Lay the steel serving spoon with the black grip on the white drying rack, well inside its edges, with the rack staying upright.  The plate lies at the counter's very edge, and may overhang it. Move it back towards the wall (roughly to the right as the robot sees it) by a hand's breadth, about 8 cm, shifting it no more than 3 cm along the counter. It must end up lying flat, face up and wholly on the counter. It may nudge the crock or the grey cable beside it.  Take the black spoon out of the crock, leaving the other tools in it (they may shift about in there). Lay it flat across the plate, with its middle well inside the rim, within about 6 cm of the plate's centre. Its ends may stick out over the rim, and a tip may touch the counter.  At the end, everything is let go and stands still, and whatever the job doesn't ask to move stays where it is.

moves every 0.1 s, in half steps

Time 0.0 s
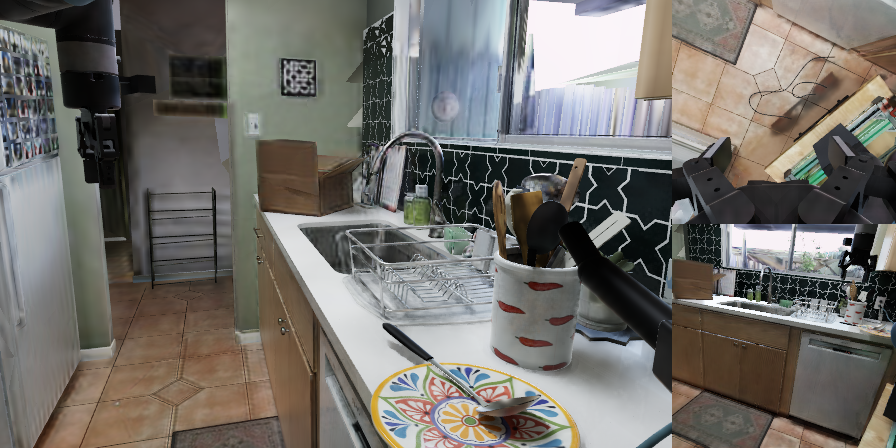C512 R411523425499600499563500422085

R529508502501510498460
R557516503499522498460
R600528506499540496462
R622534508498548493477
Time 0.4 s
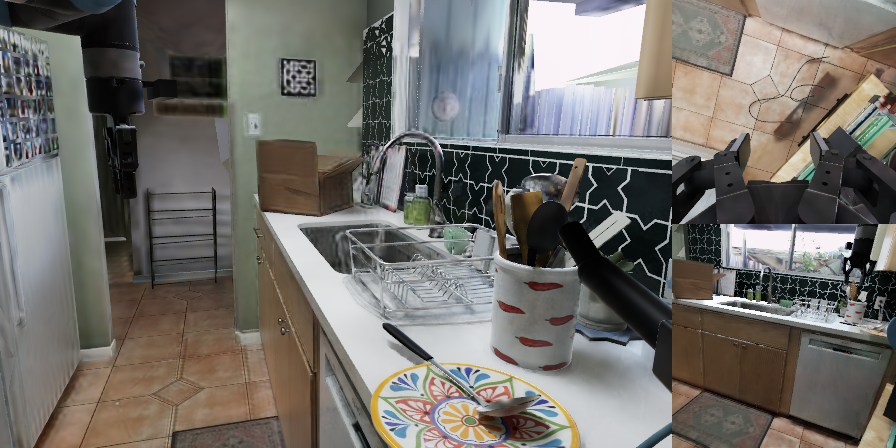C512 R419525426500600499553499415054

R639540509498554493491
R639540507496554493500
R639542507498554493500
R639540509498554493500
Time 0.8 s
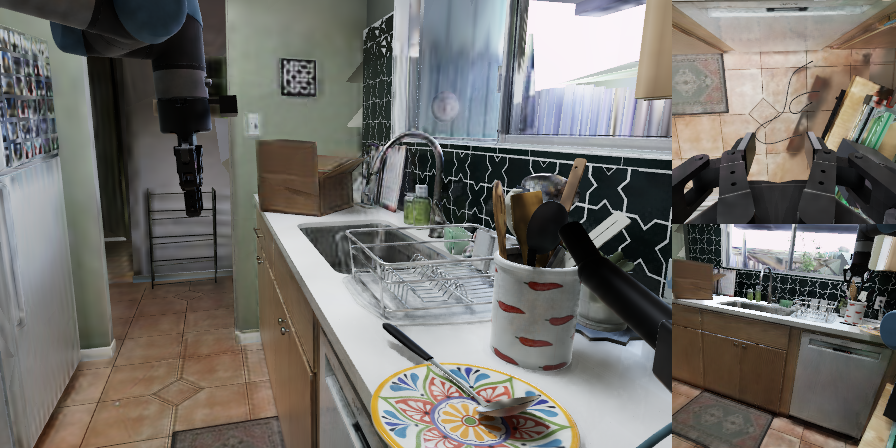C512 R448532428505600497517496402045

R641540509498554493500
R641538509498554493500
R641538507498554493500
R639538507498554493500
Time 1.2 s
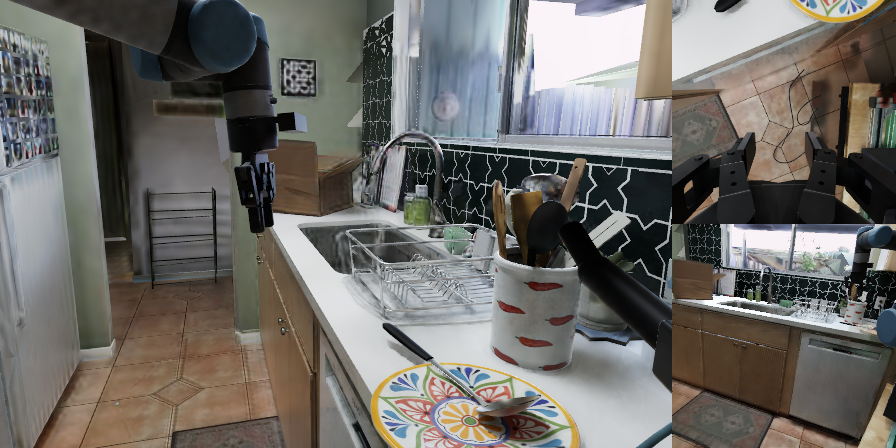C512 R471538429508599494487495401045

R639538507498554493500
R639538509498554493500
R641540509498554493500
R639540509498554493500
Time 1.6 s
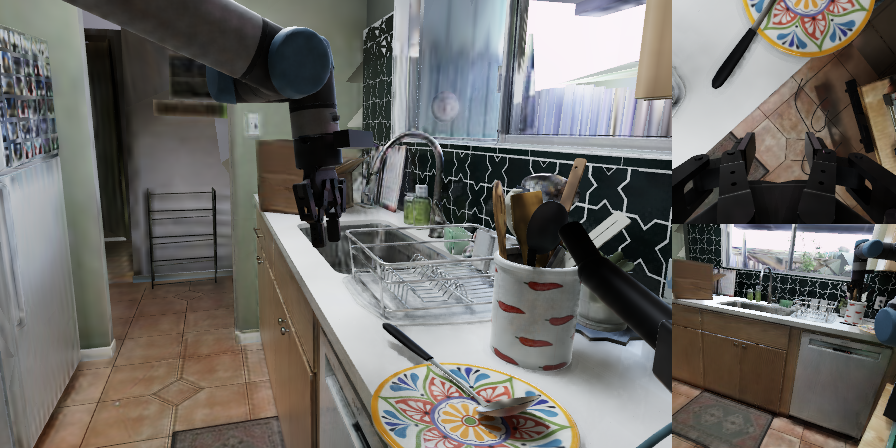C512 R500546431510599489451495413045

R637548506498556493500
R636552504498558491500
R625568499498560491500
R613578495498562491500
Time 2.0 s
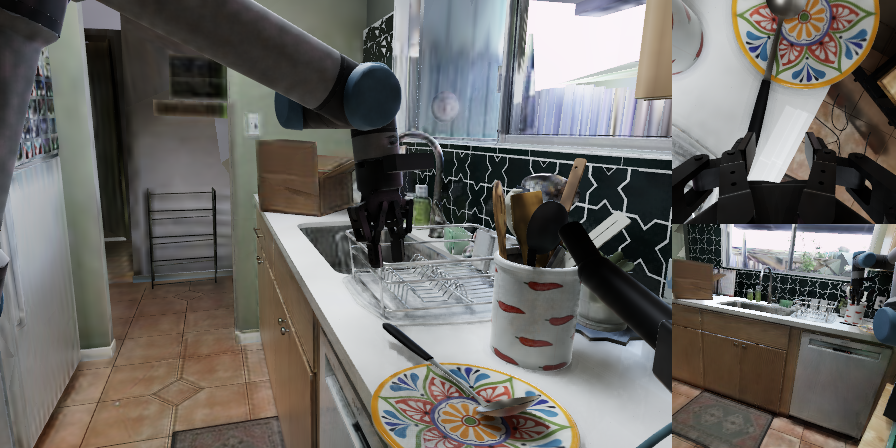C512 R521554432511598485426498433045

R573578491497552495500
R540570490497540495500
R510540492499518498500
R504520495500508500500
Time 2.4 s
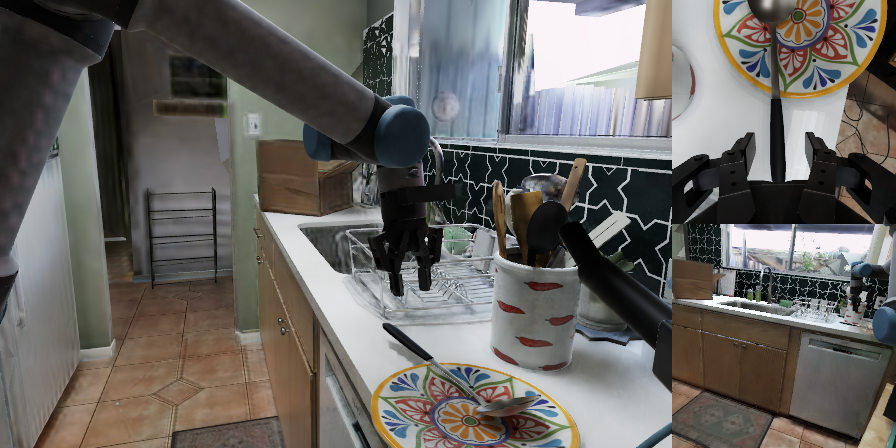C512 R531566431510598482410500455045

R499504496
R499504498
hold
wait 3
R503528497500498500500
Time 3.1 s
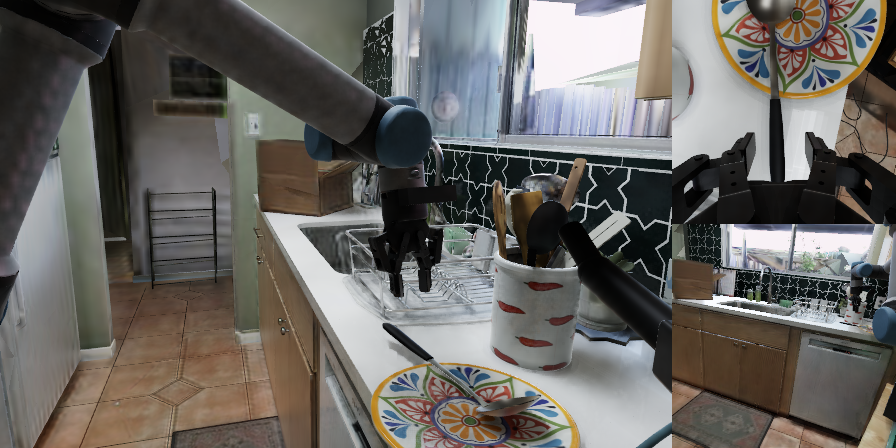C512 R531567431509598482410500456045

R508554494
R513588491500496500500
R515600492
R511592491
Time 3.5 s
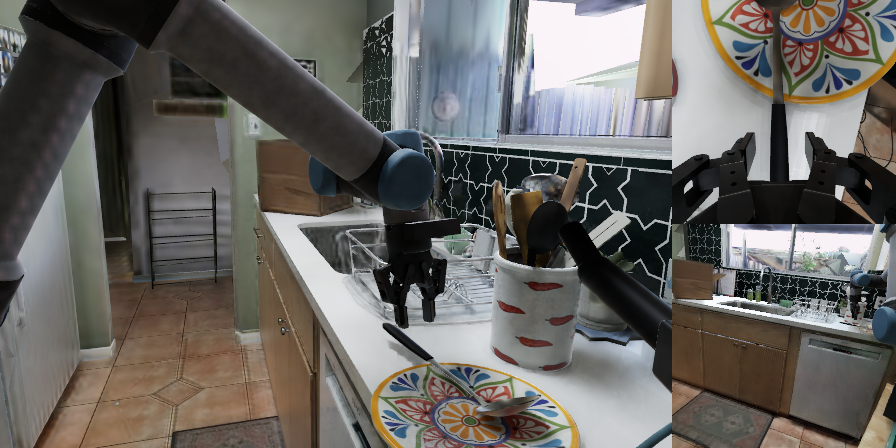C512 R534581430509598482411500454045

R508574492500498500500
R505556491
R505550491
R502528494500500500460
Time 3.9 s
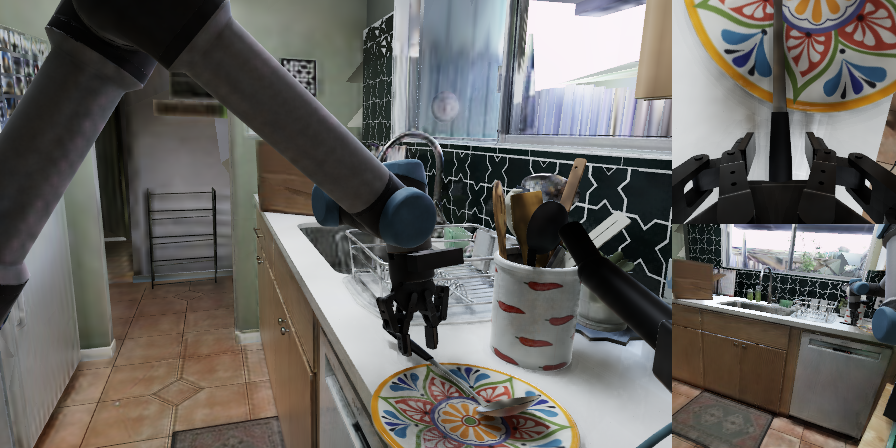C512 R535591428510598482412500453045

R501512496500500500460
R498502499500500500460
R498502499500500500472
R498502499500500500481
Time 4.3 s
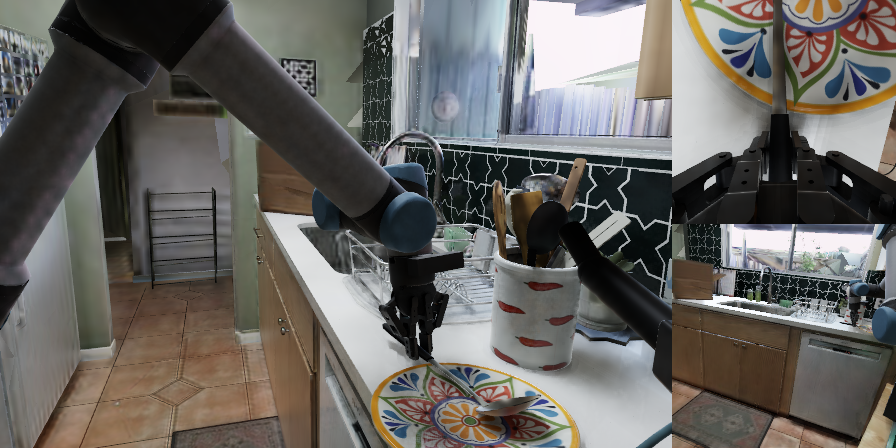C512 R535592428510598482411500453019

R498500499500500500481
R500500500500500500481
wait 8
R495472503500496500490
R492444506
R463422529500478500490
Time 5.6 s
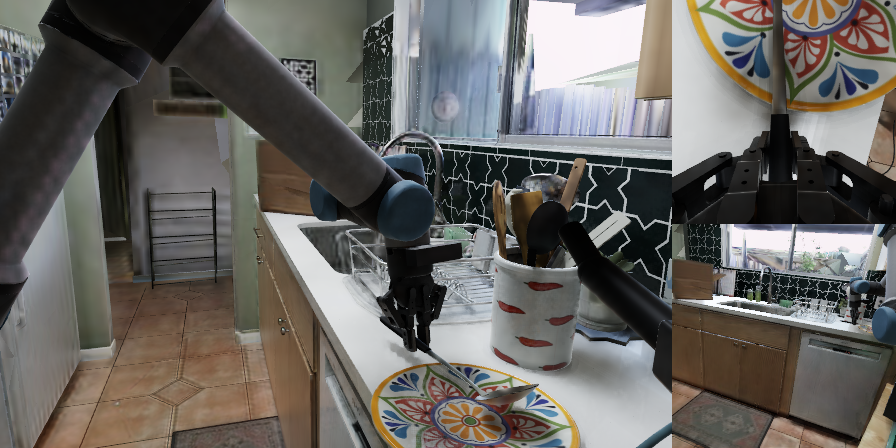C512 R533587429510598482413500451019

R436420553500462500490
R407422574500444500490
R397424582501440498490
R398426593501440498490
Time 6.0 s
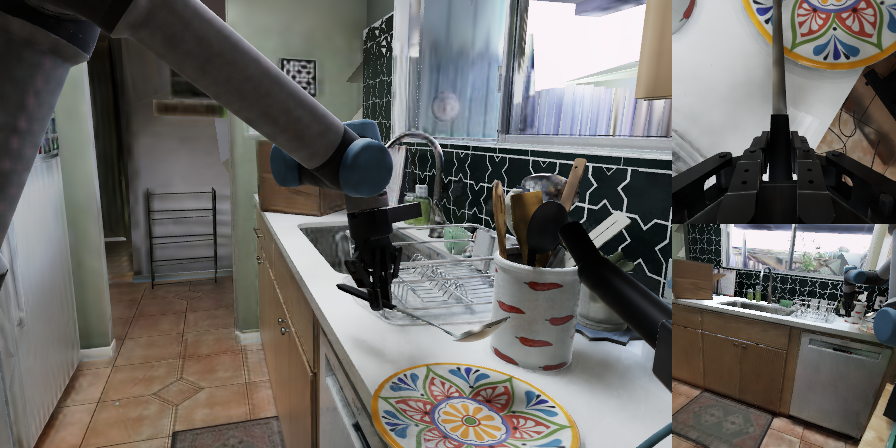C512 R517574441515598486433499426019

R403424598501444498490
R419424609500454500490
R429422616500460500490
R478430627502450501490
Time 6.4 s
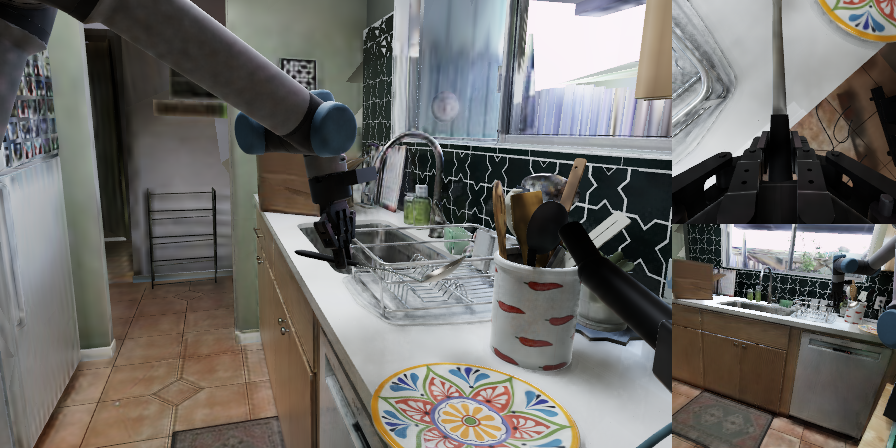C512 R503560461518598491458499409019

R518440631502434499490
R572462625502416499490
R596476613500408500490
R621490597500402500490
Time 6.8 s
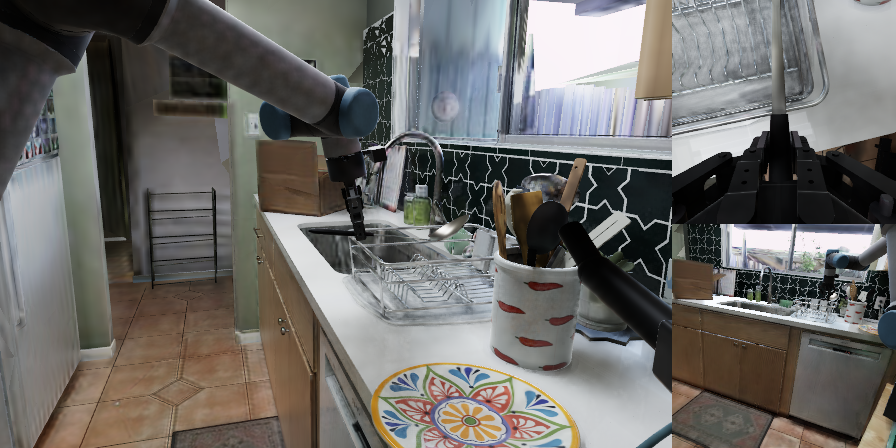C512 R515554483520598502509500400019

R627494588500402500490
R632498579500406500490
R630502577500408500490
R606502560500426500490
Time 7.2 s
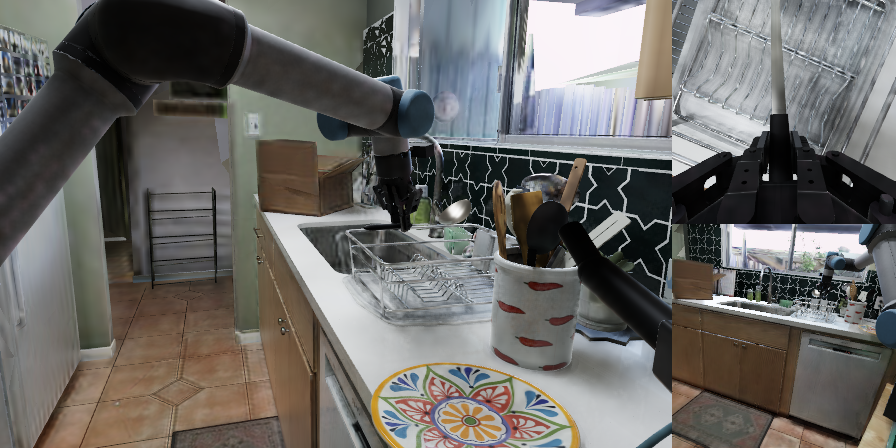C512 R536553496516598512559500419019

R581504545500442500490
R540502521500472500490
R518500509501488498490
hold
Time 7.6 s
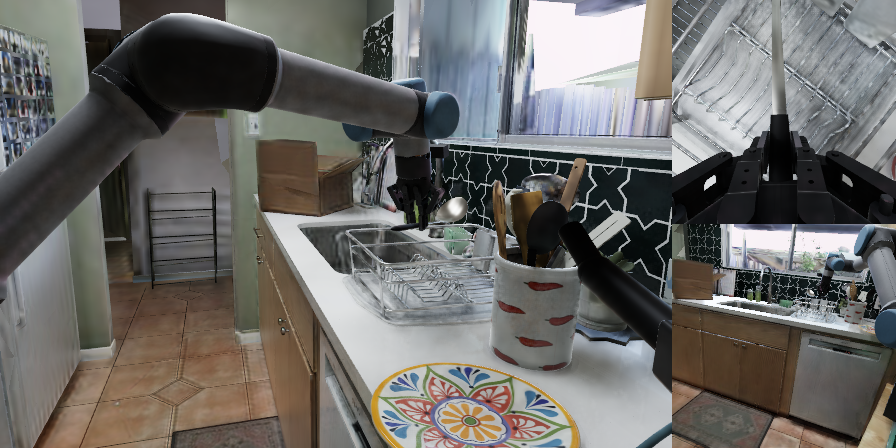C512 R546554502513598515577500436019

hold
R502496501
R502496501
R499496502
R499496502
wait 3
R504528501502498501490
R506558500
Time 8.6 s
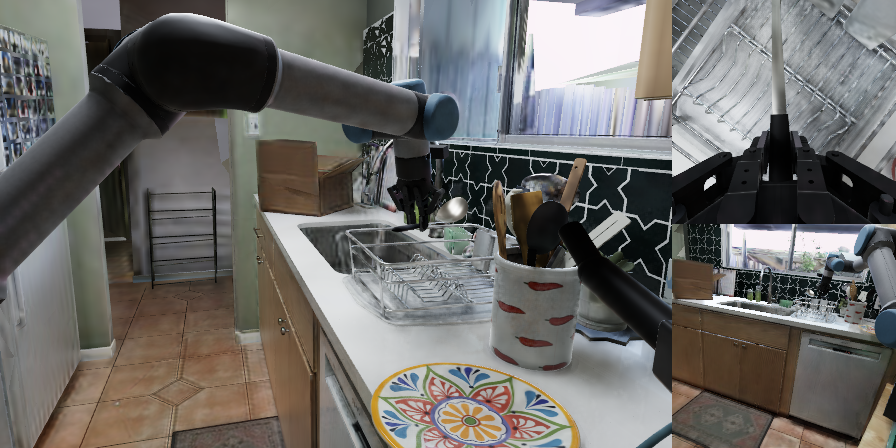C512 R546554502513598516577500436019

R504594499499496502490
R502608499
R501602498
R501584498
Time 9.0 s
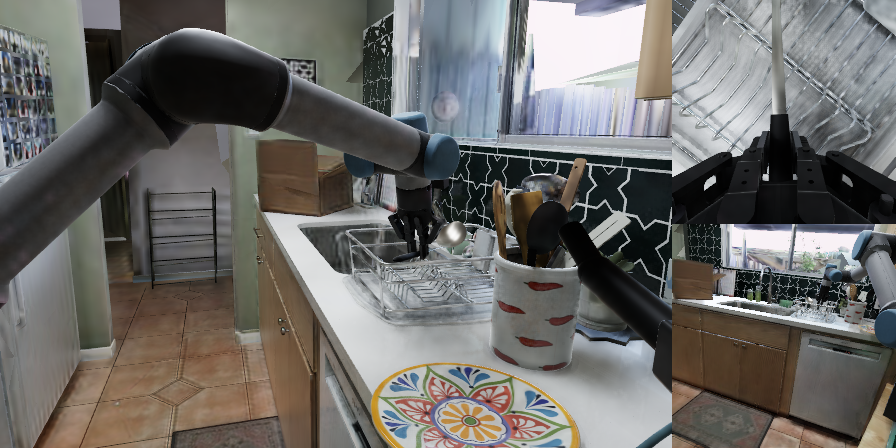C512 R547572502513598516578500438019

R499566498
R499560498
R499540498500500500526
R499524498500500500526
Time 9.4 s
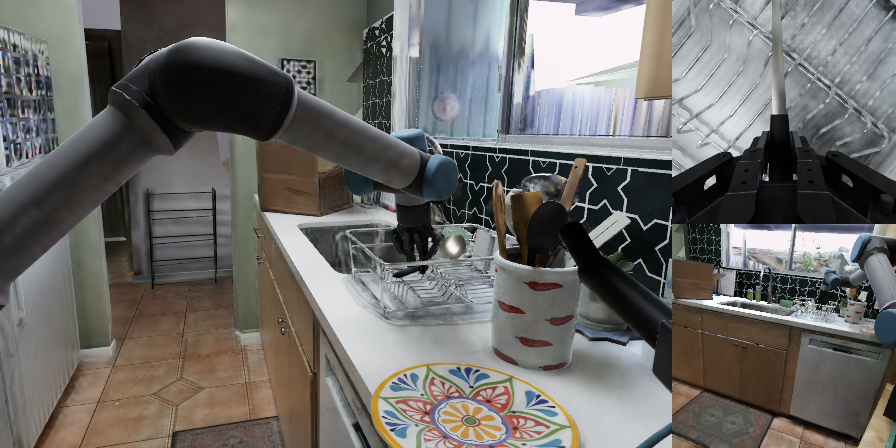C512 R547579502513598517578500438023

R499512498499500502526
R499510498499500502517
R499510498499500502506
R499508498
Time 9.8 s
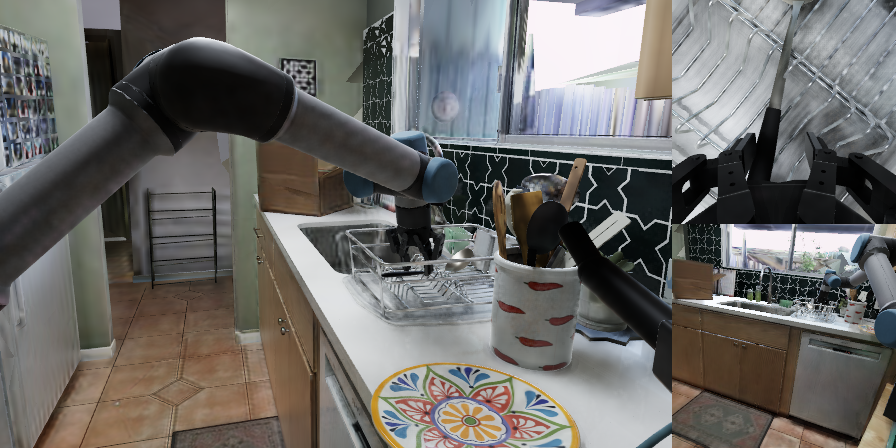C512 R547580502513598517578500438045

R499504498
R501504498
R501504498
R501504498
R501504498
R501504498
R501504498
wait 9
R497470495
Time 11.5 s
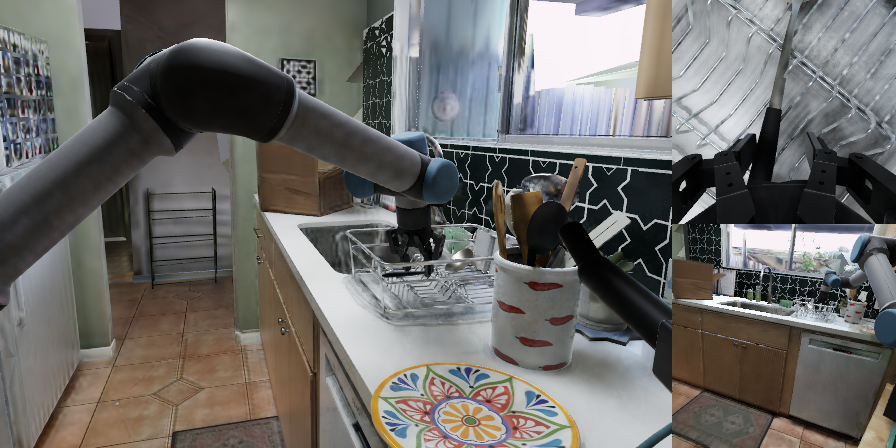C512 R547580502513598517578501438045

R494438492
R488388482
R485358477501502498500
R471364440500508500540
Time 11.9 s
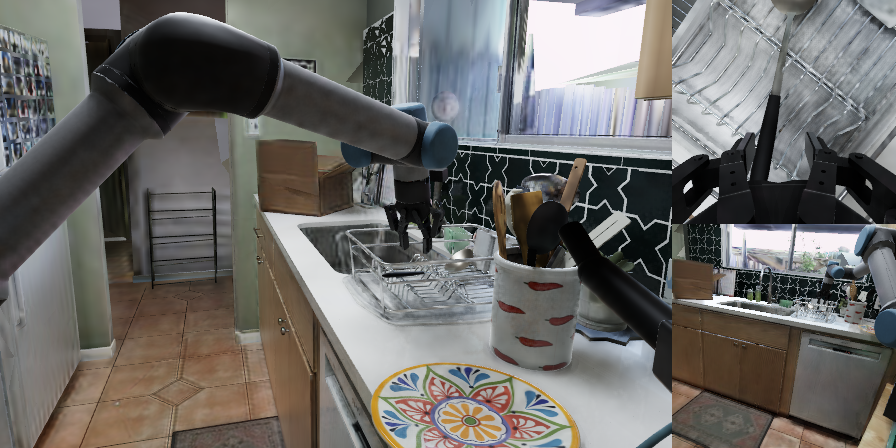C512 R544563497512598516578501437046

R460388410499514502540
R447434376497520503538
R444460369497522503526
R443482360497524503515
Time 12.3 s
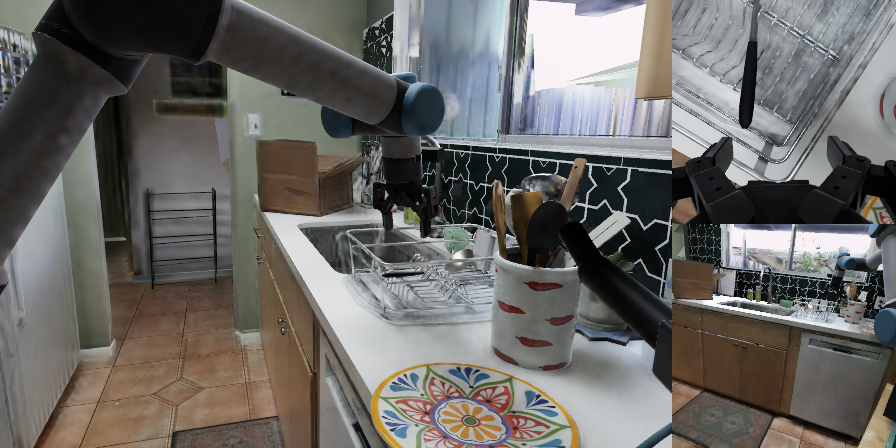C512 R535554475510599512569501428084

R445484361499524504500
R445484361497524503500
R444484363497524503500
R442484362497524503500
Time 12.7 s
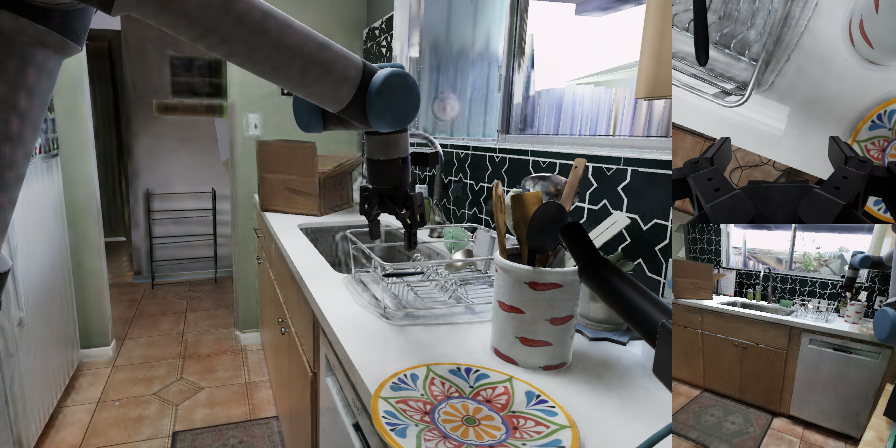C512 R526553452508599508559502419085

R443486360499524504500
R443488360497524503500
R445488361497524503500
R449496360497524503500
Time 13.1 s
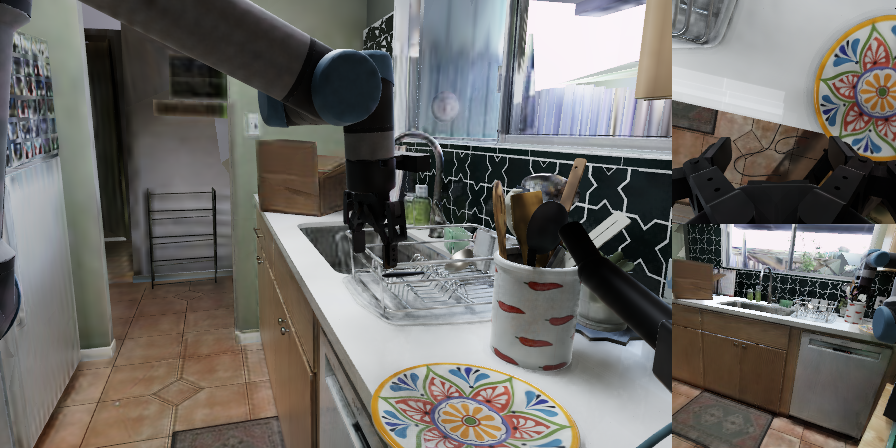C512 R515553426505600505546502411085

R451504358497524503500
R462522359497524503500
R469536361496524505500
R486558370496522505500
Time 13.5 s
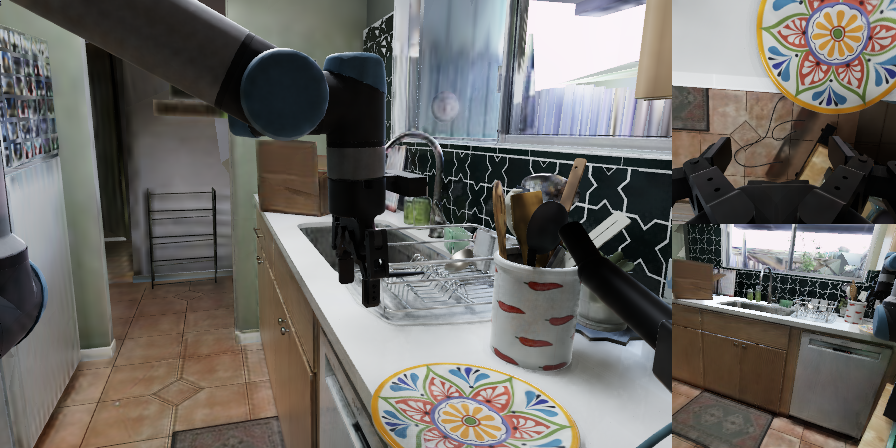C512 R507558397501600502530501405085

R496572379497520503500
R508568411498516501500
R511556437498512499500
R510528472
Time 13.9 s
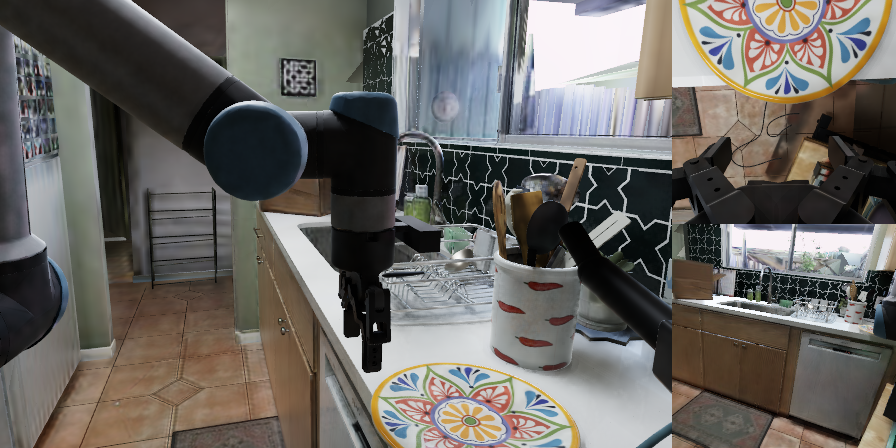C512 R507570381499600500521500402085

R503510488
R502496501
R501496502
R501496502
R501496502
R502496501
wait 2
R500530500
R500562500
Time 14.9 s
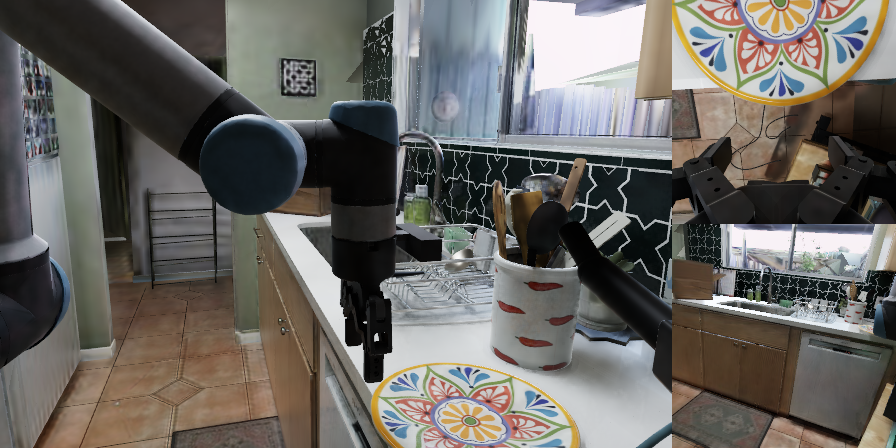C512 R508572381500600500520500402085

R498600499
R498614499
R502606499
R508588500
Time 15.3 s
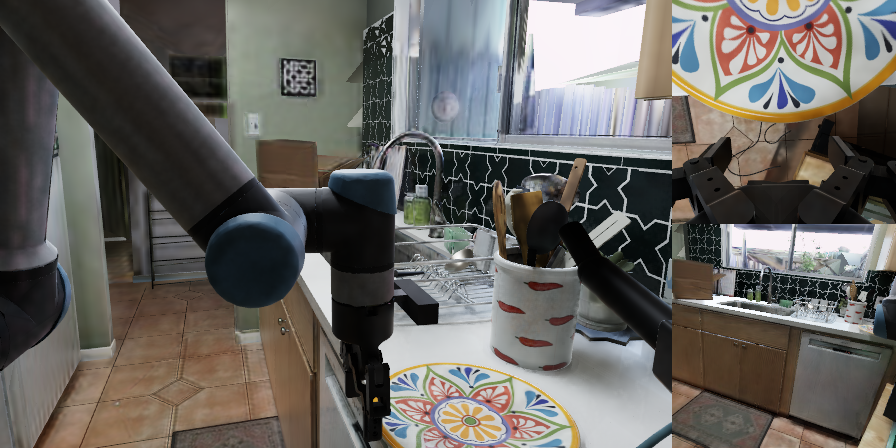C512 R508592381501600500520500402085

R524550504
R533526507
R553504510
R563502513
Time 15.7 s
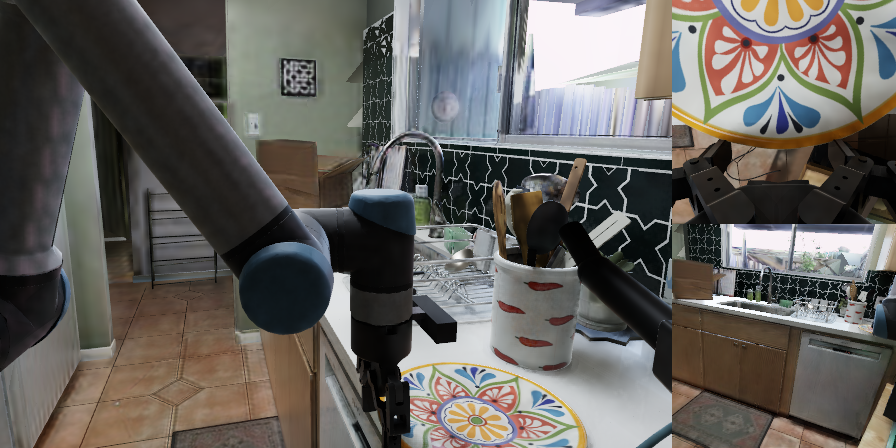C512 R515597382500600500520500402085

R571502515
R568502516
R564502515
R562502515
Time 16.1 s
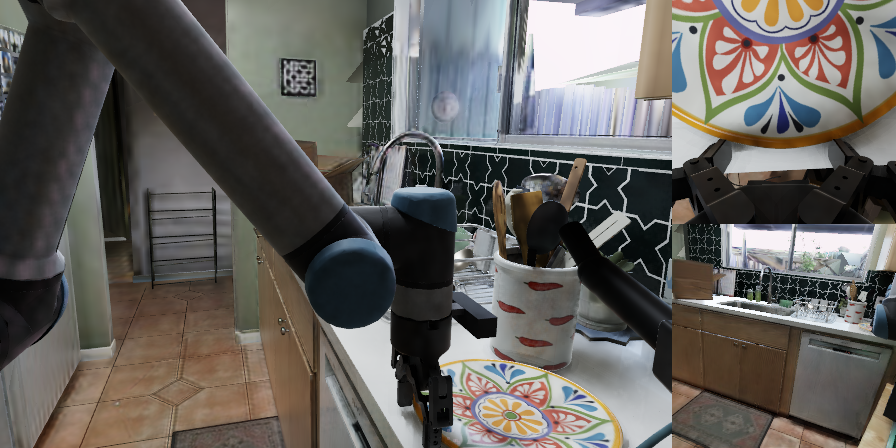C512 R526597384500600500520500402085

R537504508
R515502504
R500502500
hold
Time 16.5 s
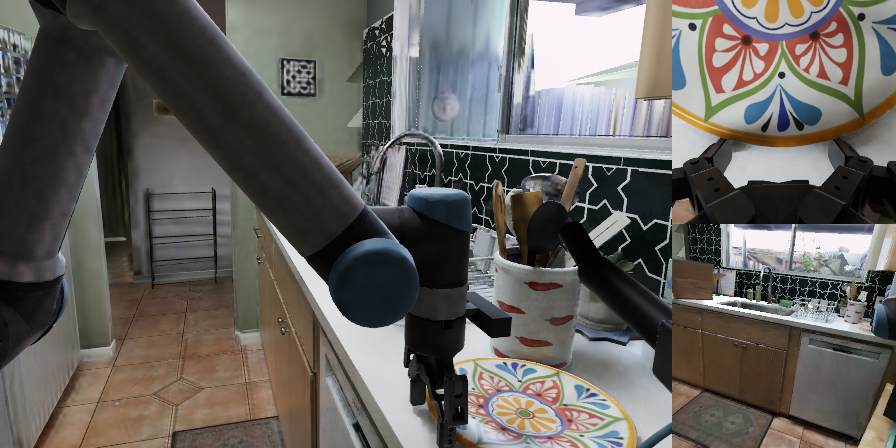C512 R531597385500600500520500402085

hold
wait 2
R492472500500502500460
R482442499500504500460
R498398514501518498462
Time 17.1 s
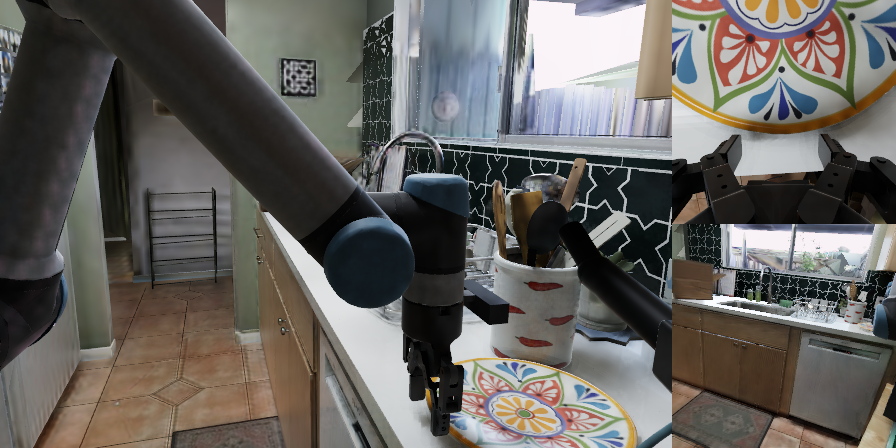C512 R529590385500600500518500402060

R521378530499532496477
R542362544497542495492
R541360546497542495500
R545358547498544493500
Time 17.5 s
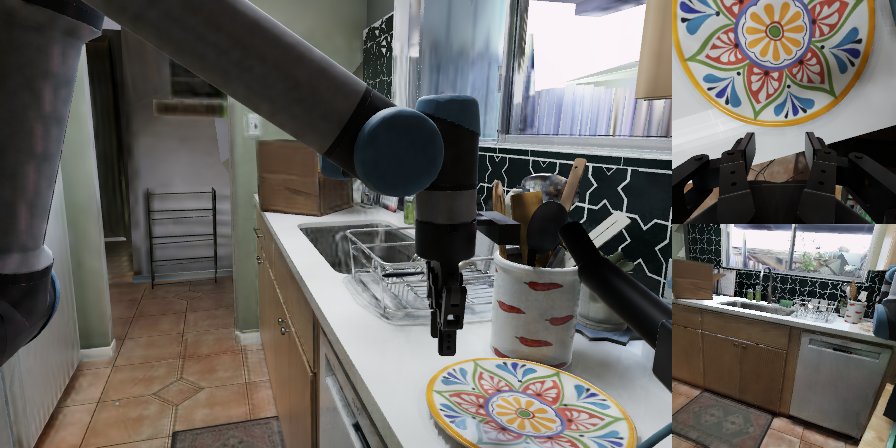C512 R535570392502600498497498400045

R543358547498544493500
R547360548496544493500
R547360548496544493500
R559368551496548493500
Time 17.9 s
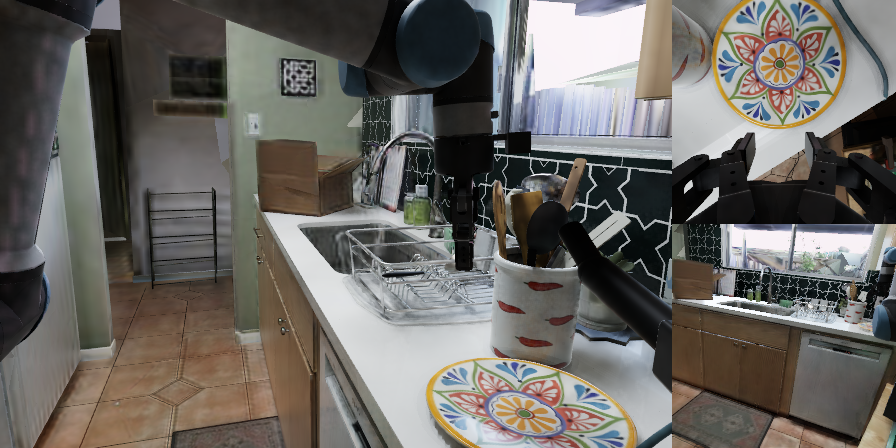C512 R543544400505600495469497405045

R566376553498550493500
R585396560498554493500
R599410564496556493500
R615442566496556493500
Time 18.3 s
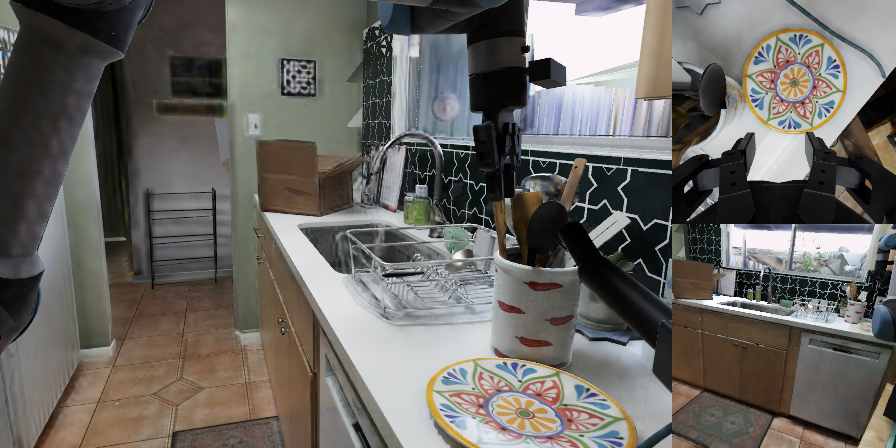C512 R561522412507599490436497424045

R623462565496554493500
R602490552497542495500
R580500540497530497500
R538506519499514498500
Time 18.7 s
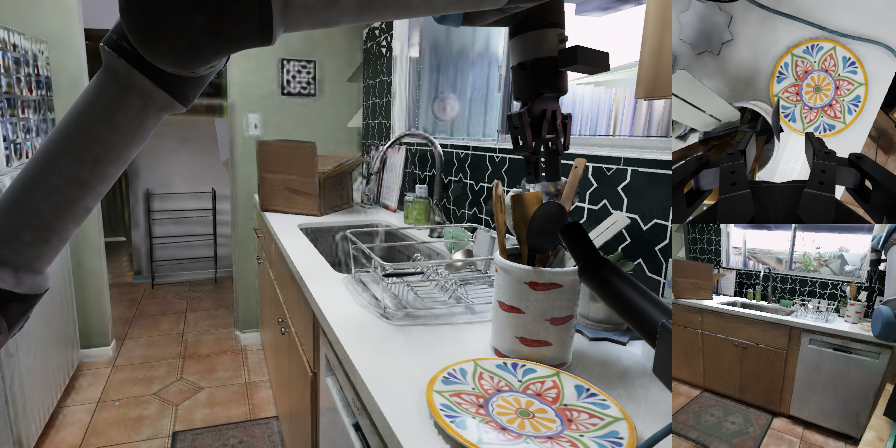C512 R578519421508599486419498442045

R518504509
hold
hold
hold
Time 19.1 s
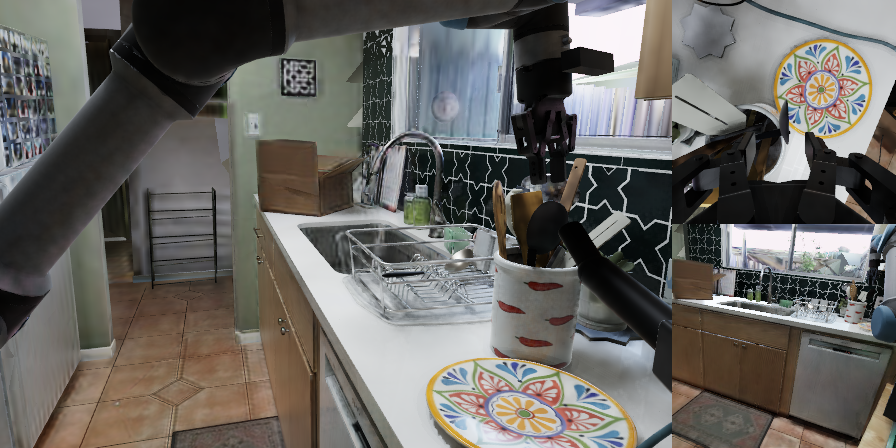C512 R579519421508599486418498443045

hold
R501528496501496498500
R502556492500494494500
R505582489500494494500
R508582486502498494500
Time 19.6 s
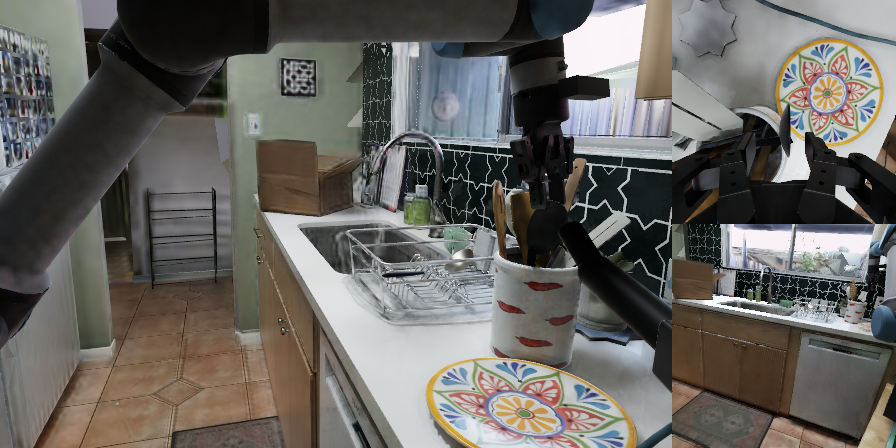C512 R580530420511598486419501441045

R508570488
R505552489
R504522495500500500460
R502510494500500500460
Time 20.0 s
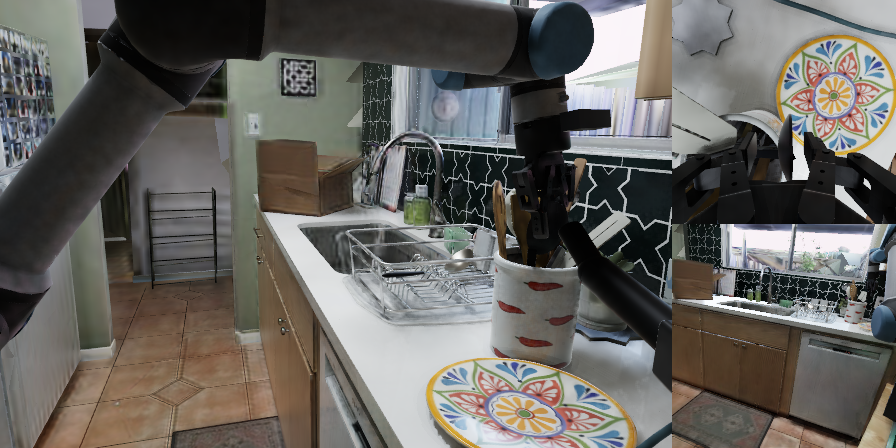C512 R581539419512598487419502441043

R501502496500500500460
R501502496500500500472
R501498498500500500487
R501498498500500500492
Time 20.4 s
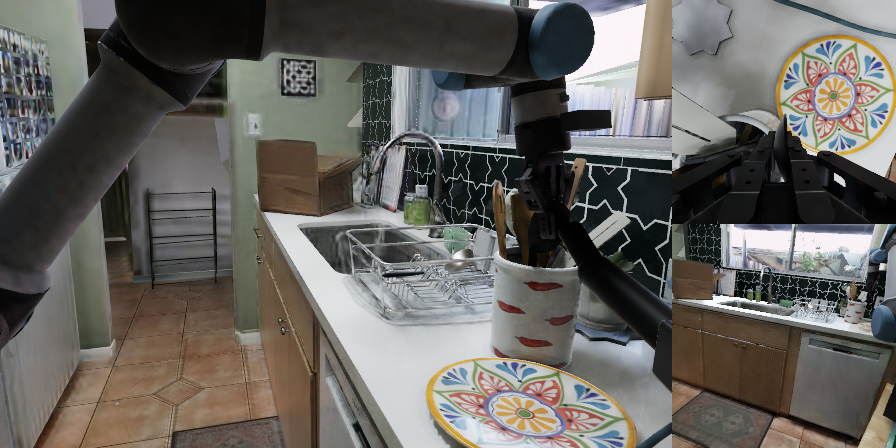C512 R581539419512598487419502441008

R501500498500500500492
R501500498500500500492
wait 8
R495480488
R490460477
R480432459
R476420452
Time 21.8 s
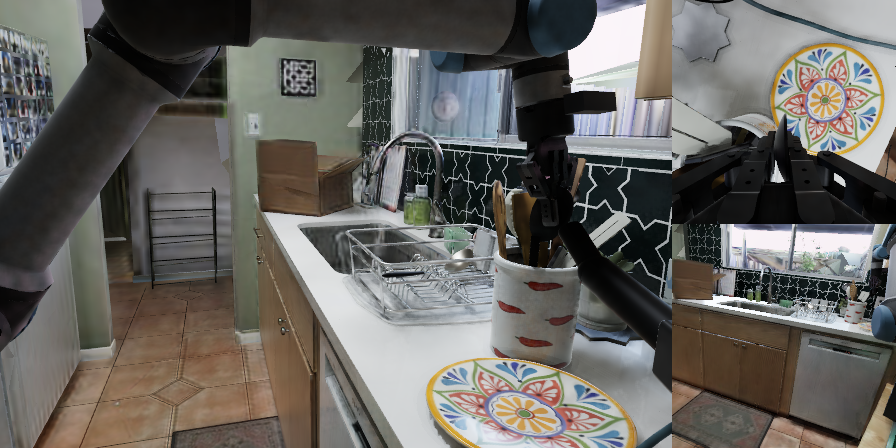C512 R579531414512598487419502441008

R470404442
R469400438
R470394436
R470392436
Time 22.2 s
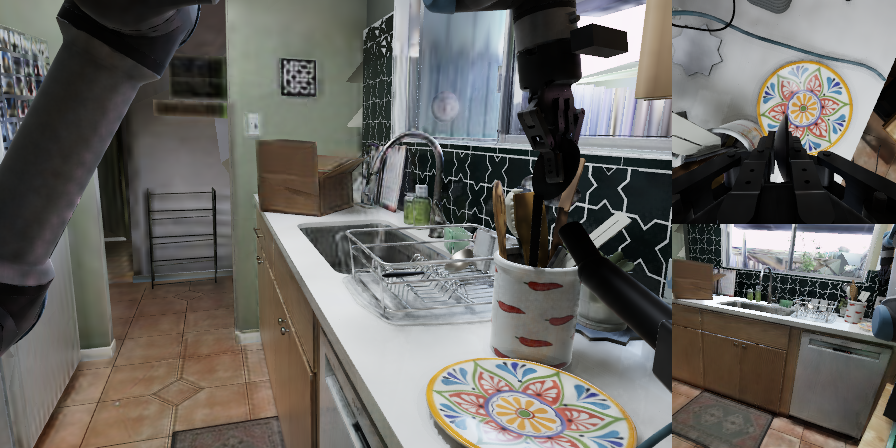C512 R573513402512598486419501441009

R469392438
R469392438
R473406447
R479420455
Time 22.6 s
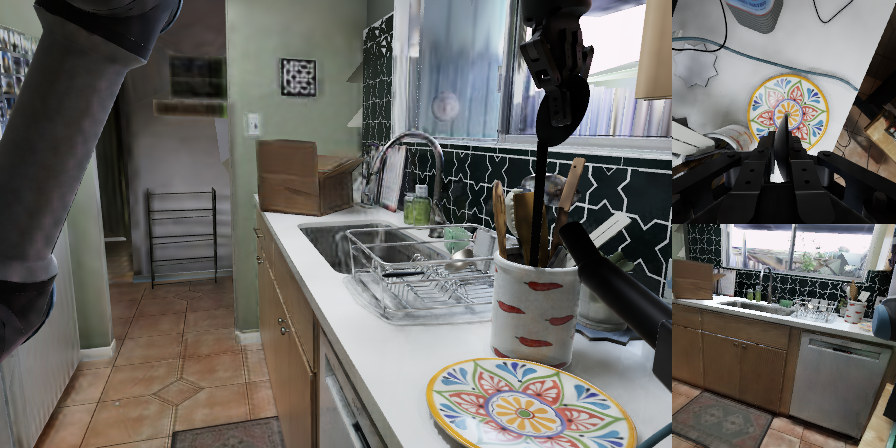C512 R569497392512598486419501441009

R488456476
R494478490
R498494501
R499496502
R499496502
R499496502
R499496502
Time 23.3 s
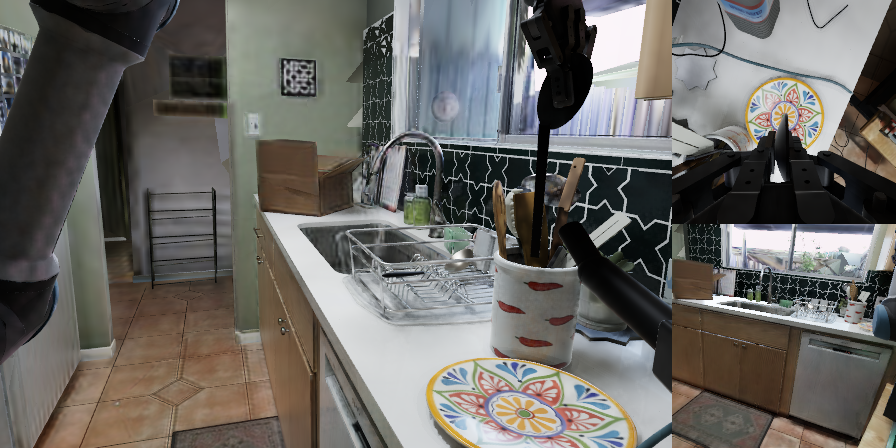C512 R567492389512598487419501441009

hold
hold
hold
hold
R484512475504504493492
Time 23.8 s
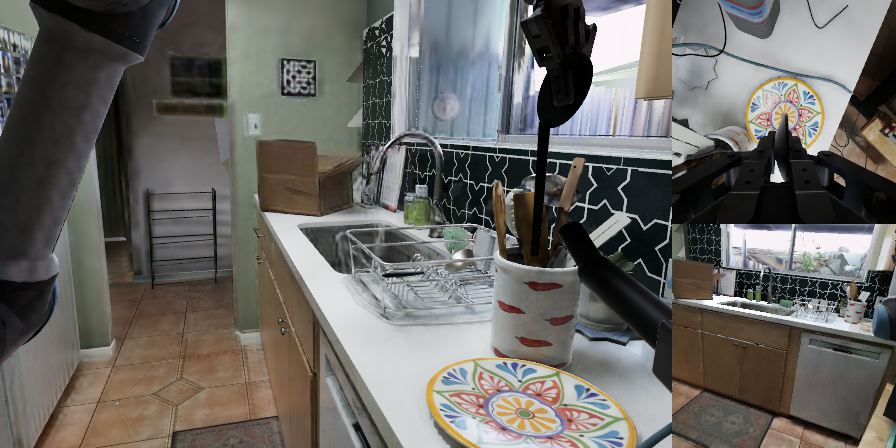C512 R567492389512598487419502441009

R469524448509508484492
R447548413514514471492
R440564401518516463492
R436598414522520458492
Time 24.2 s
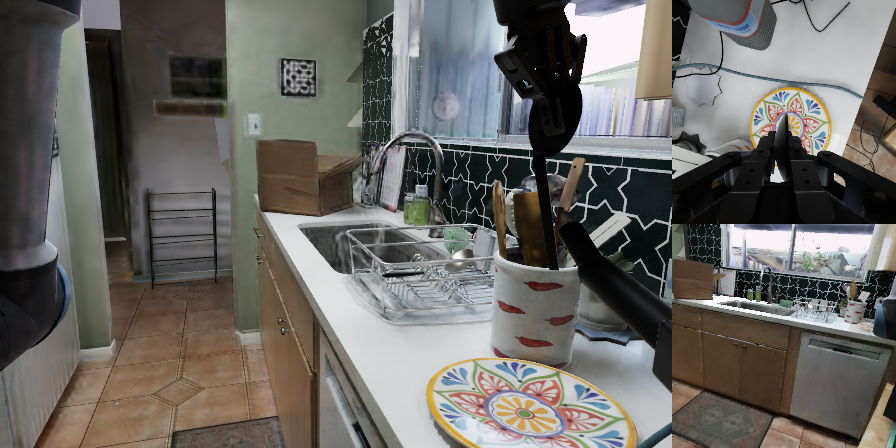C512 R558502375529595494417522449009

R443618441524522457492
R454640477524522459492
R463646498523520461492
R468650512521518462492
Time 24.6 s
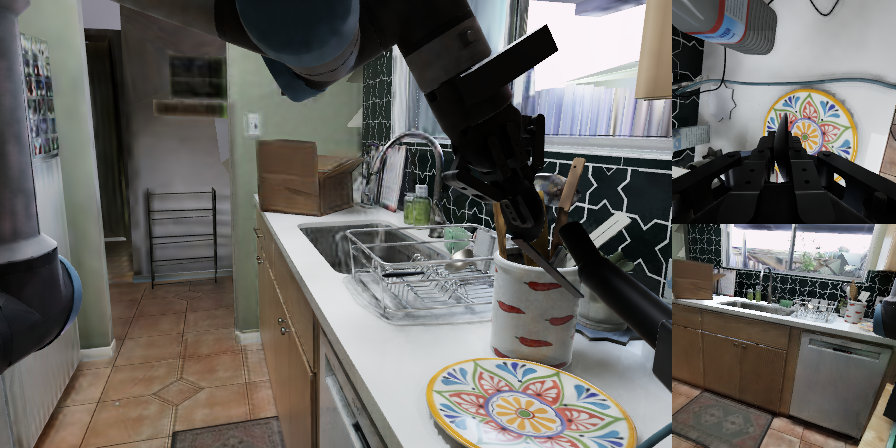C512 R551523370550586501420547463008

R467650514521518462492
R468650512521520462492
R467654514523520463492
R468654512522520465492
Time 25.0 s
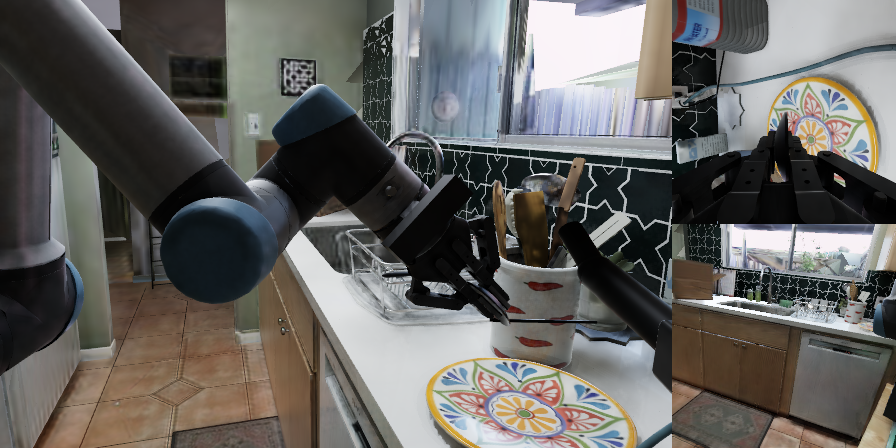C512 R544553373573568505433573482008

R467652514522518465492
R475626510515514475492
R479602507511510482492
R489570503504504493492
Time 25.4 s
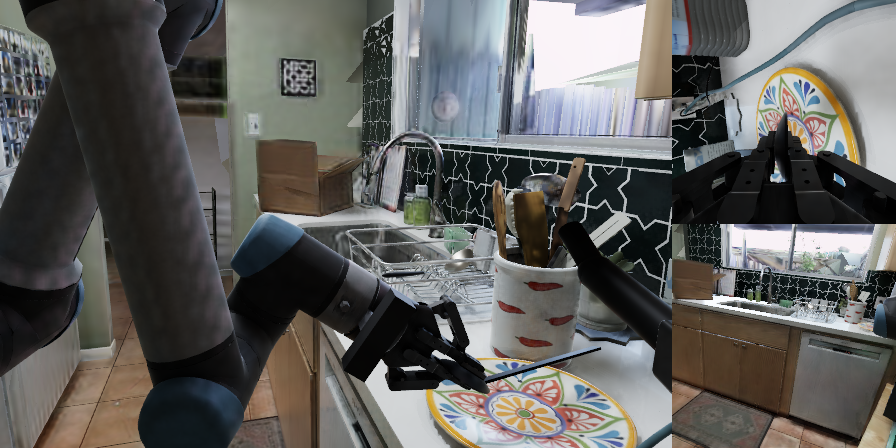C512 R540574375583555504445583494008

R491564504504504495492
R496554501
R496552501
R498532499
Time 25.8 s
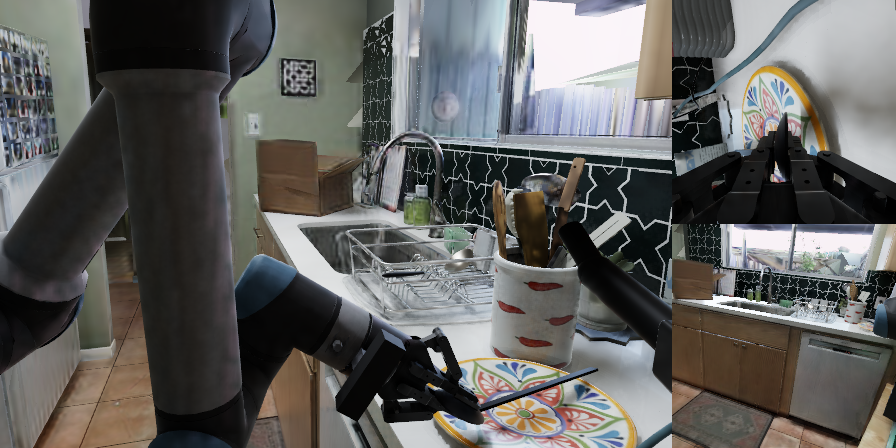C512 R540583376584554504447584496008

R498516499
hold
hold
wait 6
R500500500500500500520
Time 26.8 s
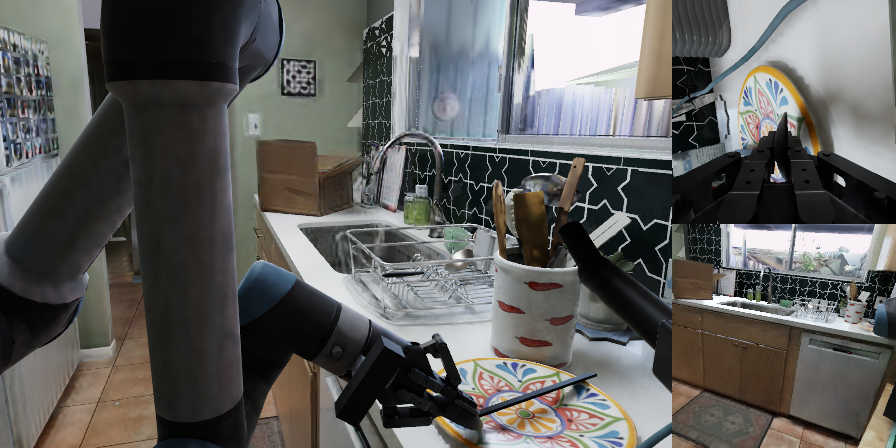C512 R540585376584554504446584496008

R500500500500500500520
R500500500500500500520
R500500500500500500509
hold
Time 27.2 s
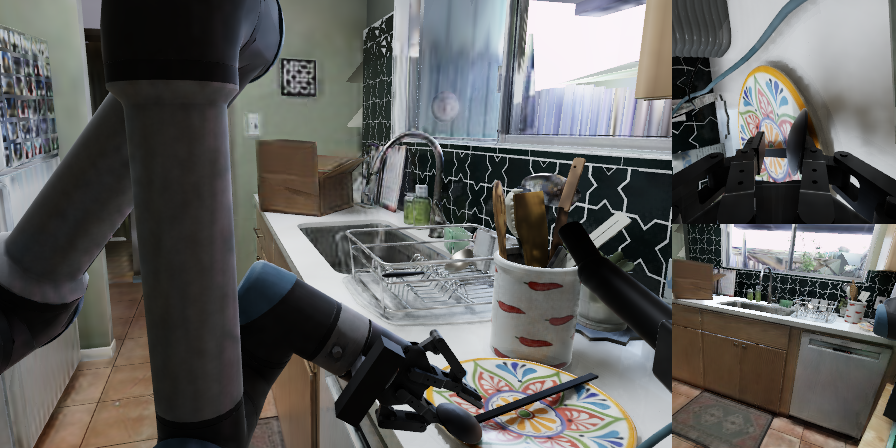C512 R540585376584554504446584496028

hold
hold
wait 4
R482498499
R465498499
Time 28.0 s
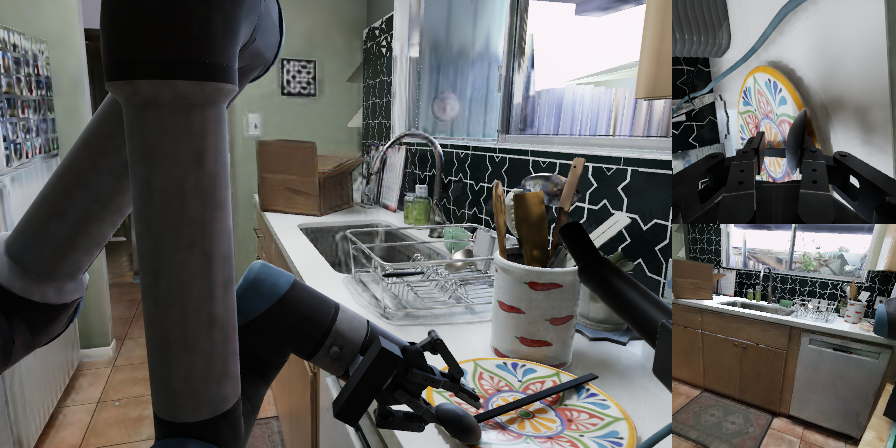C512 R538585375584554504446584496028

R449480497
R447464498
R436440497
R430428498
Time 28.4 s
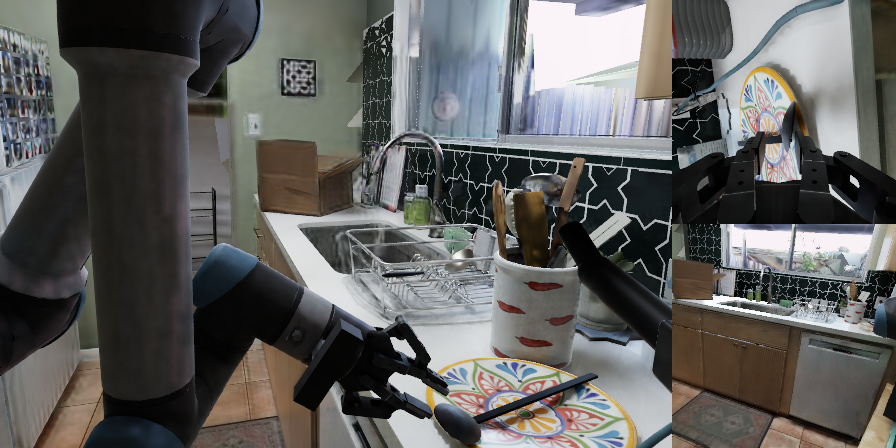C512 R527578375584554504446584496028

R439430496
R451442497
R475468500
R489486501
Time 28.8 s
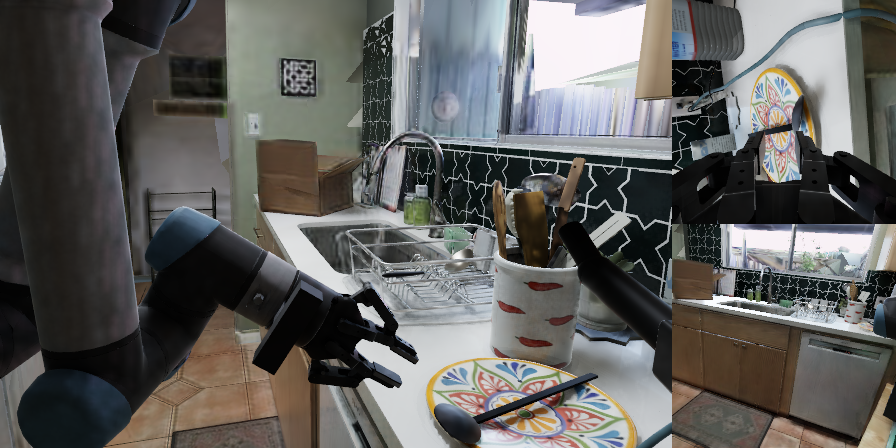C512 R519569374584554504446584496028

hold
hold
hold
hold
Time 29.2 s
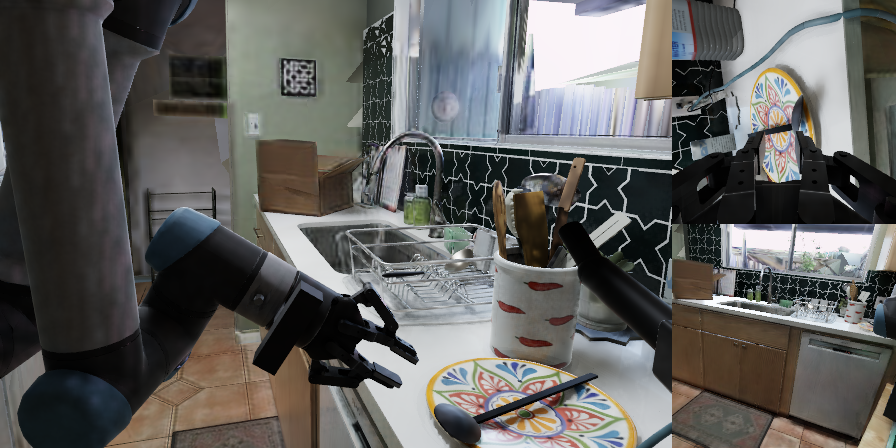C512 R519569374584554504446584496028

hold
hold
hold
hold
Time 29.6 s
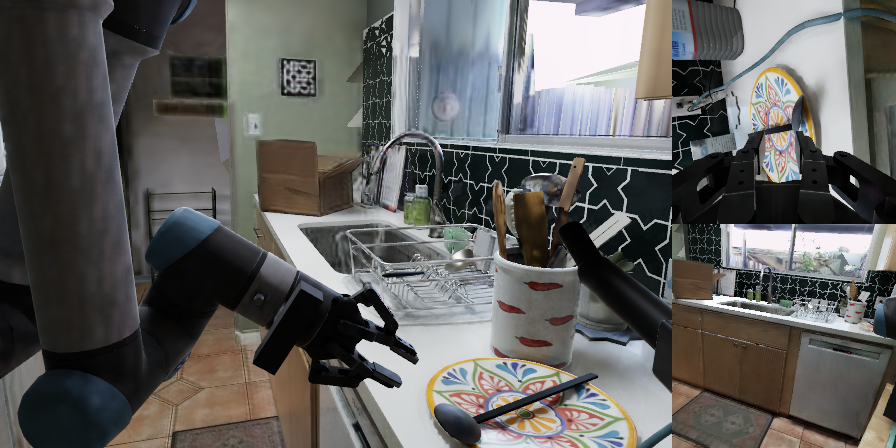C512 R519569374584554504446584496028

hold
hold
hold
hold
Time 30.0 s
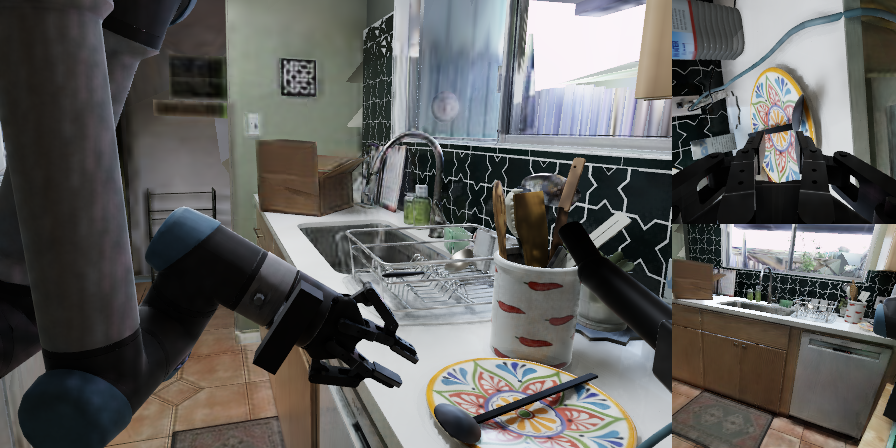C512 R519569375584554504446584496028

done
